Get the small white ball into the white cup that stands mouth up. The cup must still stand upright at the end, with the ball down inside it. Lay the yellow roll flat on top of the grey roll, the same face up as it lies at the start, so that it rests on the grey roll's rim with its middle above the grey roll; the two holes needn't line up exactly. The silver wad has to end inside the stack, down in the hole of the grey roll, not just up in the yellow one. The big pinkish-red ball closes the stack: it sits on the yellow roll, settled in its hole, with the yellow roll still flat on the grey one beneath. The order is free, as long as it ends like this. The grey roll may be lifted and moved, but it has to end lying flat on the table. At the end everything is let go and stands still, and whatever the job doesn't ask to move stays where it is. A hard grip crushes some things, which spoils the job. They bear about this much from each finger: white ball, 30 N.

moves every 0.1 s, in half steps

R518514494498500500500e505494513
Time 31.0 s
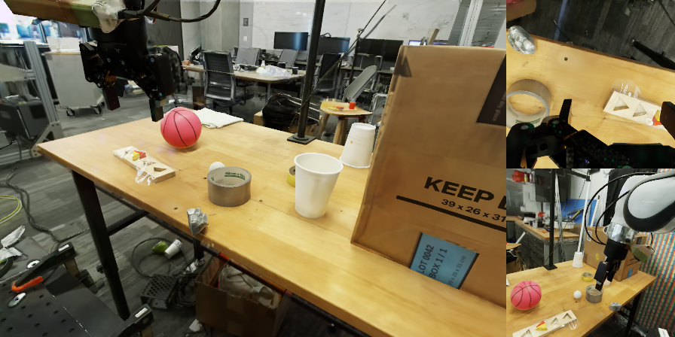C527 R451534360498599512406494535082e395435252

R565550475492498498500e521478545
R619596444487496495500e543462585
R659638410481494494500e567454617
R659654389479492495500e581456628
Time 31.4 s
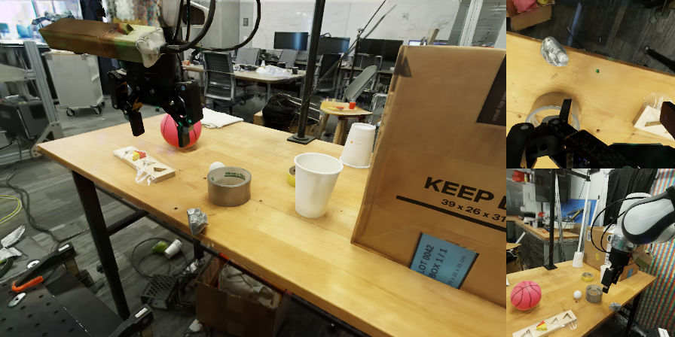C527 R465546351500600507406497534082e399432260

R623630404482492498500e574466610
R574582440488492499500e553480575
R536540475494492499500
R519510496497494497500
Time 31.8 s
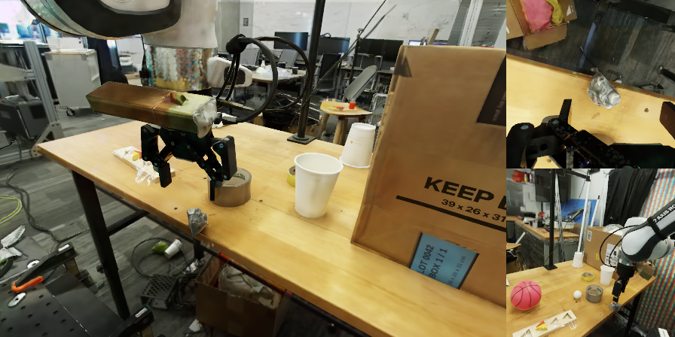C527 R476560341498600500406498533082e407428272

R516494503499494496500
R514490503501496496500
R512492503
R508494500
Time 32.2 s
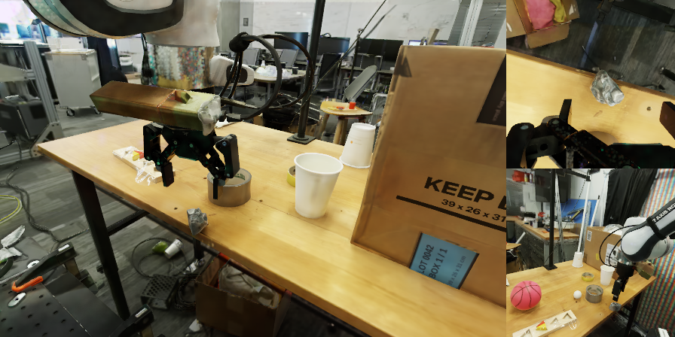C527 R477559342499600500405499532082e407428272

R506496499
R504498499
hold
hold
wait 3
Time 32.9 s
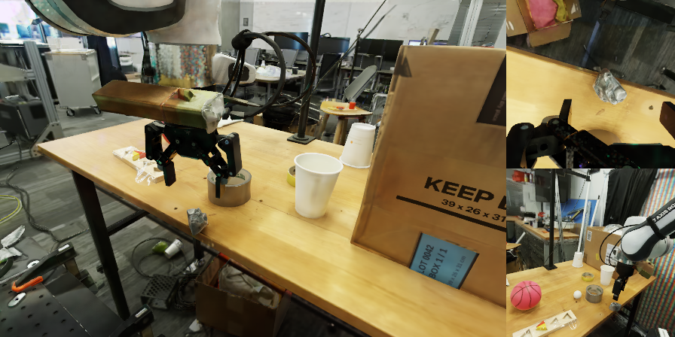C527 R478559342500600500405500531082e407428272

hold
hold
R500512500500486500477
R502524502500474500477
R502534502500464500481
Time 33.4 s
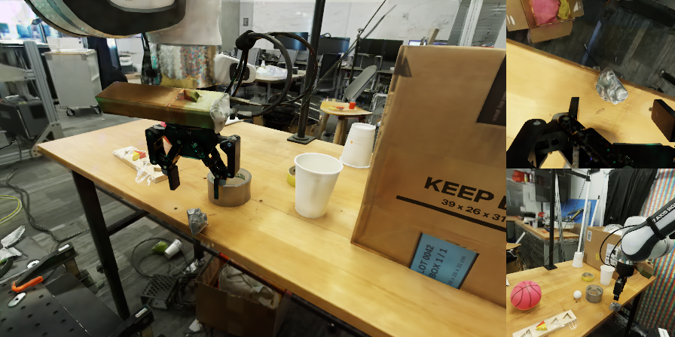C527 R479559342501600500403501524065e408428273

R500544502500460502490
R495550503498458502500
R495550505498458502500
R493550505500456502500
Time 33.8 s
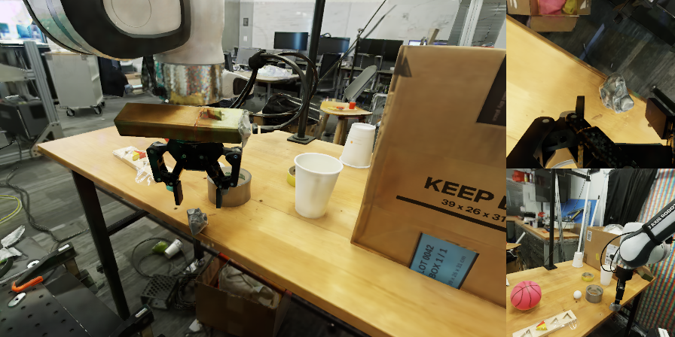C527 R479565342501600500400501503060e412428276

R493548505500456502500
R493544503500470502500
R491540502500484502500
R491528502500492502460
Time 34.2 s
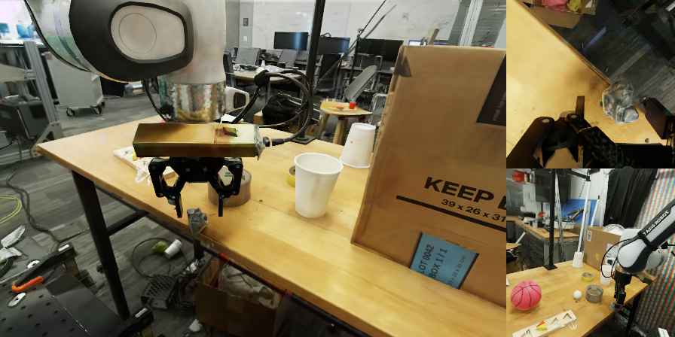C527 R480570342501600500401501488058e416428280

R491520504500496502460
R491512504502498502460
R491508504502500502460
R491506504502500502462
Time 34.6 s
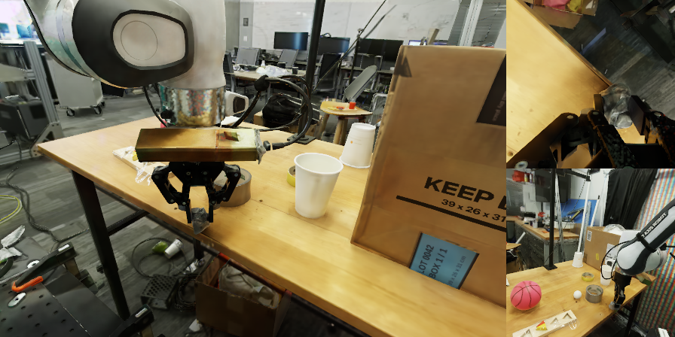C527 R480571342501600499401501486027e417428282

R491506504502502502472
R491506504502502502475
R491506502502502502475
R497480514500502502475
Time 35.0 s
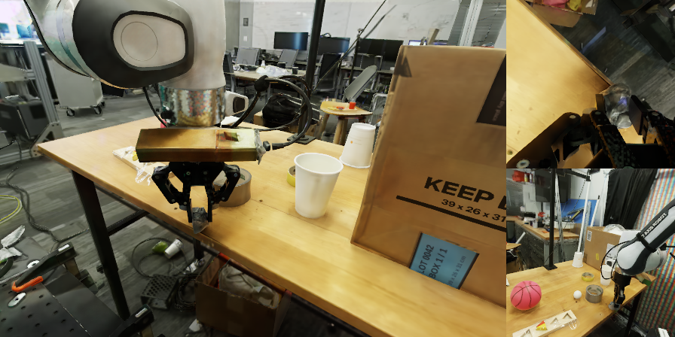C527 R479571342501600500401501486025e417428281

R503452525
R512418548
R520386566
R529374584
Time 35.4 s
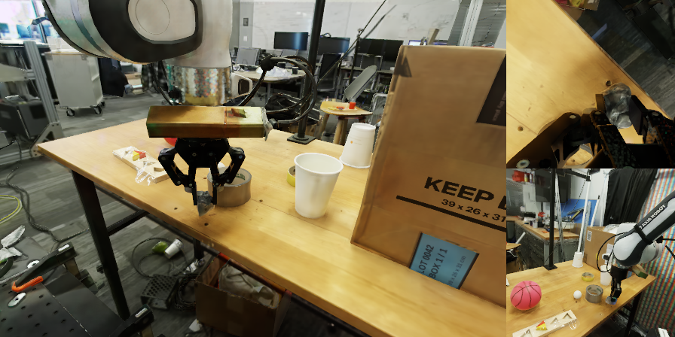C527 R482563349500600500401500485025e416428280

R531376591
R529408582500504502490
R525438573498502502490
R524474560
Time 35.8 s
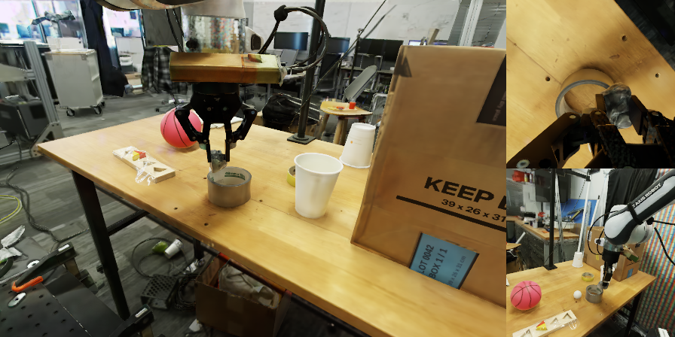C527 R486550361501600503401502484025e416428281

R521498552493502503490
R517508536493502503490
R514514530493502503490
R513514525
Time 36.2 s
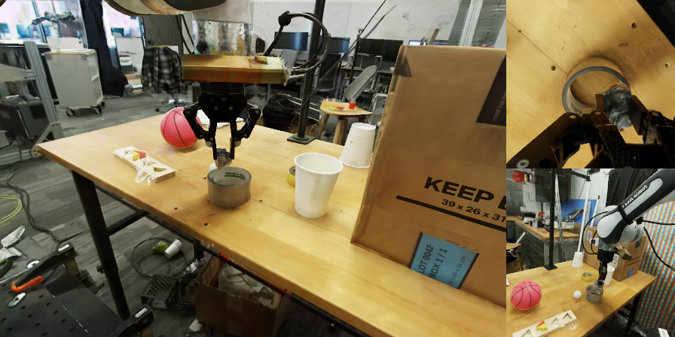C527 R487552365501600501401501483025e419428287

R513512525
R513506523
R512506521500500500490
R512506521
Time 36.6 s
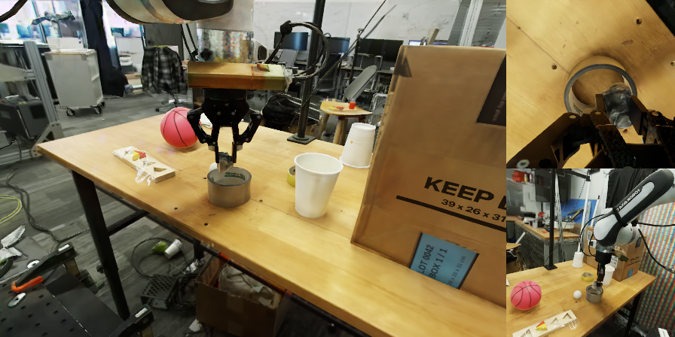C527 R488555367500600500401500483025e420428290

R510508519
R510510519500498502490
R511504517
R509500516
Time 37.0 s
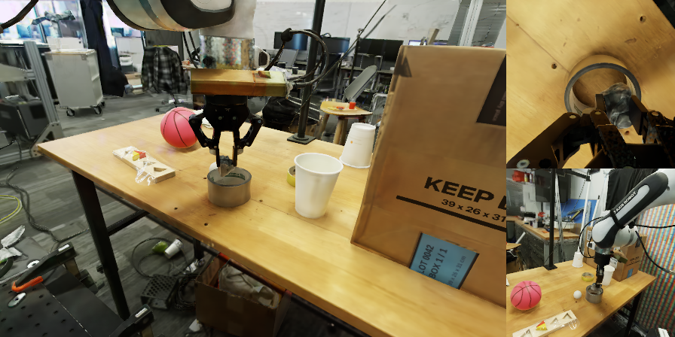C527 R488557368500600500402500483025e421429293

R509496514
R507492514
R508492512
R506492511
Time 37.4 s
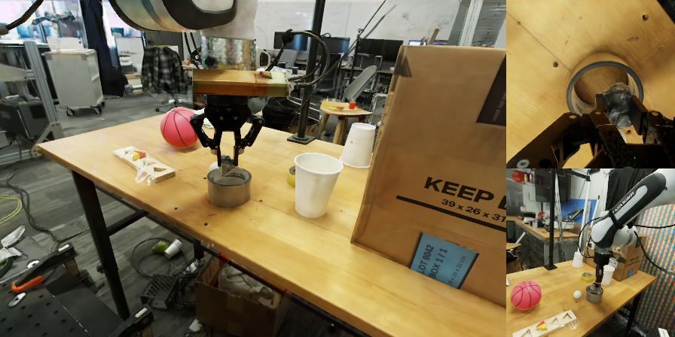C527 R489557369500600500402500482025e422429294

R506494510
R503496505
hold
R501500496
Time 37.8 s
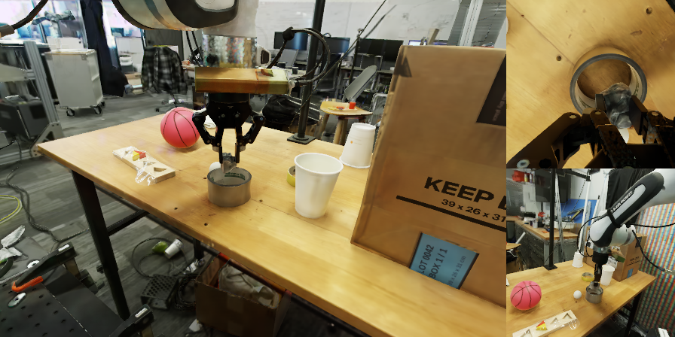C527 R489556371500600501402500482025e422429294

R499500494
R499498494
R499498496
R498498498
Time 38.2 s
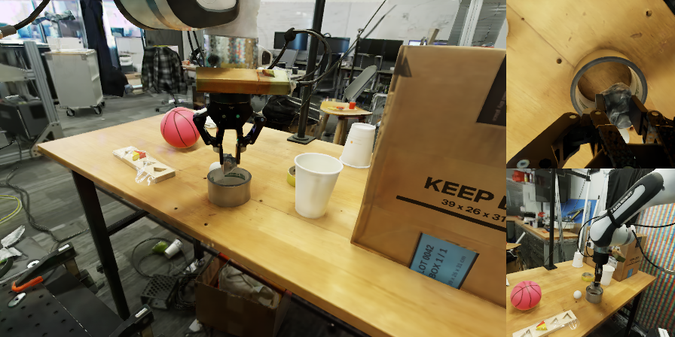C527 R490556370500600500402500482025e422429295

hold
hold
R500516502
R501536504
R503552507
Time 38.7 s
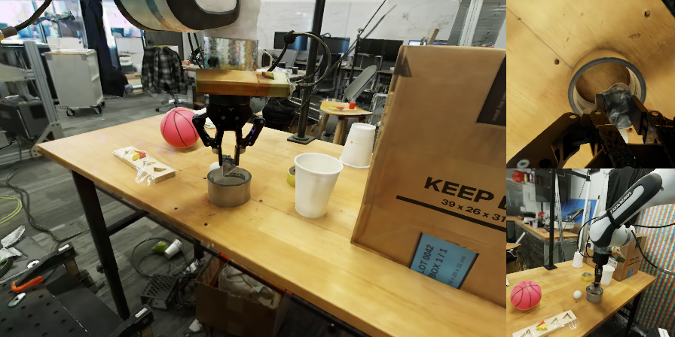C527 R489558370498600499402498482025e423429296

R506566510
R508570510
R508572508
R507562506
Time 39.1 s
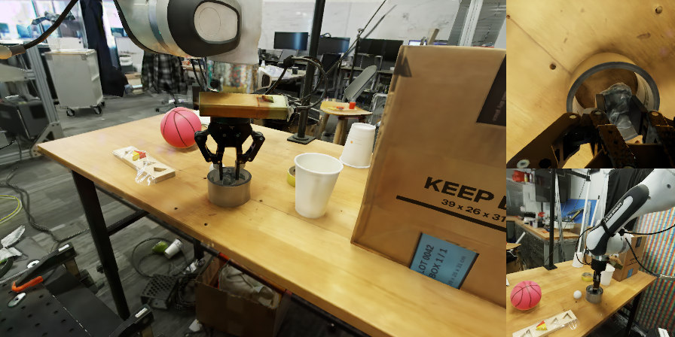C527 R489567370498600499402497483025e426431302

R507550504
R505532503503500495490
R505516503503500495490
R503508503503500495514
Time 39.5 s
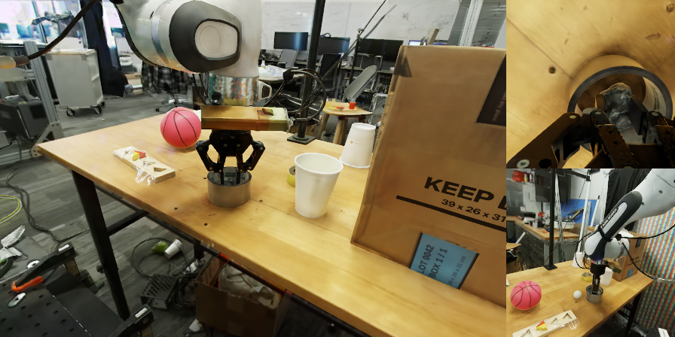C527 R490571371498600498402498483025e427432305

R502508500503500495513
R502508500503500495513
R502508500503500495506
R500508500
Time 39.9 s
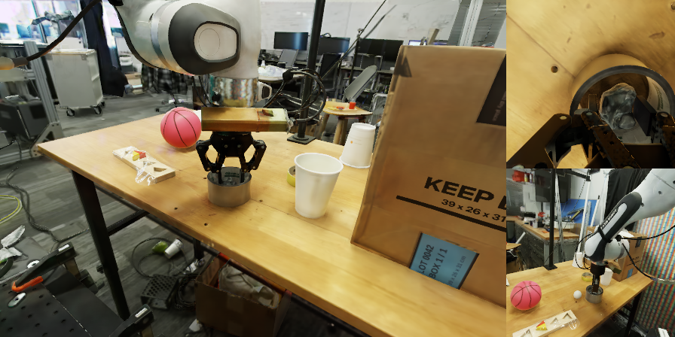C527 R490571371499600499402499482038e427432305

R498504498
hold
hold
hold
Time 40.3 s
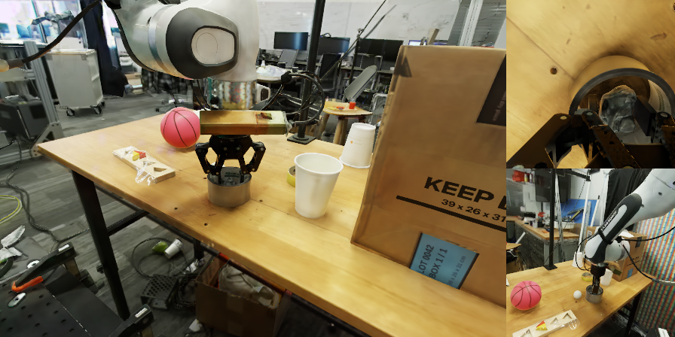C527 R490572371500600500402500482037e427432305

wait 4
R498480500
R500462498
R498432498
R497406495
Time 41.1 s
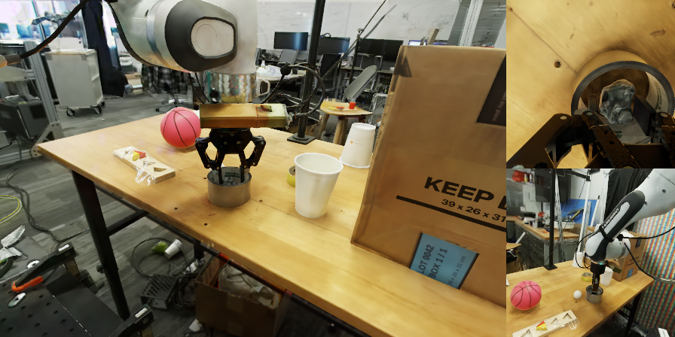C527 R490568372501600501402501481037e426431303

R487412514497502503523
R480428537497502503523
R477450550497502503520
R475466558495502503511
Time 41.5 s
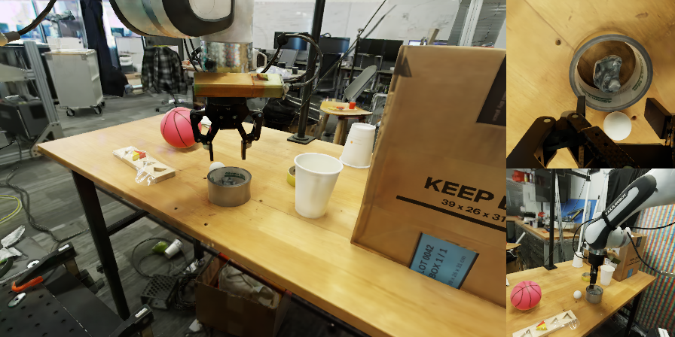C527 R488558377501600502402502481059e423430298

R477480557495492503500
R480486553493486503500
R490494539493486503500
R495504534493482503500
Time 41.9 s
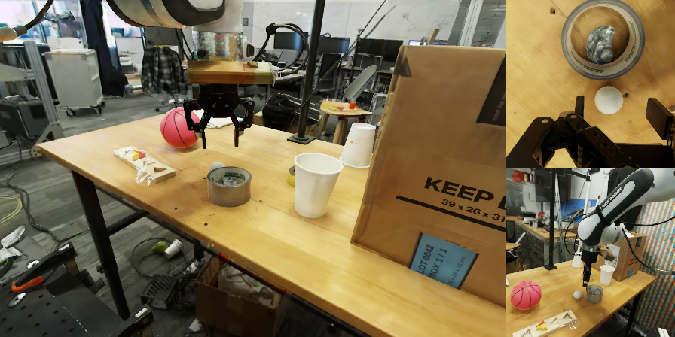C527 R484555384501600503403502476061e422430299

R500512529493480503500
R501516525493478503500
R503514523493482503500
R504516521495482503500
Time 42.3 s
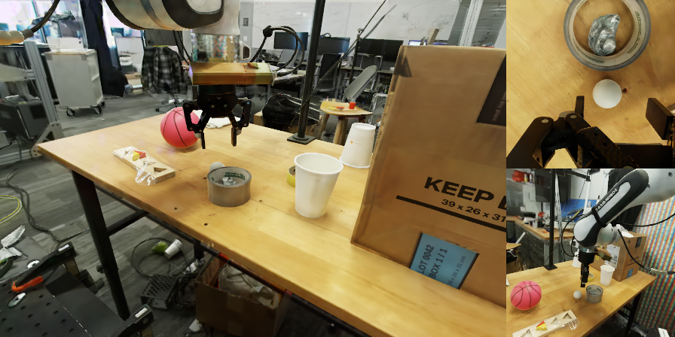C527 R482556386502600502405502468061e422430301

R504516521495482503500
R504520519495480503500
R504522521495480503500
R504518519497486503500
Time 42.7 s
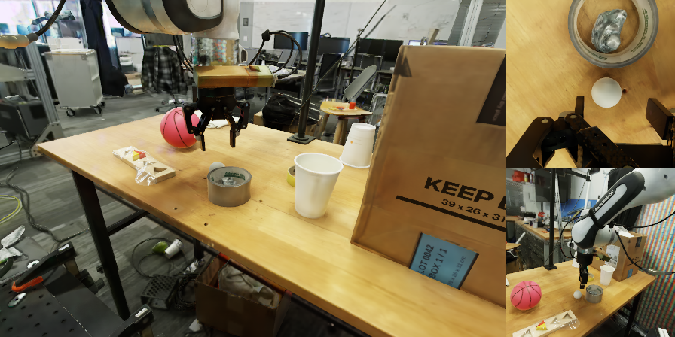C527 R482558387501600501408502461061e423431303

R504514517497490503500
R507510516497494503500
R507506516
R507506514
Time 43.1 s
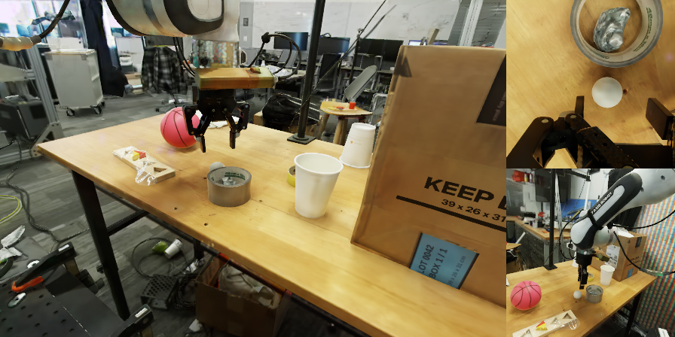C527 R482558388501600500409501459061e423431305

R505506513
R504506511
R501506506
R497502503
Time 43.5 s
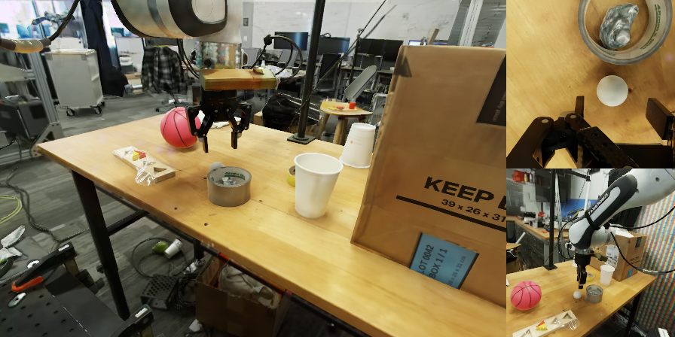C527 R483559390501600499410501457061e424432307

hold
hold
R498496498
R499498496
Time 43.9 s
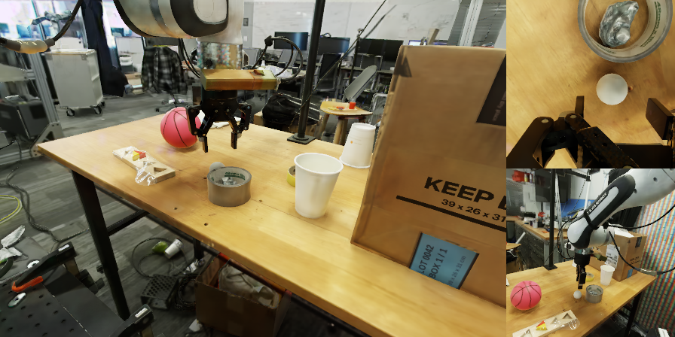C527 R483559390500600499409499458061e425432307

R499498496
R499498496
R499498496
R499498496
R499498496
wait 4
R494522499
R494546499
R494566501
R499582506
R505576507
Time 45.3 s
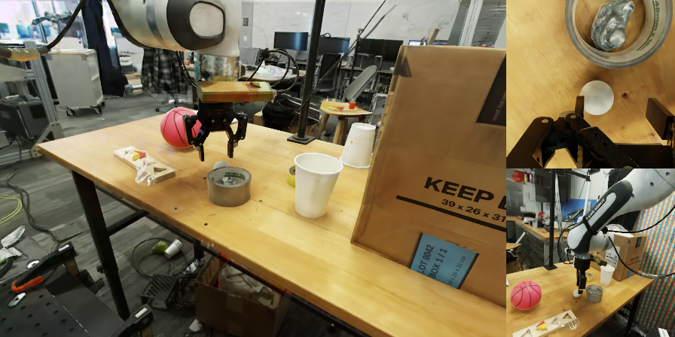C527 R481566389499600499409498458061e425433309

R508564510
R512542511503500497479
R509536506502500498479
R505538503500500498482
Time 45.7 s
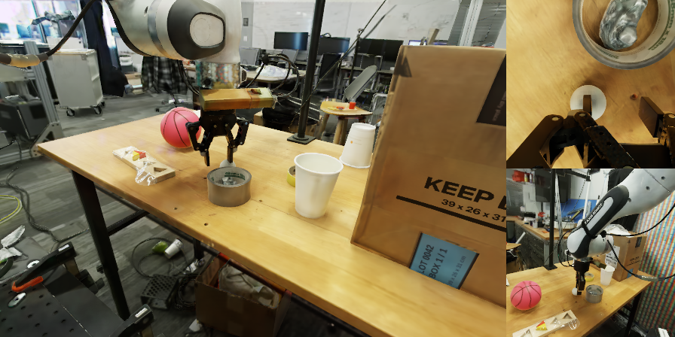C527 R482567390500600501409501458044e426434311

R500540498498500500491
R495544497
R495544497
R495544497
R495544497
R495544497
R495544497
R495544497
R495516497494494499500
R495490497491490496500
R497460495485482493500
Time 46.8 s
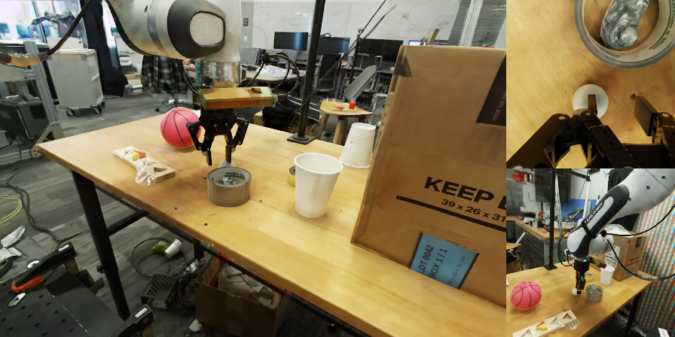C527 R482567390500600500410500456039e426433310

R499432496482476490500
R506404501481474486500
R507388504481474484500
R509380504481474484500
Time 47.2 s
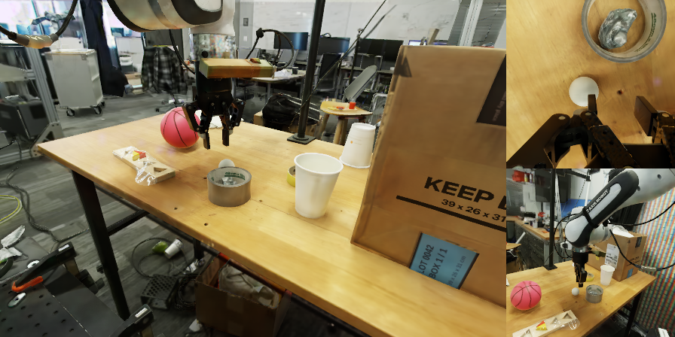C527 R481554389505600492417499444039e423431306

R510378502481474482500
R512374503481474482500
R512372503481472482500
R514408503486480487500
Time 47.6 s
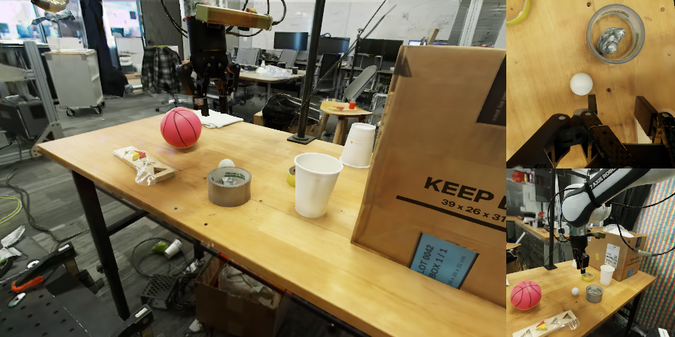C527 R480536389512598485425499434039e420430300

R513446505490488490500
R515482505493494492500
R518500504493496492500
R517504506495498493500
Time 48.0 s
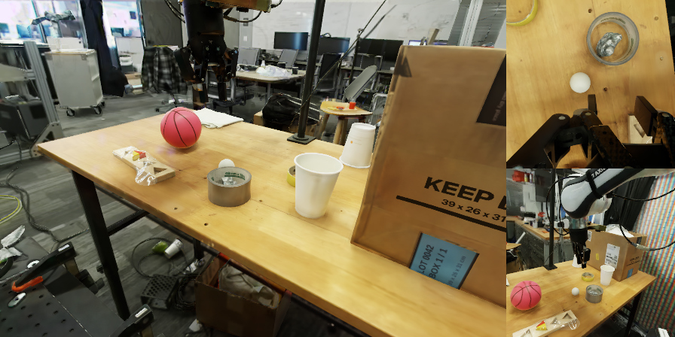C527 R480531389513598484427499432039e419429298

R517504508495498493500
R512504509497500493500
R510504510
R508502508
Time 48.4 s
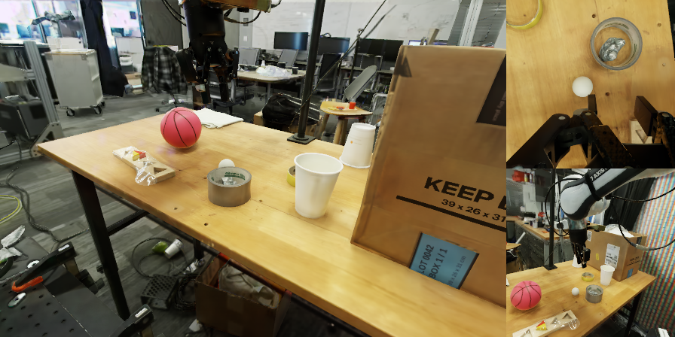C527 R482531389516597482429499430039e419429299

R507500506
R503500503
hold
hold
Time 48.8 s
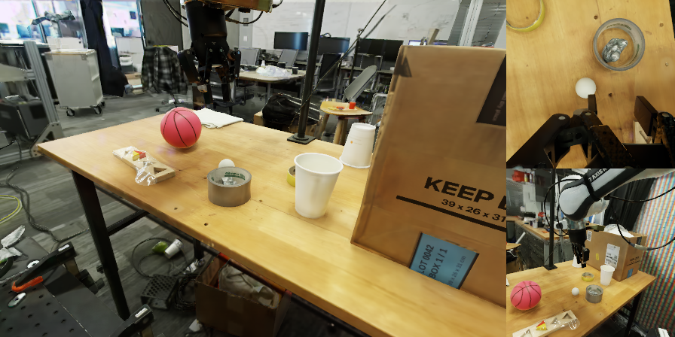C527 R482531390517597482427500431039e419430300

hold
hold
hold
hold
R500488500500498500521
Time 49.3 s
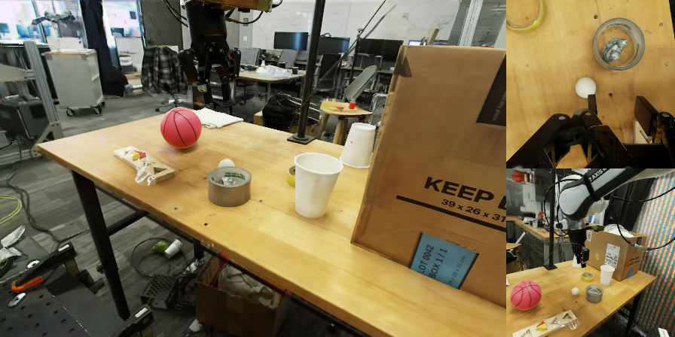C527 R482531390517597482427500431041e419430300

R500476500500498500521
R498476500500498500518
R497480495500498502509
R495486493
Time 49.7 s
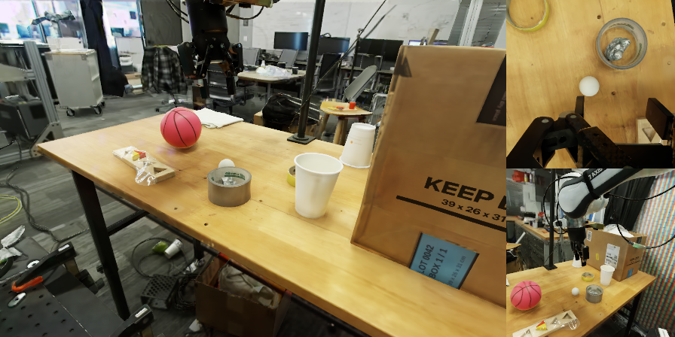C527 R483529391517597483427501431060e419429300

R494490490
R494492490
R494492490
R494492490
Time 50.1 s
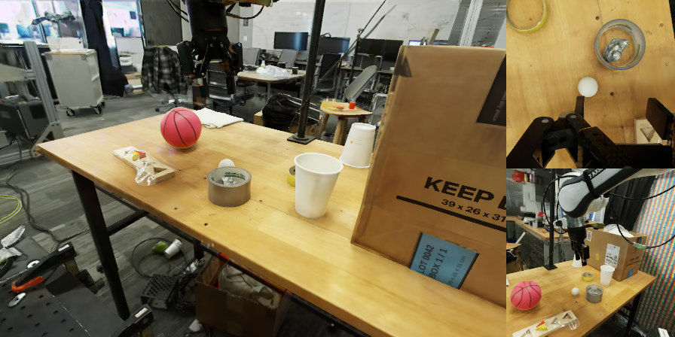C527 R483529390517597482427500432060e419429299

R495492495
R497496497
hold
hold
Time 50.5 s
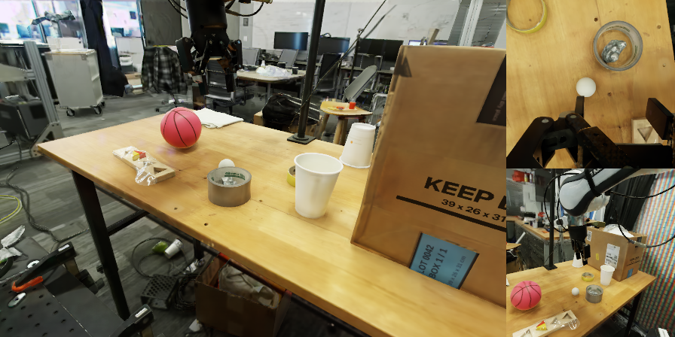C527 R483528389517597482428500431060e419429299

R498504500
R498504500
R498504500
R498504500
R498504500
R498504500
R498504500
R498504500
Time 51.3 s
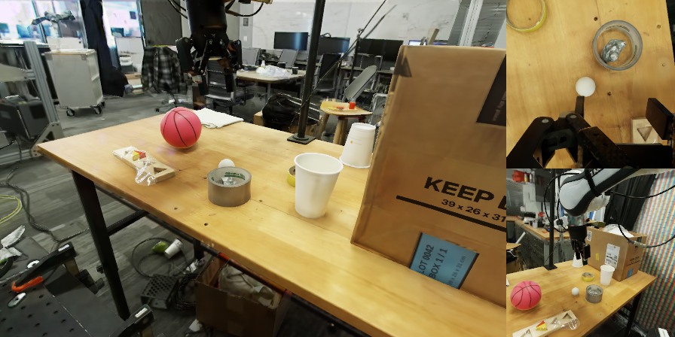C527 R482528389517597482428500431060e419429299

R505542513502504500500e509506524
R516630538503508503500e530522576
R527716557505512503500e550544626
R526692549504512501500e547542615
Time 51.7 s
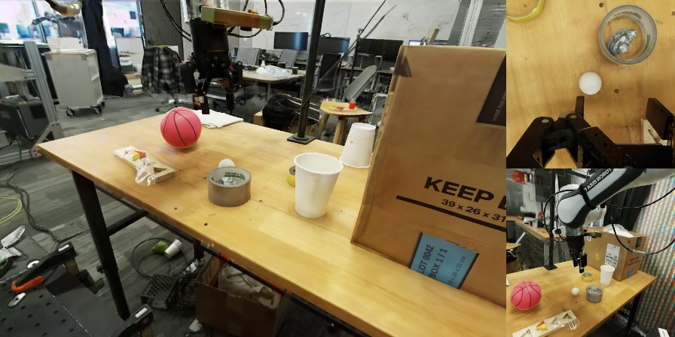C527 R483543393514598484427499432060e421431305

R525678536502512500500e544546608
R518602529502510498500e528532568
R513544523505508497500
R512508521505508497500
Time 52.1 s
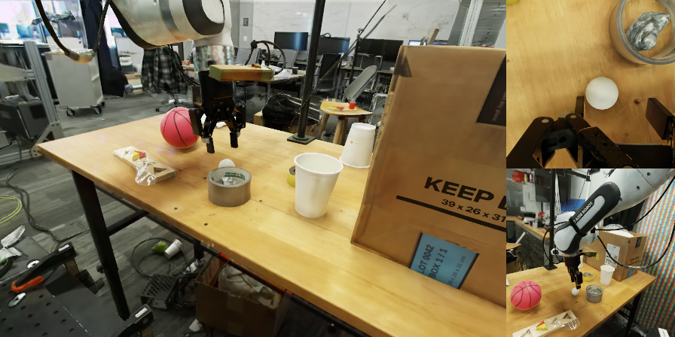C527 R484561394512598482425497434060e426436317

R510492521505506497500
R510492519505506497500
R509494516505506497500
R506498511503504497500
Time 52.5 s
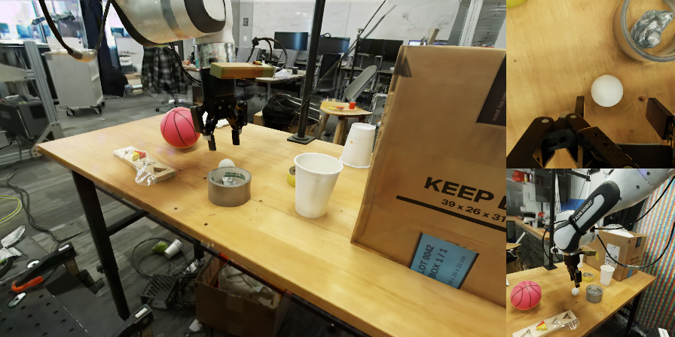C527 R485560396513598483424499435060e426436317

R504500509
R501504506
R501504504
R502504502
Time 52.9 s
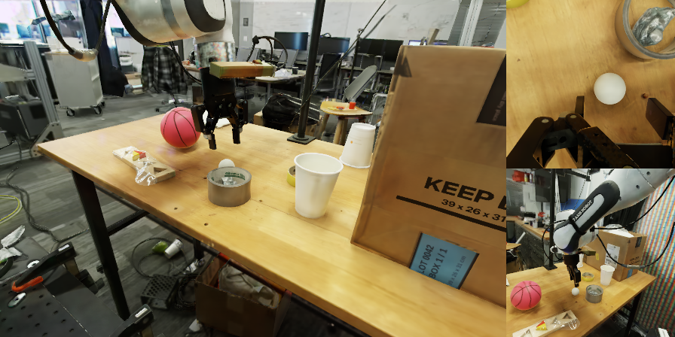C527 R485560397513598484423500436060e426436317

R502504500
R502504500
hold
hold
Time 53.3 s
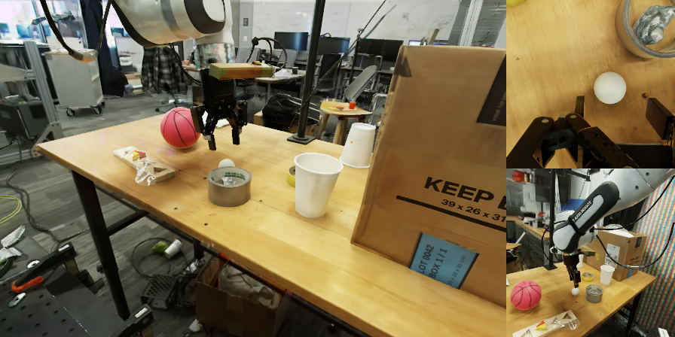C527 R485561397513598484423500436060e426436317

hold
R504498499
hold
hold
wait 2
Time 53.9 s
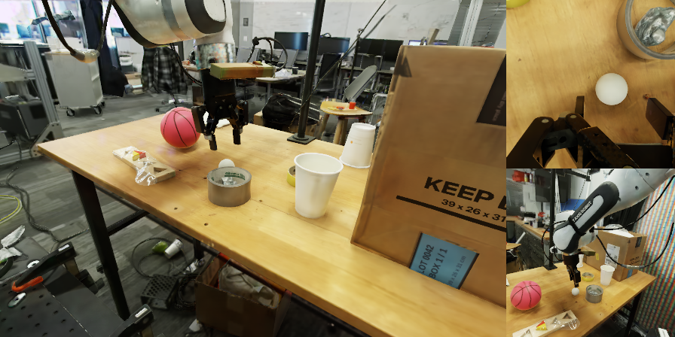C527 R486560397514598484424500436060e427436317

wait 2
R501520496
R502536492
R504542491
R503546488
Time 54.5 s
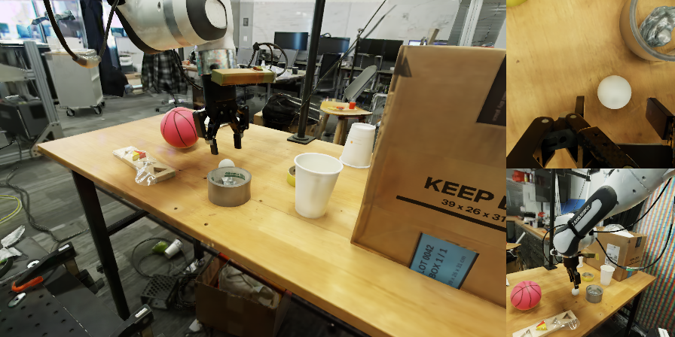C527 R487564397514598483424500436060e427437319

R501542488
R501536488
R499530487
R499526487
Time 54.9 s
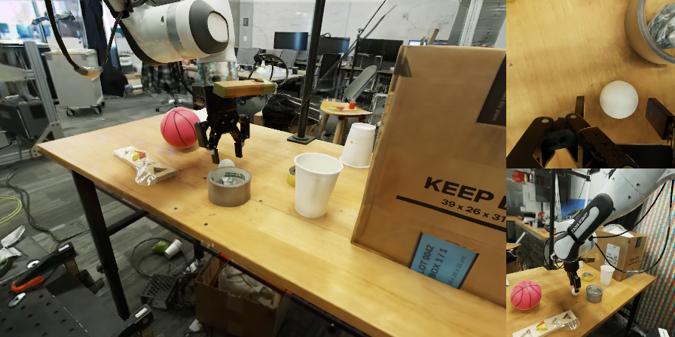C527 R487569396514598483424499436060e429439322

R499520487
R499520487
R499520487
R499518487
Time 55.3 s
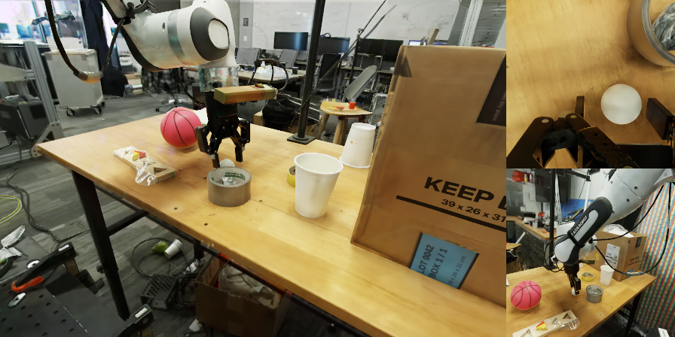C527 R488572396514598483424499435060e429440323

R498512489502500500478
R496508489502500500478
R496504489502500500482
R496502489502500500491
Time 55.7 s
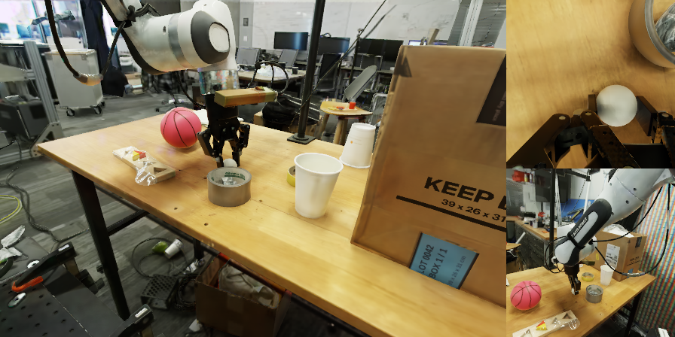C527 R488573396514598483424500436039e430440323

R496502491
R496502491
R496502491
R496502491
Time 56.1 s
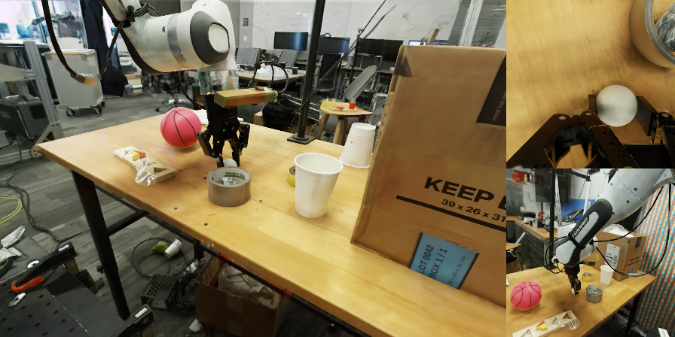C527 R488573396514598484424501436039e430440323

R496502491
R496502491
R496502491
R495502493
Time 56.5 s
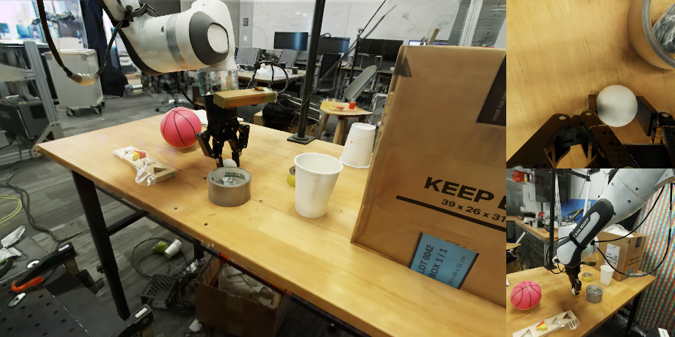C527 R488573395514598485423501436039e429440322

R497500495
R497500497
hold
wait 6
R498478498
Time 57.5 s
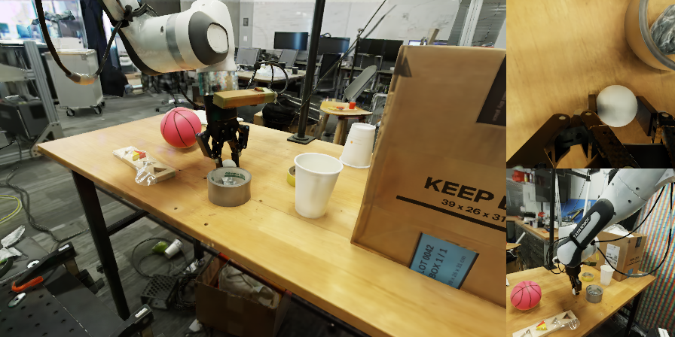C527 R487573394513598484423500436039e429439322

R503456497
R509432496498498500500
R518410500500496498500
R527394498503494497500
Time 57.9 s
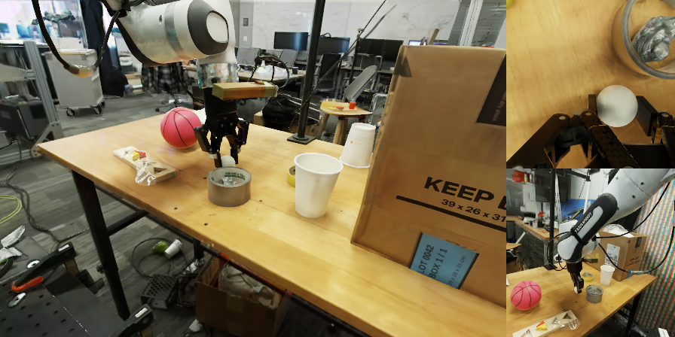C527 R487568391512597481423497436039e428437319

R535386497503494495500
R545382491503494495500
R554380487501492494500
R563378483501492494500
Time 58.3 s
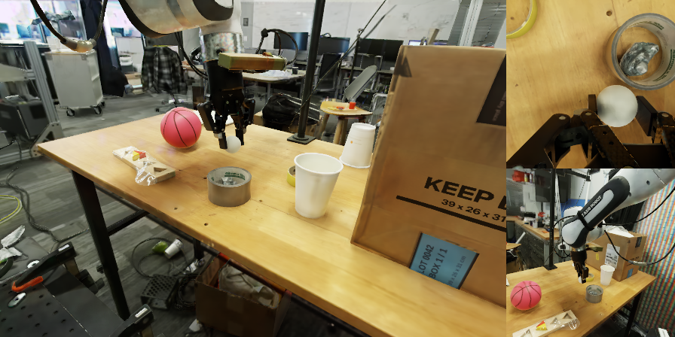C527 R491554388513597481424497434039e426434311

R570376478501492494500
R578372472501494494500
R583368467501494494500
R566400480501494494500
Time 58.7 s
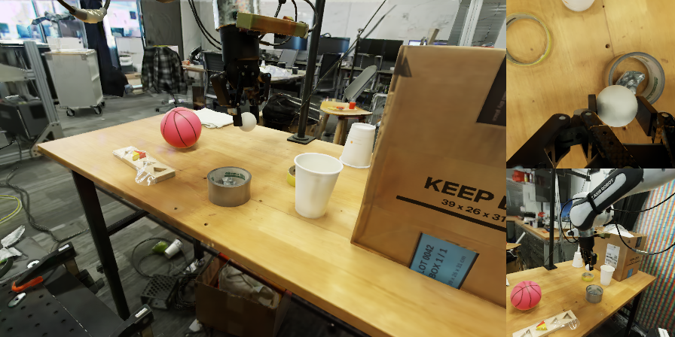C527 R499539382513597481426497433039e424431304

R548432496501496494500
R529460508501496494500
R521476515501496494500
R521478515501496494500
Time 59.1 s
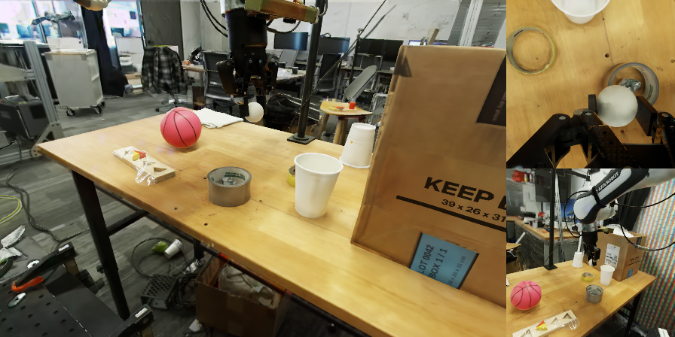C527 R501535380514597482426498433039e424431302

R521478515501496494500
R519480514501498494500
R516486512
R511494506
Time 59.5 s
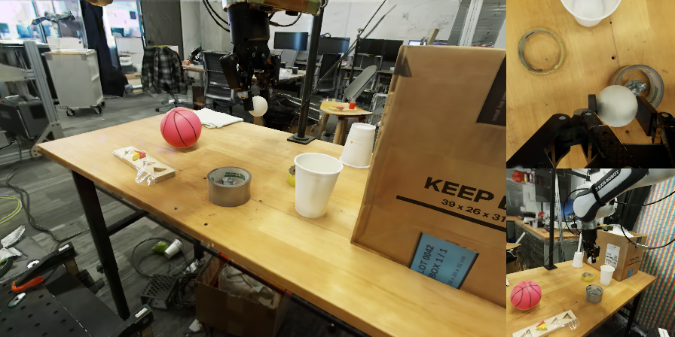C527 R503532382517597483427500432039e424431302

R506500501
R504504501
R502504500
R500504500
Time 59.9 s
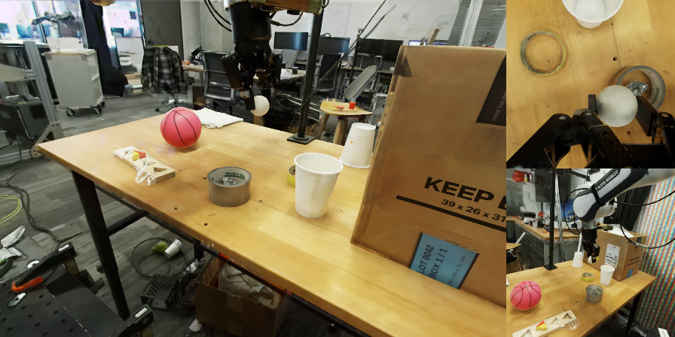C527 R504532382517597482427500432039e424431302

hold
hold
hold
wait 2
R533512481e509502504
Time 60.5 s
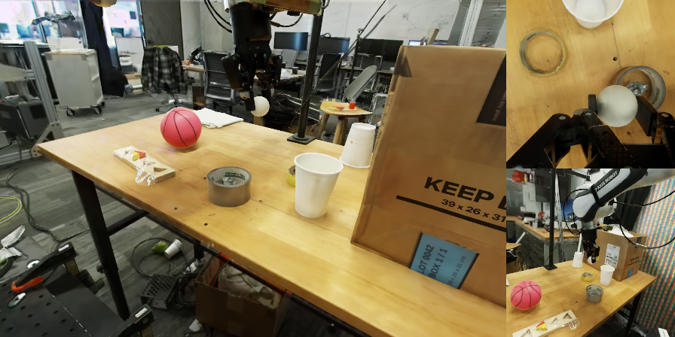C527 R504532382517597482427500432039e425431303

R607542431e532510513
R674568378e553518520
R685576366e559520521
R631558404e543516518
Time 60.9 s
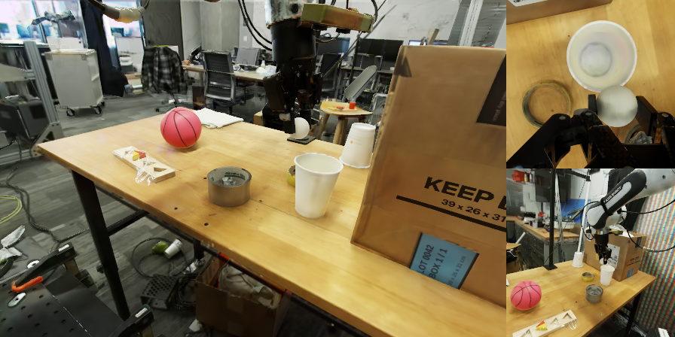C527 R525539365516597480426498433039e430432304

R562534460
R512512511504494499500
R494500529506494499500
R494498525506496499500
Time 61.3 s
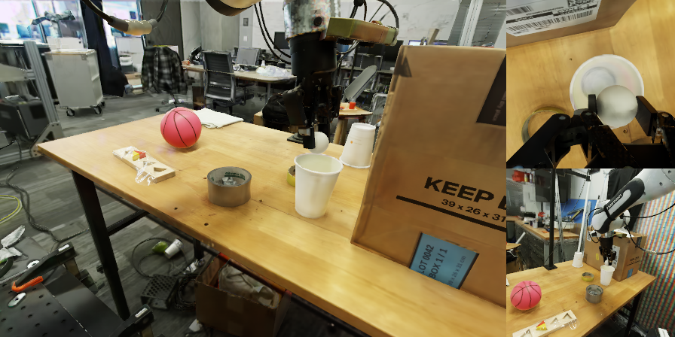C527 R530542362517597480427498432039e432434305

R497500514506498499500
R499502504
R501504496
R499504494
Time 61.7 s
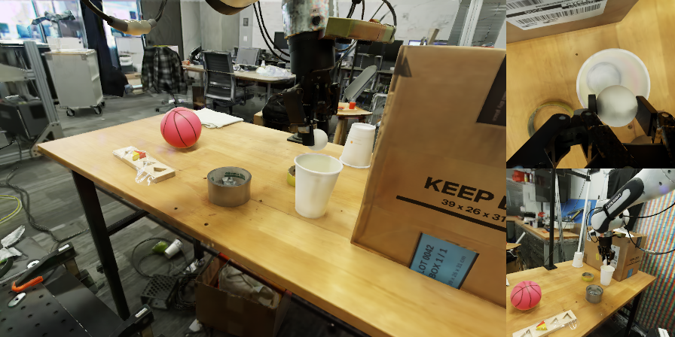C527 R530542363517597482427500432039e432434306

R497504495
R494504499
R494504501
R494504499
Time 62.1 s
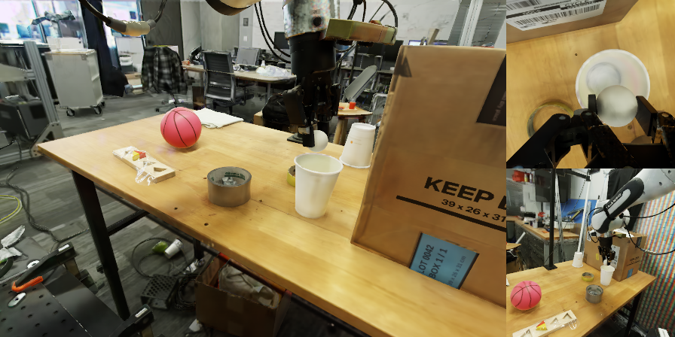C527 R530542363517597482427500432039e432434306

R496502499
hold
hold
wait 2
R503514495
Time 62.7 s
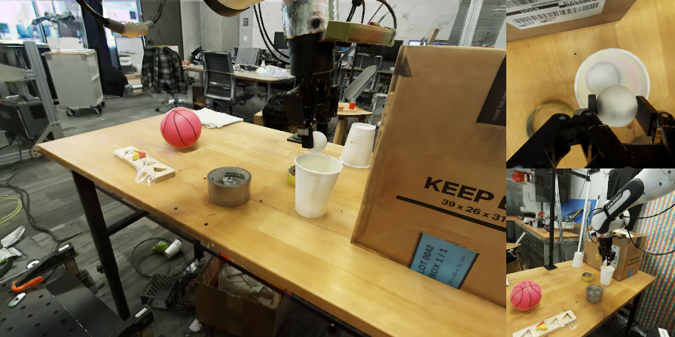C527 R530543363517597482427500432039e432434306

R506532491
R509550488500498500500
R511560486
R515566487
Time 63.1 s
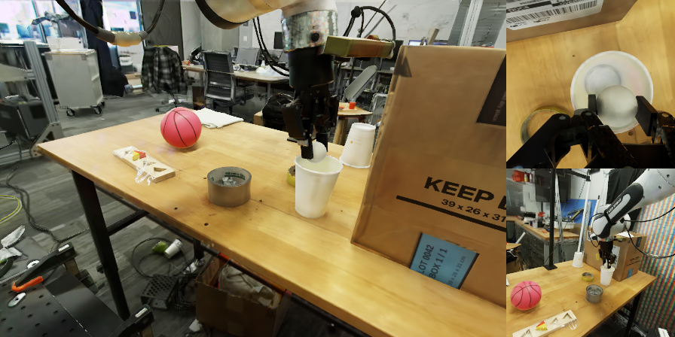C527 R530548361517597483427501431039e433434306

R517568487498496502500
R517558489
R516548491
R513530497
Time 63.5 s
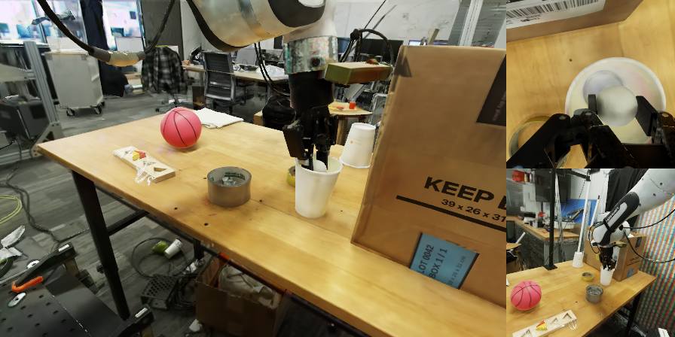C527 R531556360517597482428500431039e435436309

R511518498
R508508500
R508506500
R508506500500498500507
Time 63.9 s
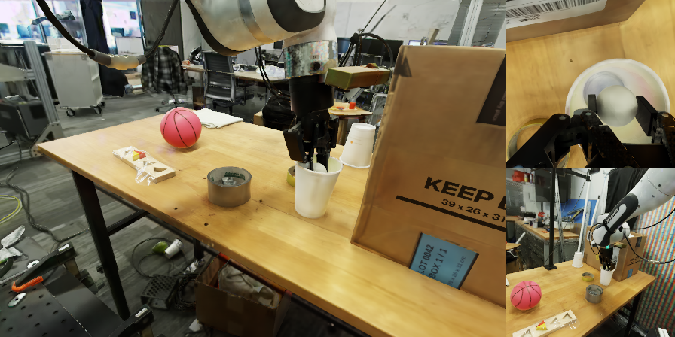C527 R532557360517597482428500431040e436436310

R508506500500498500507
R506506499500500502505
R504506501
R501486506
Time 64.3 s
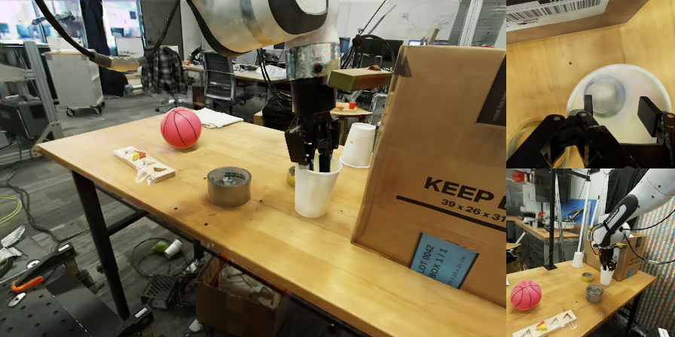C527 R532558359517597483428500430046e436436310

R497466512
R492434517
R484406517
R475406538498500502486
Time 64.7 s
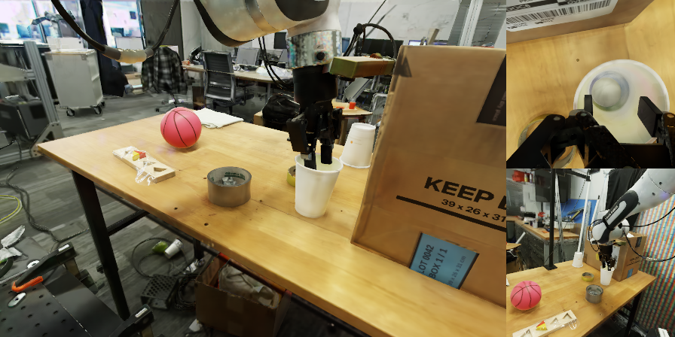C527 R533552362517597484429501430045e436436309

R471418557498500502486
R469438575498500502489
R471456586
R476486583497506503500
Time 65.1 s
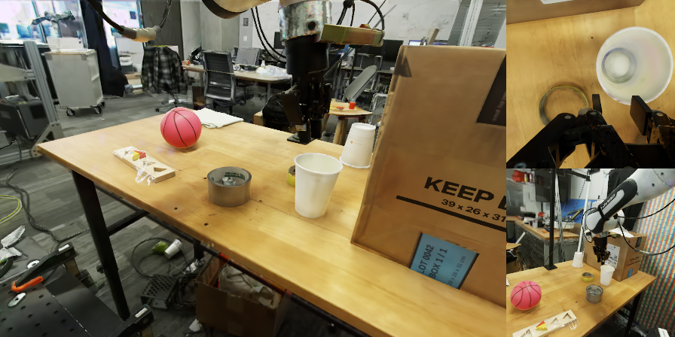C527 R529543373517597486431502428032e434435309

R483512576497510503500
R490540557502512509500
R495556542506514511500
R500560527508514512500
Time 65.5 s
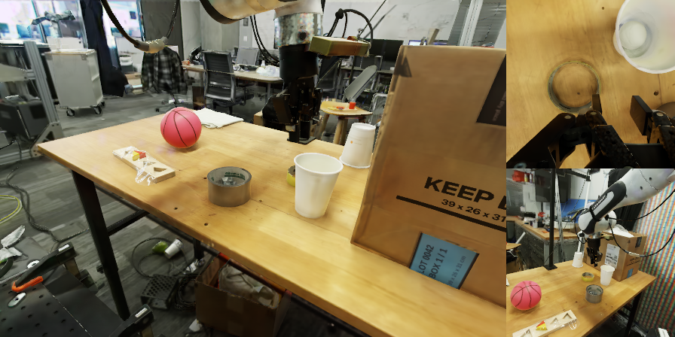C527 R526548381512599488428500430032e436438315

R506554520510512510500
R507536514508508508500
R506528511508506508500
R504522511508504508500
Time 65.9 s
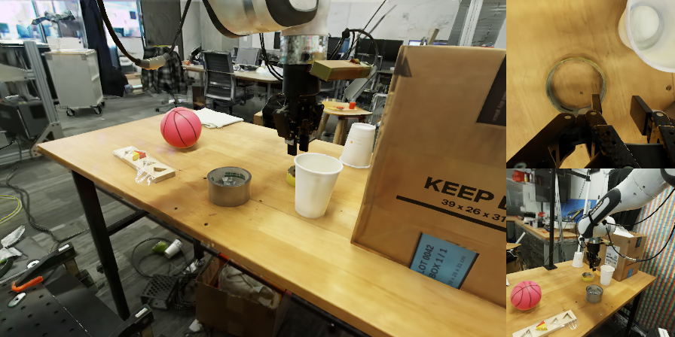C527 R526555383507599492425500434032e439440317

R502520511508502508500
R502516509507502506500
R502516509505502505500
R500516508505502505500
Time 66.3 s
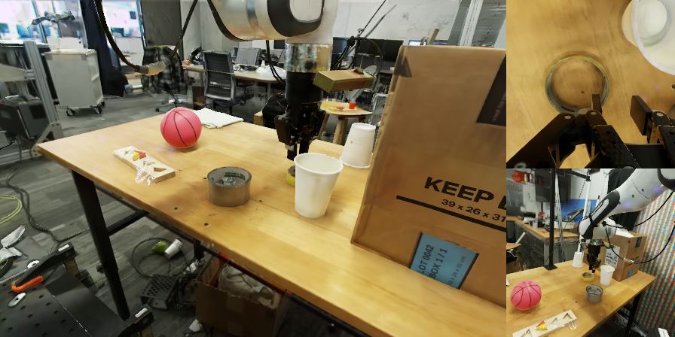C527 R526558383503600496424500435032e440441318

R500516508507502506500
R500516508507502506500
R501512506505502505500
R501508504
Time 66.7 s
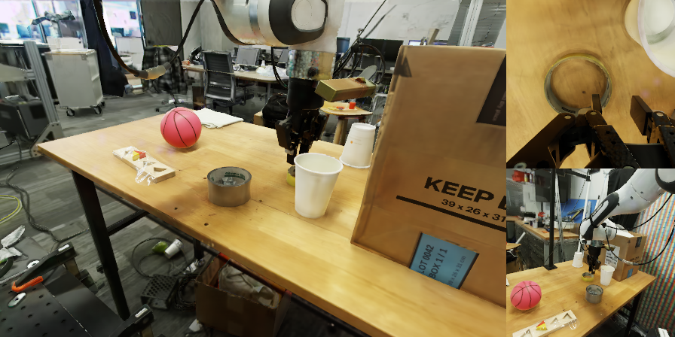C527 R527561383500600499424500435032e442442318

R499502506
R499500506
R498498508
R499498506
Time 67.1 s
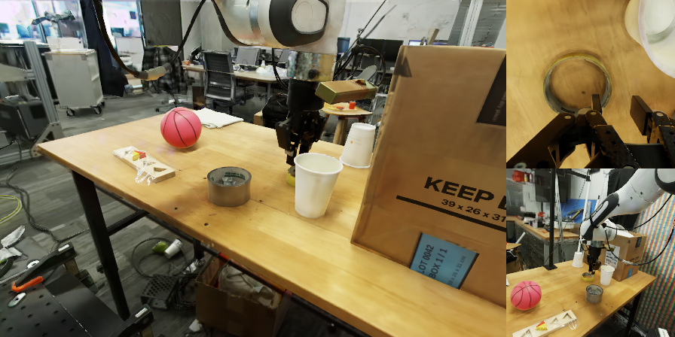C527 R526561383500600500424500435032e442442318

R501498506
R501498504
hold
hold
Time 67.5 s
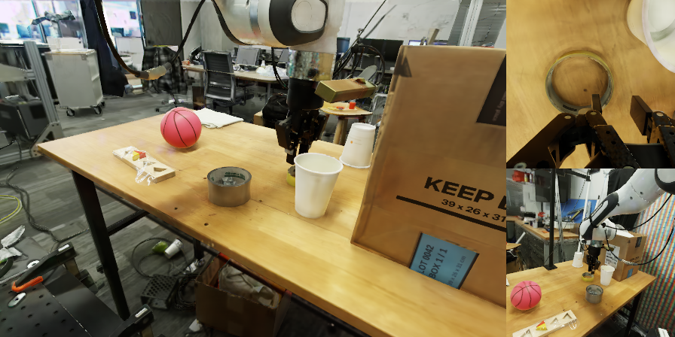C527 R526561384500600500424500435032e442442318

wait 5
R498520498
R497544497
R497564497
R498576498
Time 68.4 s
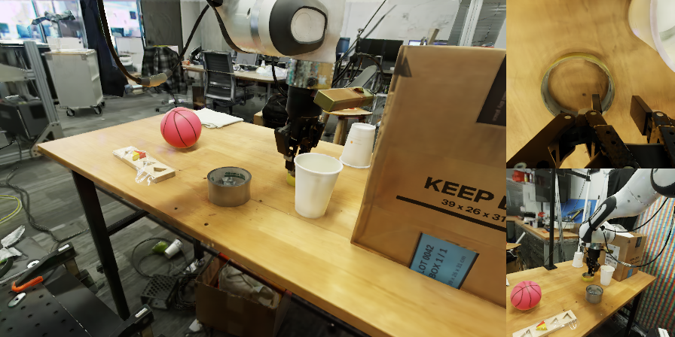C527 R526566384499600499423499436032e444444320

R500566498
R499550496
R499528496502498498468
R498510498503498497468
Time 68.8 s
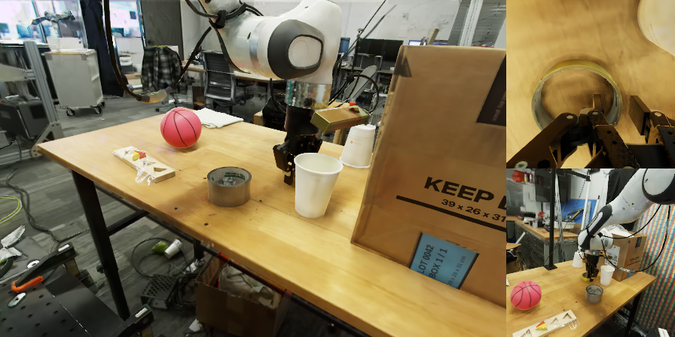C527 R526574384499600498423498436024e446447323

R498500498503498497471
R498496498503498497481
R497496497502498498490
R497498495502498498495
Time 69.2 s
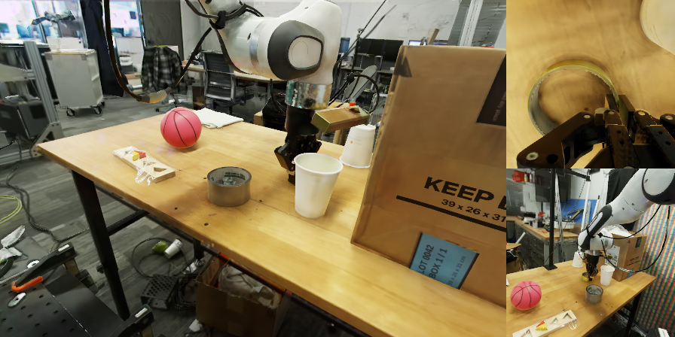C527 R527574384499600499423499436005e446447323

R497498495502498498495
R495498495502498498495
R478478507
R463460521
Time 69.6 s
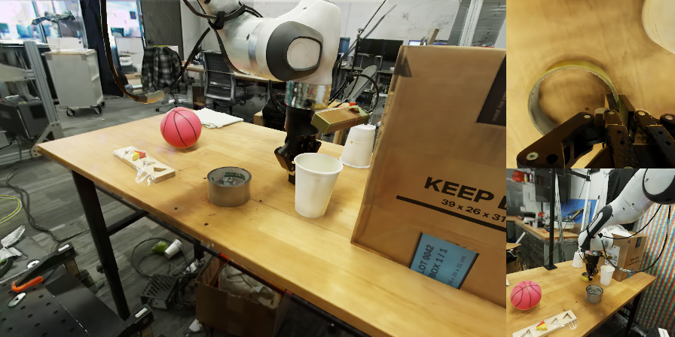C527 R526574385500600500424500435005e446447323

R444452539
R430450550
R419458554
R417468552496504501495
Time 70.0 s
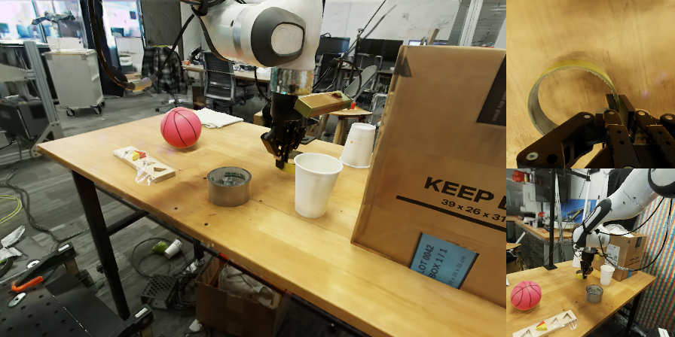C527 R518568394500600503425502434005e441444322

R418476548494506501495
R423482545492506500495
R425484543492502500495
R428486542492498500495
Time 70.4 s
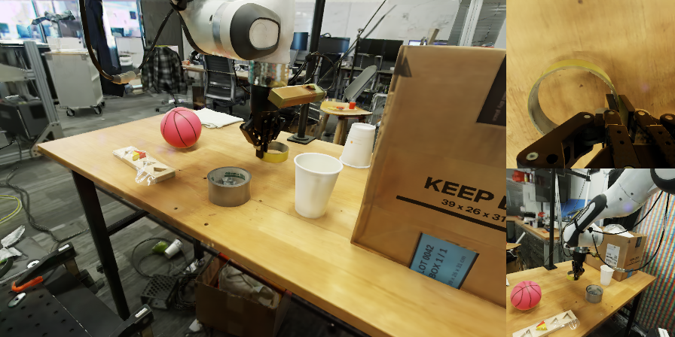C527 R506567404499600504425502434005e437443324

R429488542490494498495
R431488542490494498495
R433490545490492498495
R434490547490492498495
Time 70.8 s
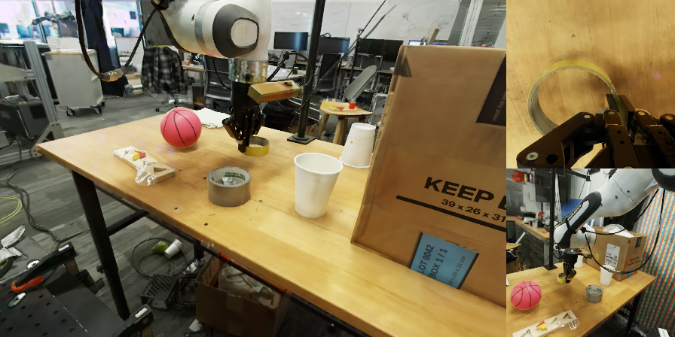C527 R494567412498600504429502429005e434443325

R441490546491492496495
R445490547491492496495
R453492545491492496495
R458496544491492496495
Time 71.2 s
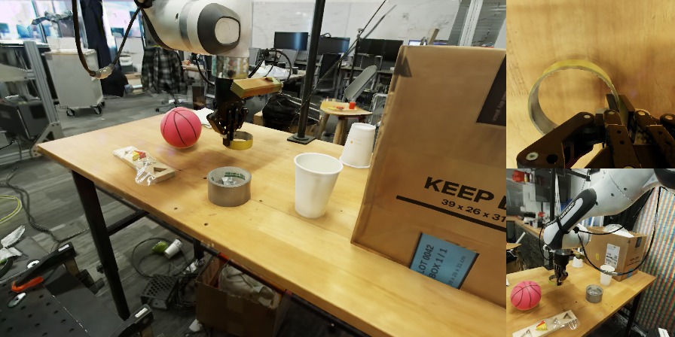C527 R484566419498600504434502425005e432443327

R464498541491492496495
R472502537491492496495
R486504528491496496495
R491504525491496496495
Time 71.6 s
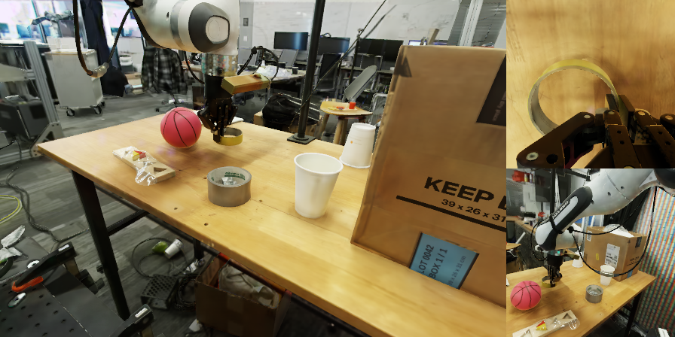C527 R478566424498600504438502421005e430444328

R495504523491496496495
R495504521491496496495
R496504520491498496495
R498504518491496494495
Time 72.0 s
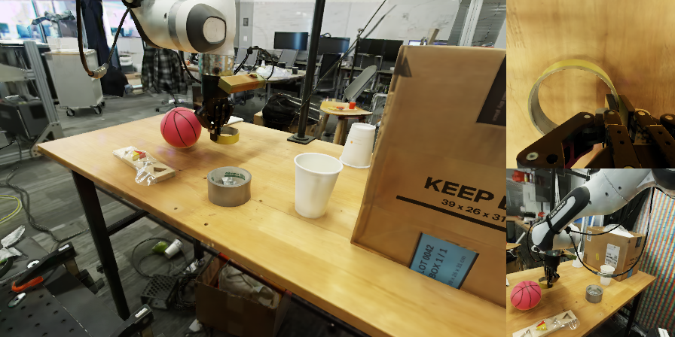C527 R475566426498600504440502420005e430444329

R499502516491496494495
R496502518491496494495
R496502518491494496495
R501502515491496496495
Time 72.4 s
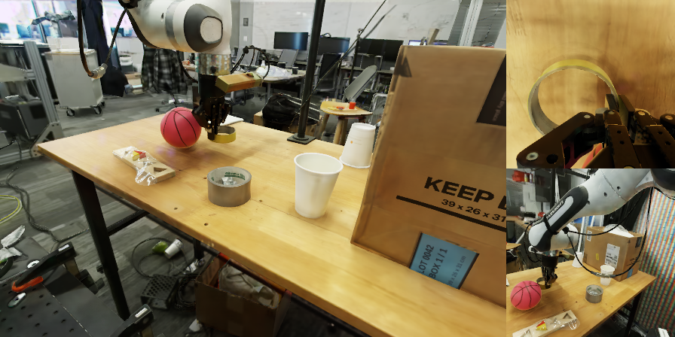C527 R473566428498600504442502419005e430445330

R506504511491498496495
R510504508491498496495
R511504505491500496495
R511502505491500496495
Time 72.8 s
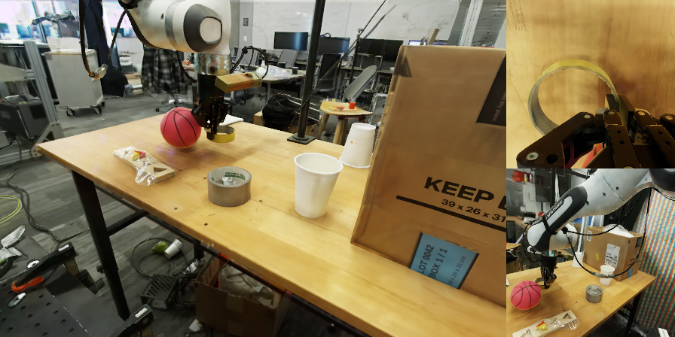C527 R473566428498600503443502418005e430445331

R511502505491500496495
R511502506493500494495
R509502506495502497495
R503502503
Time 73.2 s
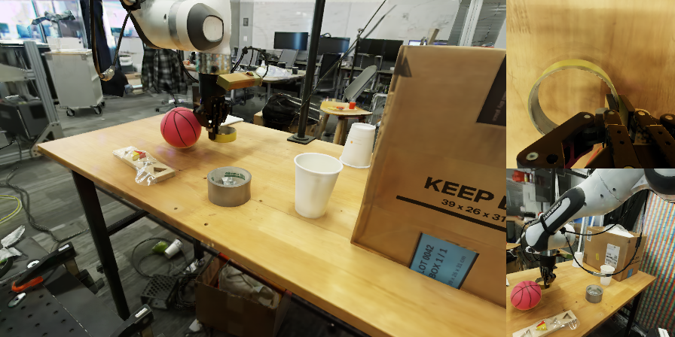C527 R474566429499600500444500417005e430446332

hold
hold
hold
hold
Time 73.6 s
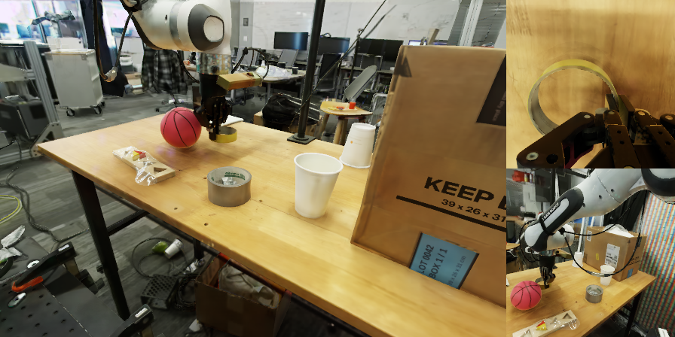C527 R474566430500600499443499418005e430447333

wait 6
R497504503
R495512511
R493530513
R491550512
R495550513
R499544514
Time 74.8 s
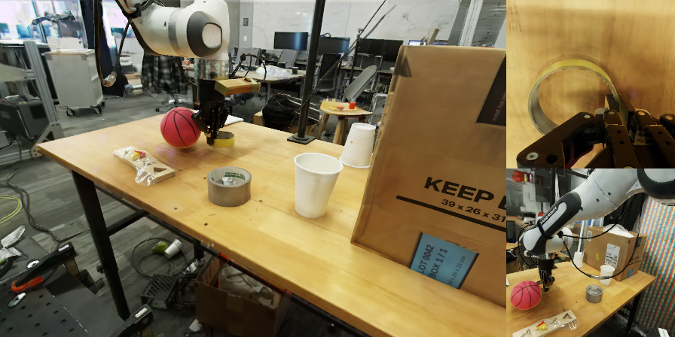C527 R472571429499600498443498418005e430448335

R502530517
R504516517
R504508517507500497517
R504506517507500497517
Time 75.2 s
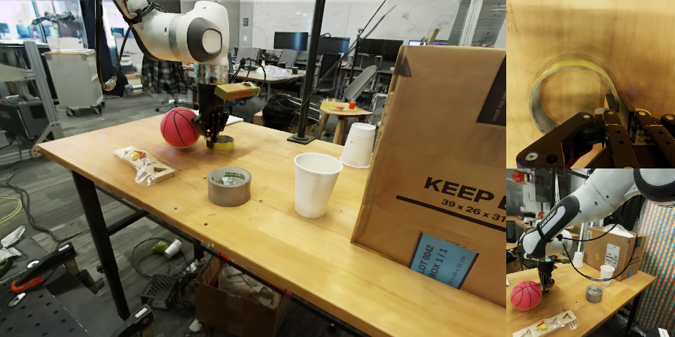C527 R472573429499600498443498418010e430449336

R503508515504500499516
R503508513504502499507
R502508511
R502508509
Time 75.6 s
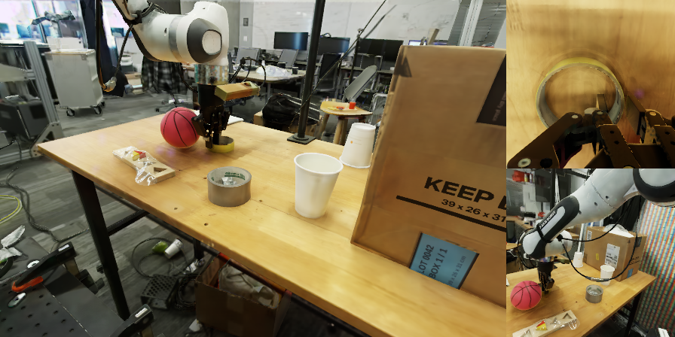C527 R473573431500600499443499418022e430450336

R499506506
R499504504
hold
hold
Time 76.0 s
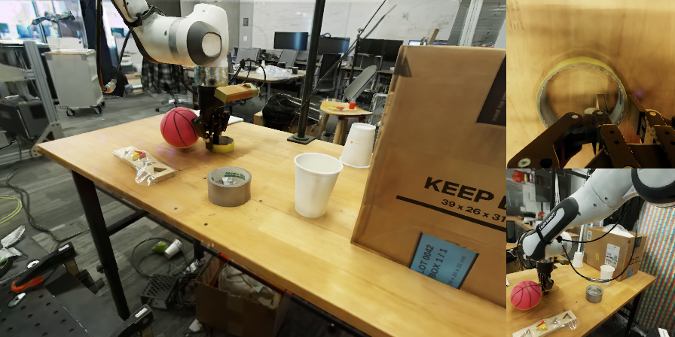C527 R473574431500600500443500418022e431450336

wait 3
R500490500
R500480500
R498460498
R497444495
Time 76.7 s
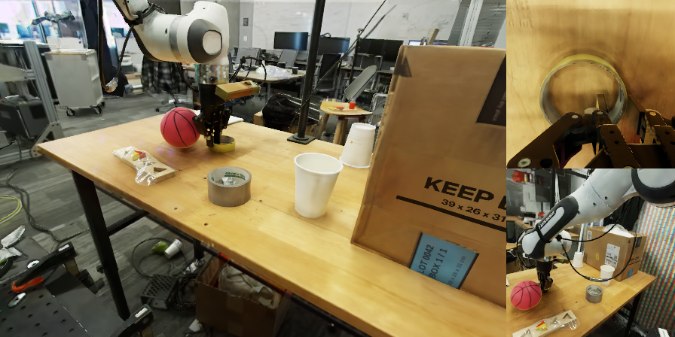C527 R473572433501600501442501418022e430450336

R492414490498500502540
R489388485498500502540
R473362484498498502540
R459348483496498501540
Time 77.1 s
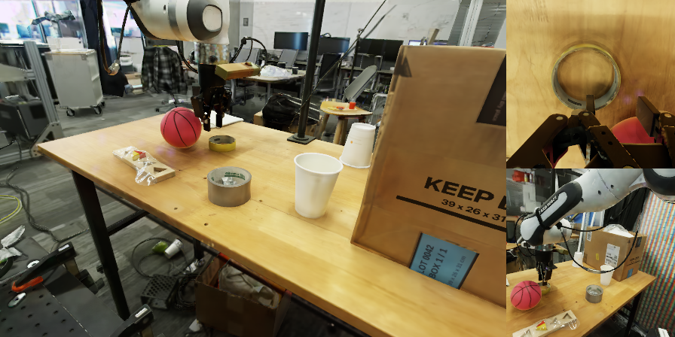C527 R473558434500600502442502418047e429446332

R432350483496498501540
R414360483496500499531
R403394483494494490522
R401424483489488483513
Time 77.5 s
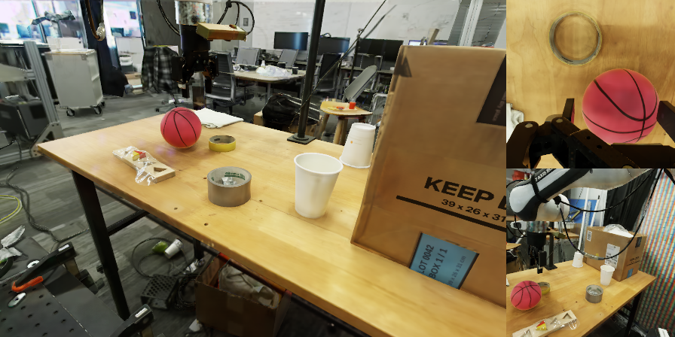C527 R461539436501600502444502417080e424440325

R430458481489488483500
R433486479488484479500
R435500478488480473500
R429518476487474466500
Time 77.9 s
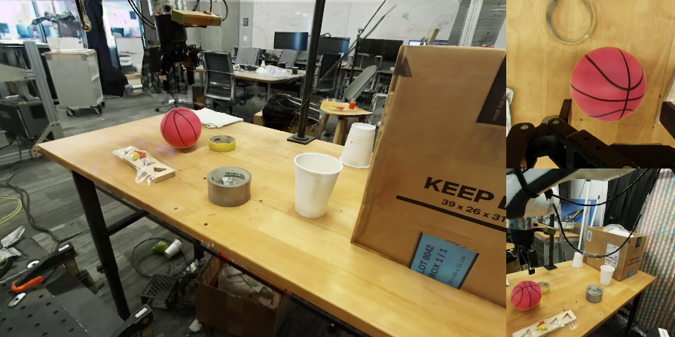C527 R450536437512599499452505413082e419439324

R421532479486472462500
R427550478486472462500
R439562481488472461500
R458574485490470461500
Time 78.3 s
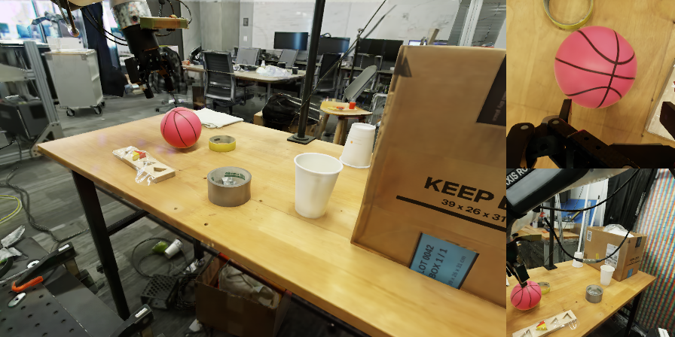C527 R438542436532595495466507406082e413440327

R472578490490470461500
R484576490491472465500
R490572492491472465500
R495564493491472465500
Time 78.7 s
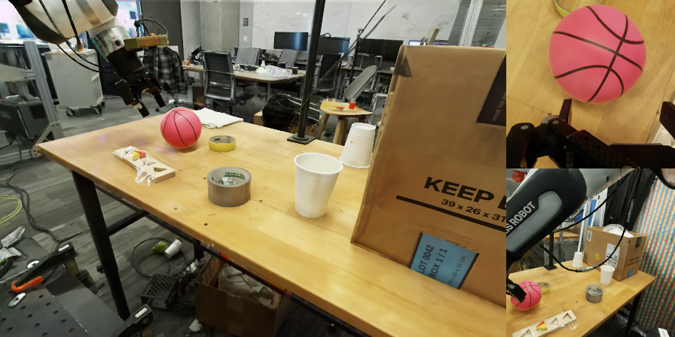C527 R433554436549587497481507402082e409443331

R499556494491472465500
R504538493493480474500
R506530493495480476500
R510522492495482476500
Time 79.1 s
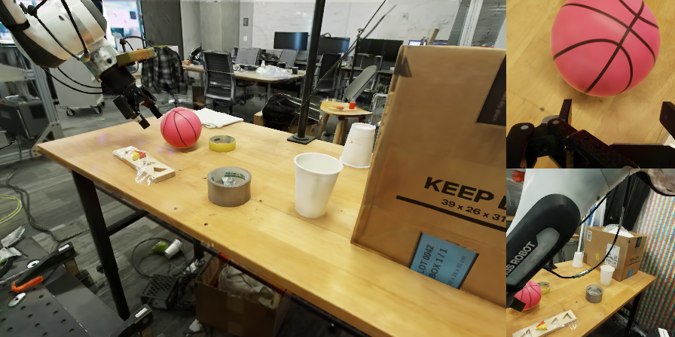C527 R432561437560580500493505400082e406446336

R512520490495482476500
R511516488496486481500
R509514488496486481500
R511512488496486481500
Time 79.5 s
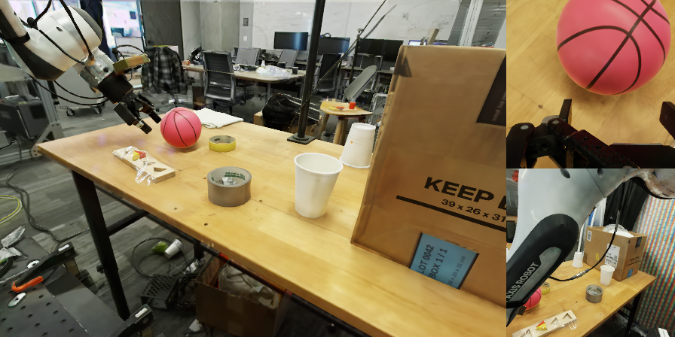C527 R432564437567574503501503400082e404448338

R511512488494486478500
R509514486494486478500
R509508486496490483500
R512500484497494487500
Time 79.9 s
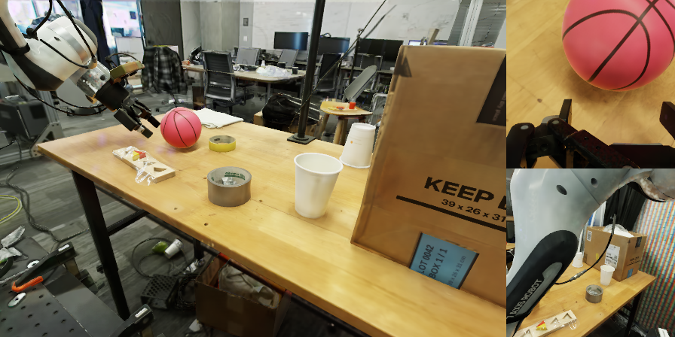C527 R432567438571570506508501400082e403450339

R514494485498498489500
R514488485498500491500
R514488485498500491500
R512488484497500493500
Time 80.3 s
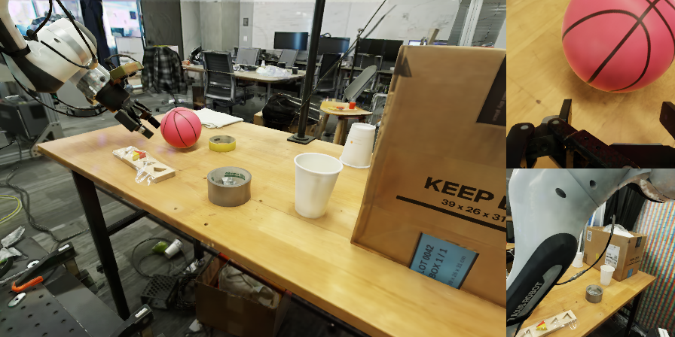C527 R433567437573568506509500400082e402450339

R509490486
R505492487
R502492490
R502492492
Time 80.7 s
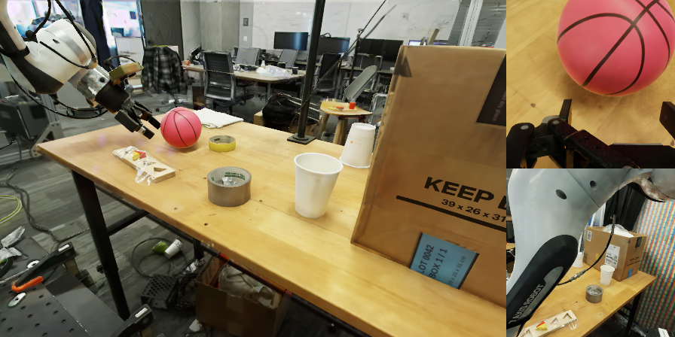C527 R433567436574567506509499400082e402450339

R501492496
R500494498
hold
hold
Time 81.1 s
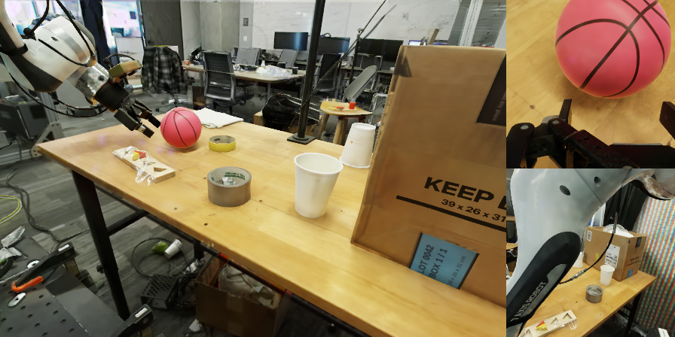C527 R434566436574567506509500400082e402449338

hold
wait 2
R521514509501502484500
R542526515503506468500
R566538516504506464500
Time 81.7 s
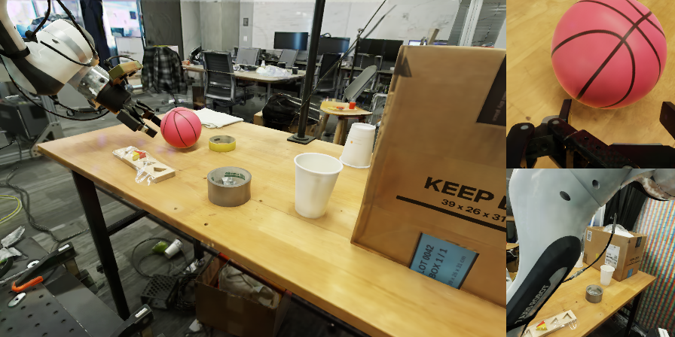C527 R437566435579561506508500400082e401450339

R579548521503504466500
R562542526501504476500
R554536526501504486500
R543532528502502492500
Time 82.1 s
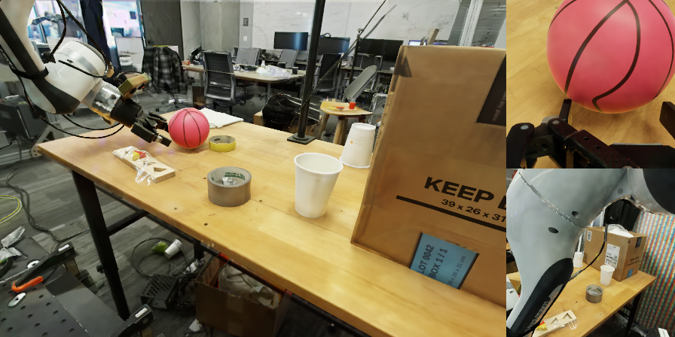C527 R447571435586551505506499400082e400455344

R539526527
R540524525
R538522525
R538522525
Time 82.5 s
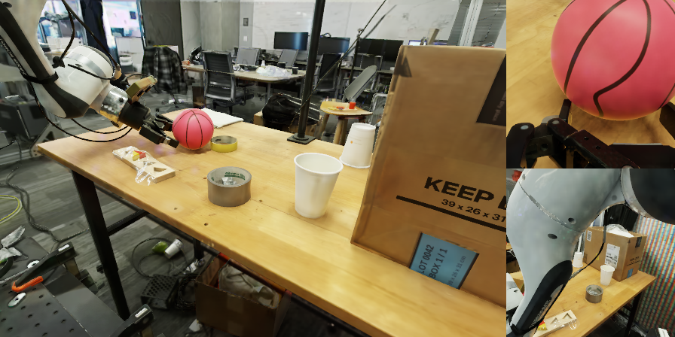C527 R452572435587549505506499400082e401457346

R527518524
R519518525
R513506525
R511496525
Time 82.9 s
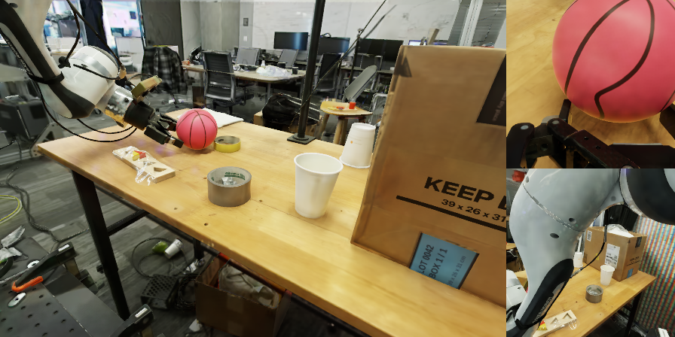C527 R455571435587549504505500400082e402457346

R515484524
R520472523
R528460520
R533452519
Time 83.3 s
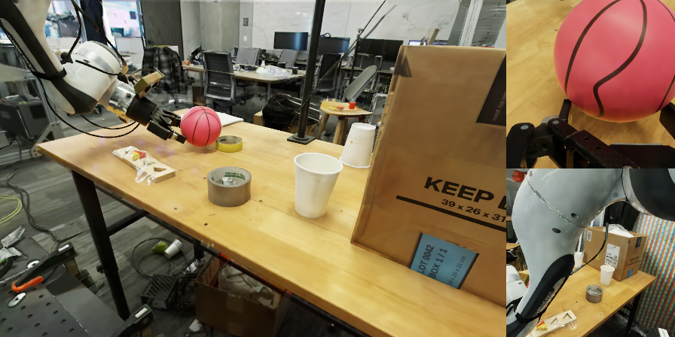C527 R457568437587549505504501400082e402455345

R539450517
R544450514495496503500
R546458512495496503500
R549466511495496503500
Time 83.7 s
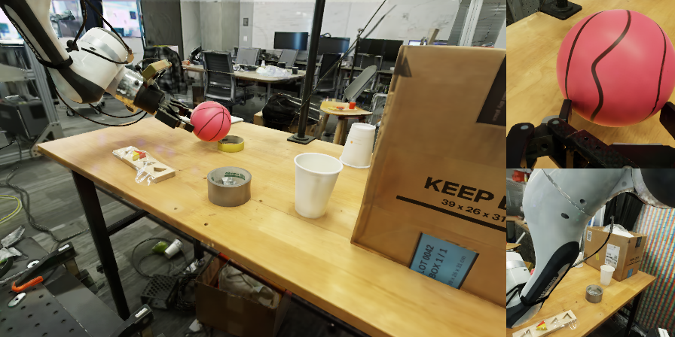C527 R464559438588548504504502400082e405453342

R549484511495496505500
R551500511495494505500
R541530511497494505500
R532552511497494505500
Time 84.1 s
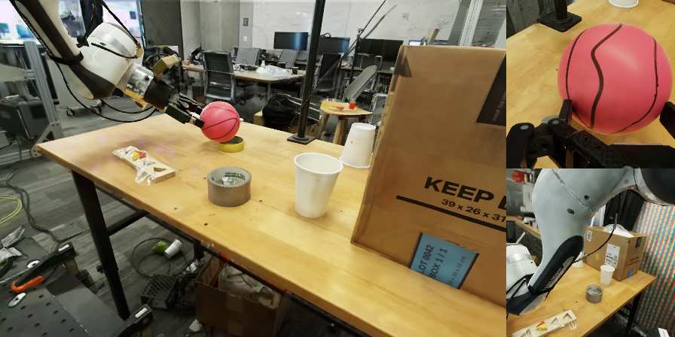C527 R470557438588548504504502400083e407452342

R523566509497496505500
R514564509495496505500
R512566509
R510558512
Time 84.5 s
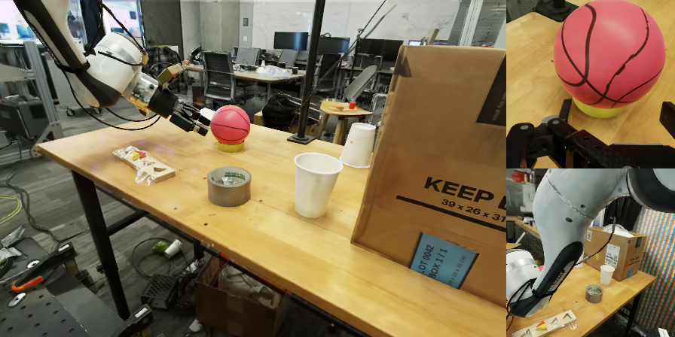C527 R472563437587549504505499400083e408454344

R508548518
R508542520
R507538522
R507538522
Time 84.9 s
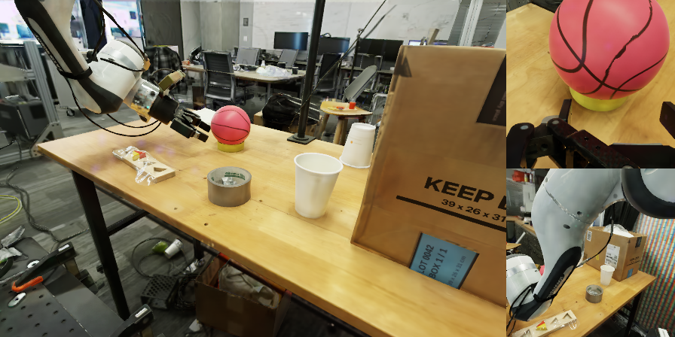C527 R472567436587549504505498400083e408455345

R509538524
R509538524
R509532526
R509526526
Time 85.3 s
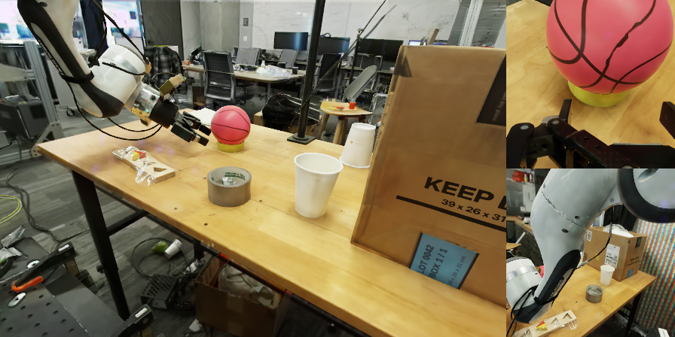C527 R472570436587549504505498400083e408457346

R507522526
R507518526
R507518526
R507518522
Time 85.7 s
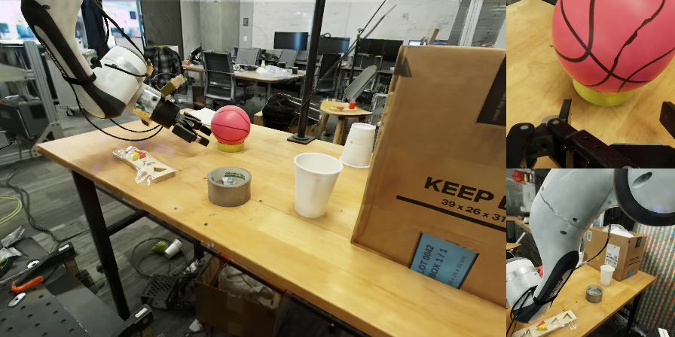C527 R473571438587550505506499400083e408458347

R505514515
R502508509
R499502504
R496498499
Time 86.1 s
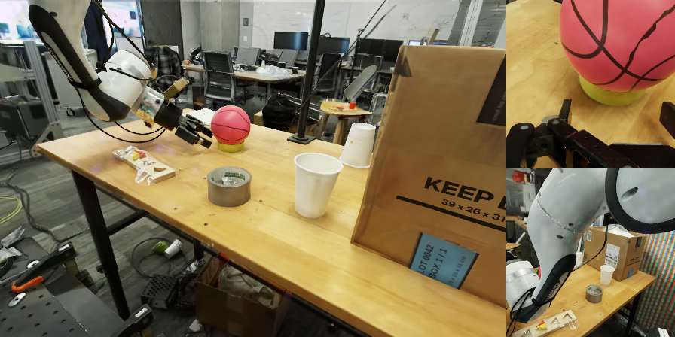C527 R474573440587550505506499400083e409460349

R497496497
R497496495
R497496495
R497496495
R497496495
R499496496
R499496496
R499496494
R524504493
R547510492
R565512492
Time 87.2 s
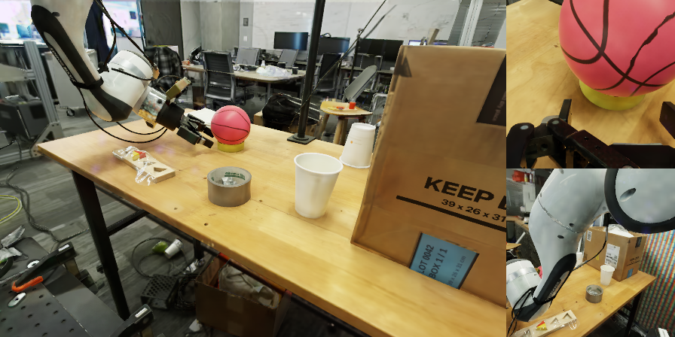C527 R476573440587550505506500400083e410460349

R575512496
R566512498
R555514502
R534512505
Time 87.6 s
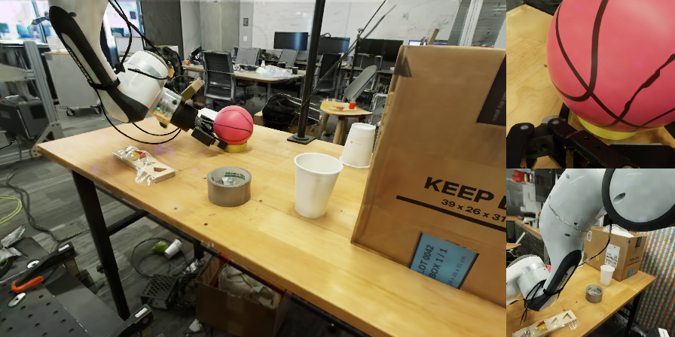C527 R486573438586550505505501400083e414460349

R521512509
R510510510
R508510512
R508510512
R508510512
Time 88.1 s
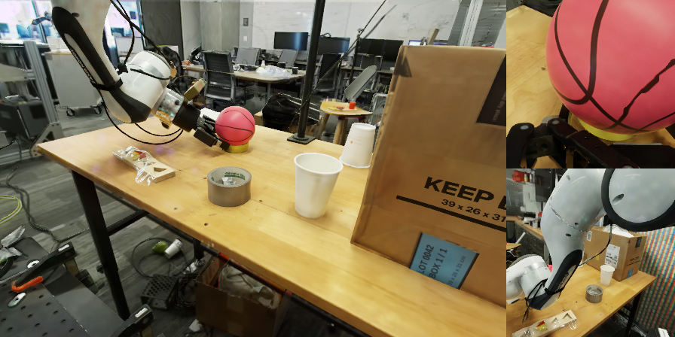C527 R487573438586551505505501400083e414460349

R508510512498498498460
R506508510498498498460
R504506509498498498460
R503506507498498500460
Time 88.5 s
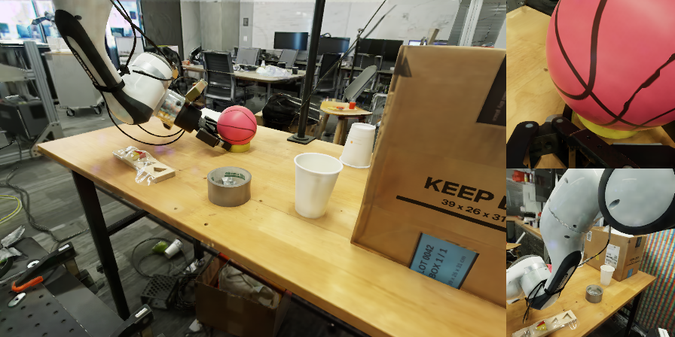C527 R488573439586550505506501400078e414461350

R501482486498498500460
R499458465498500500460
R500438433
R497420401
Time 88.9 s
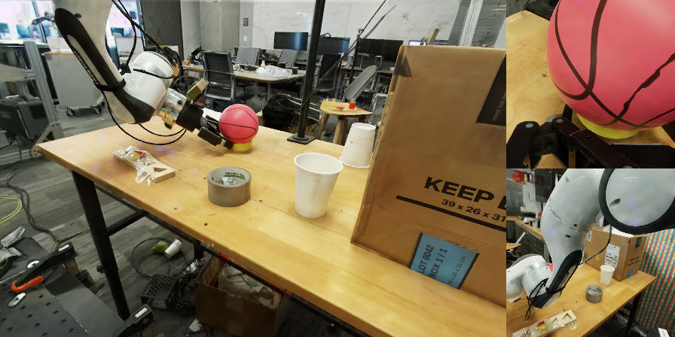C527 R490571437587549505506499400078e414459348

R493416384
R486420374
R483432373503502505490
R481442373505502505490
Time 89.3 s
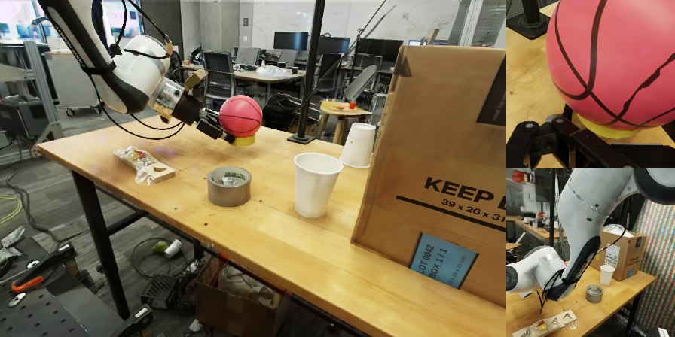C527 R491563425587548504506497400078e414449339

R481452373507512504490
R483456373507522504490
R483458373506532501490
R484460374506538501490
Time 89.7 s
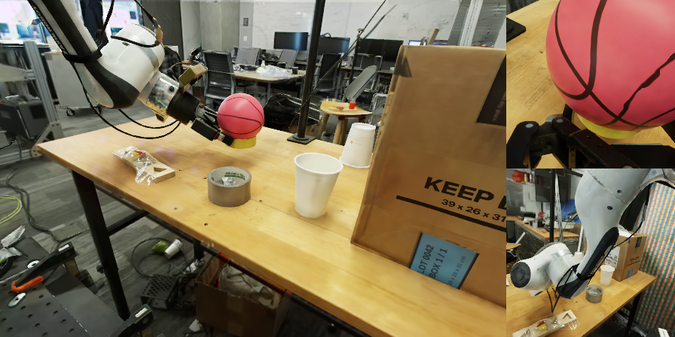C527 R492559411587549498499497400078e414443331

R483464373506544501490
R483468373506546501490
R482472375504548501490
R481476379504548501490
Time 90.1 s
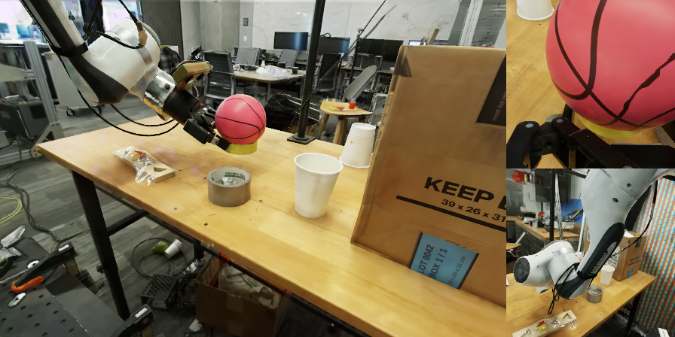C527 R492557398585549481479498402078e414441328

R481480387504546499490
R482484394504546499490
R481486400504546499490
R481488408504546499490
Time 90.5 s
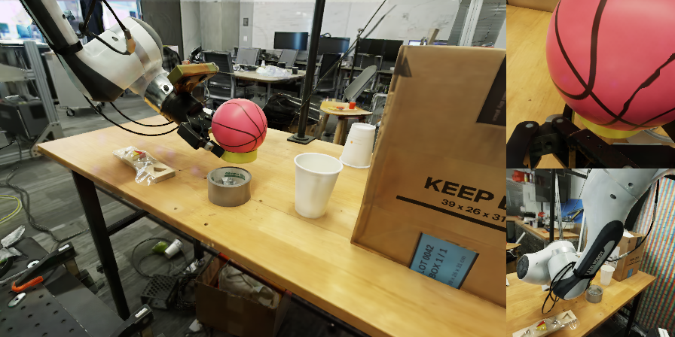C527 R492557386580549465460498408078e414440328

R483488427504536499490
R485490439504534499490
R485492446504532499490
R486492450502530498490
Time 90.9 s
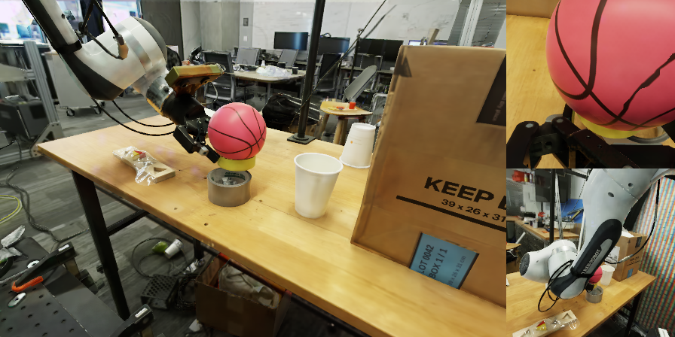C527 R491558380574550455449499414078e415440328

R489492459502526498490
R490494463502526498490
R488496463502528498490
R488496463501532496490
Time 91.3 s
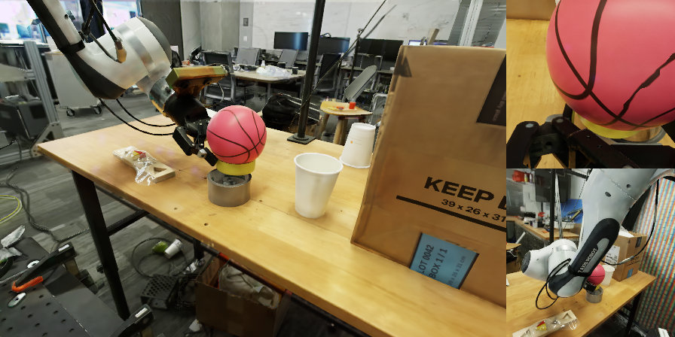C527 R491558377570551450442499418078e415441329

R488498463501532496490
R488496469501526496490
R489494475500518498490
R488490479500514498490
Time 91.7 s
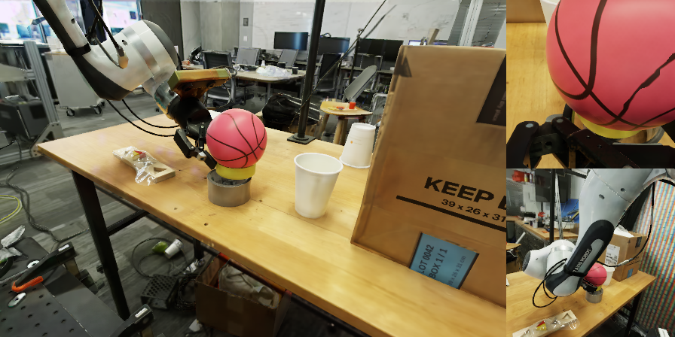C527 R491559375567550445437499422078e416442331

R486488481500514498490
R484488480500512498490
R486488481500512498490
R487490485500510498490
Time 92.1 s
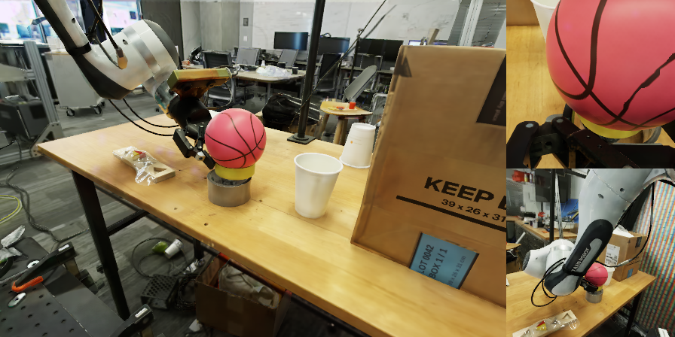C527 R491559373565550443434499425078e416442331

R488492489500506500490
R491494494
R495496497
R498496498
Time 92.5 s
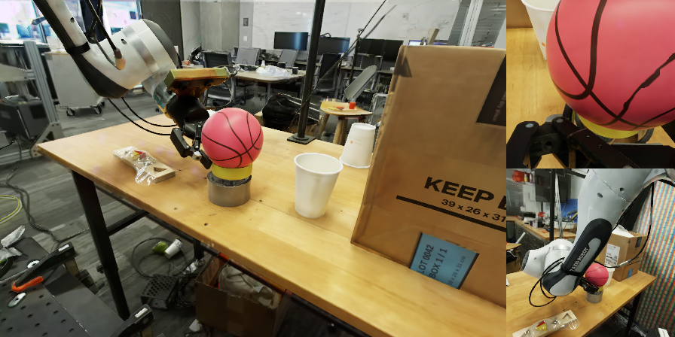C527 R489558373564549441432499426078e416442331

R500496498
R500496498
hold
hold
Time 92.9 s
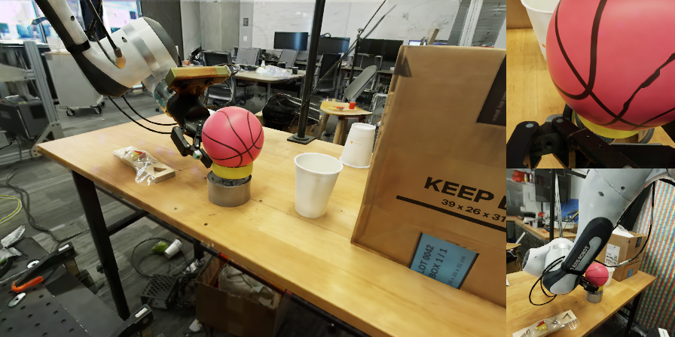C527 R490558373564550441432500427078e416442330

hold
R499502496
R499502496
R499502496
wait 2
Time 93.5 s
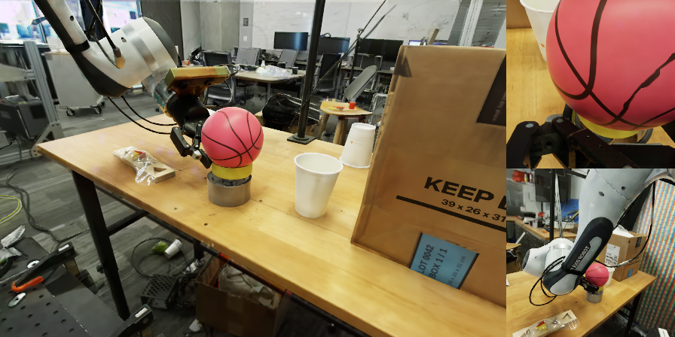C527 R489558372564550441432500426078e416442330

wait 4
R499506504
R497514505
R499520506
R499526506
R501528506
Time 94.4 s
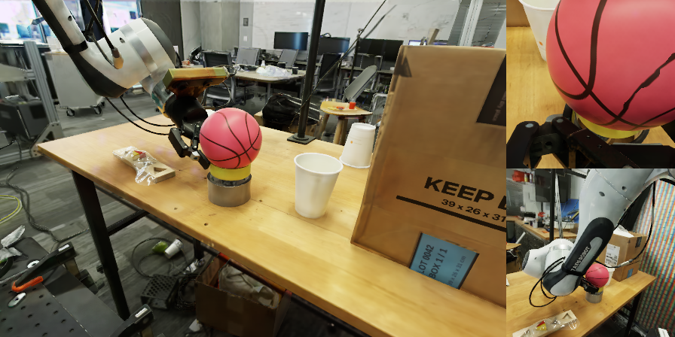C527 R489558372564550441433499426078e416442330

R503528507
R505528507
R506524510
R506522510502500498514
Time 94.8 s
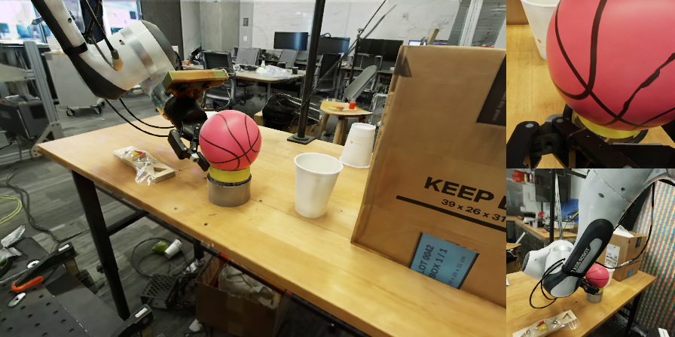C527 R488559372564550441433498426078e416442330

R506520510502500498505
R506520510502500498505
R507518508
R499510514
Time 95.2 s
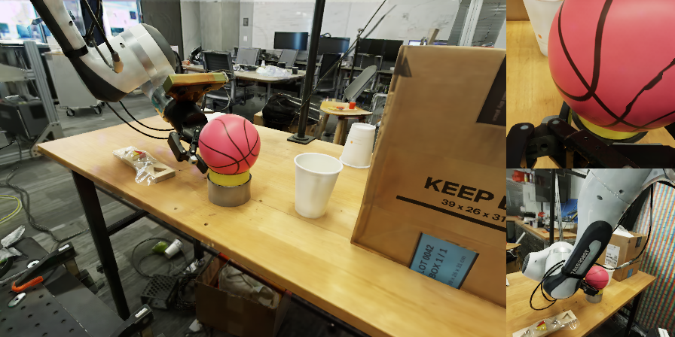C527 R488561372564550442433498426083e416443331

R489500520
R474480535
R459464546
R446446552
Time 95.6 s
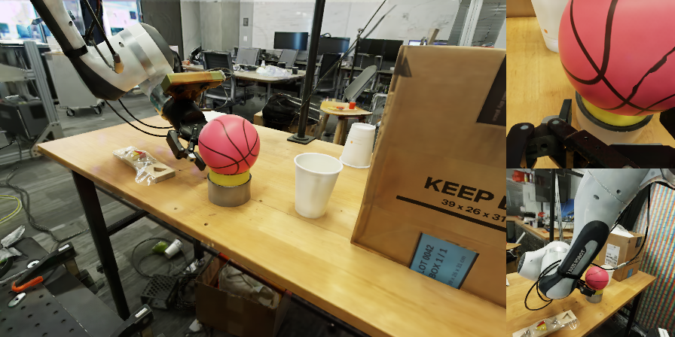C527 R486560376564551443433500425083e415443332

R437434554
R444430543
R454428533
R470444516
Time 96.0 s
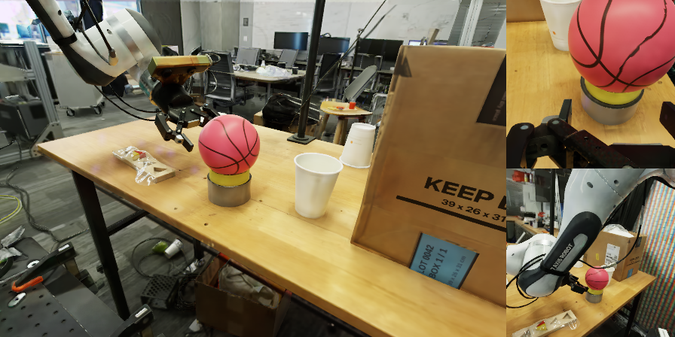C527 R479553384565550443433502426083e412443332

R483460504
R489472495495502503500
R492478492495502503500
R490480492495502503500
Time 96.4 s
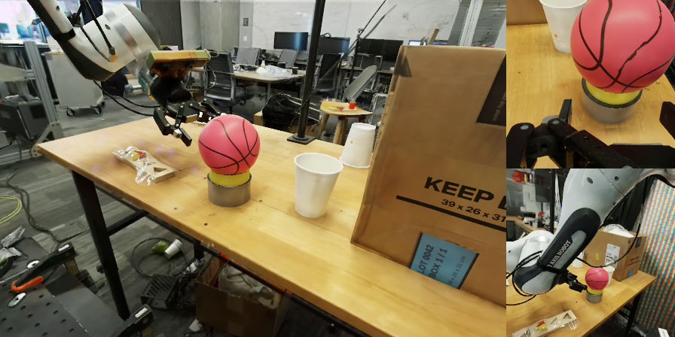C527 R478551385565550443433502426083e412443332

R490480492495502503500
R491482494
R492486498
R494492499
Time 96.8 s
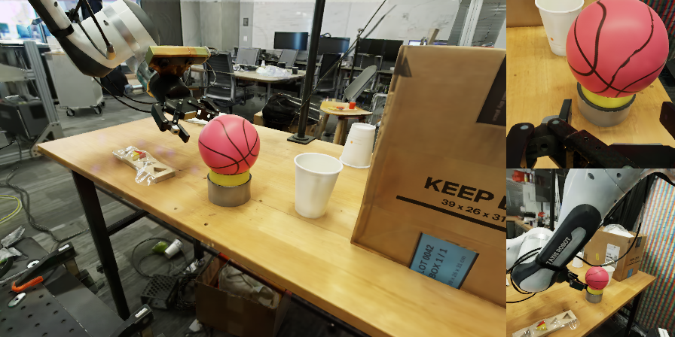C527 R477549384564550441432500426083e412443331

R498496500
hold
hold
hold
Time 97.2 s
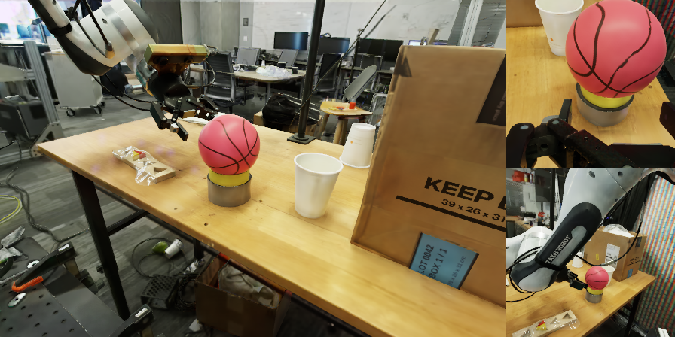C527 R477549384564550441432500426083e412442331

hold
hold
hold
hold
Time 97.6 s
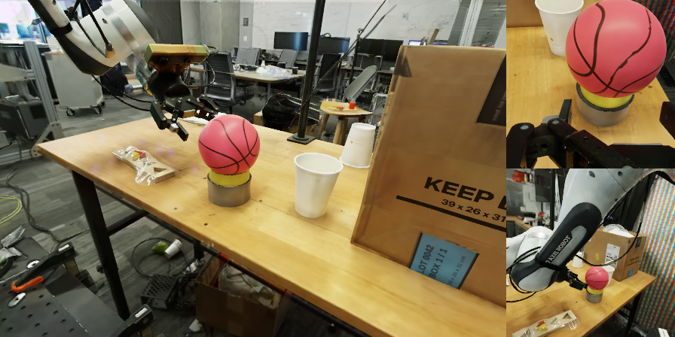C527 R477549384564550441432500426083e412442331

hold
hold
hold
hold
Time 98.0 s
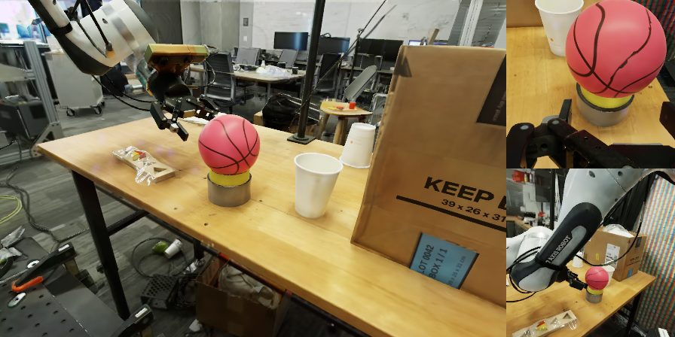C527 R477549384564550441432500426083e412442331

hold
hold
hold
hold
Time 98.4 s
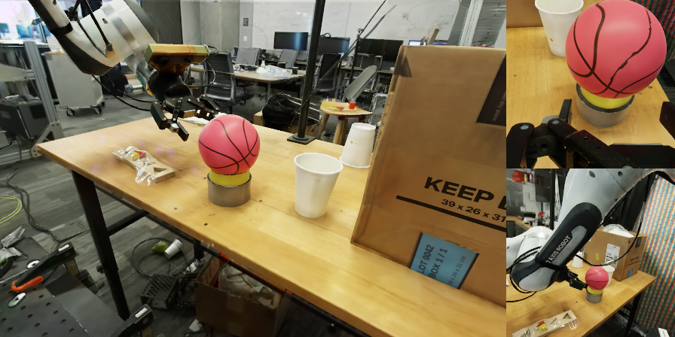C527 R477548384564550441432500426083e412442331

done
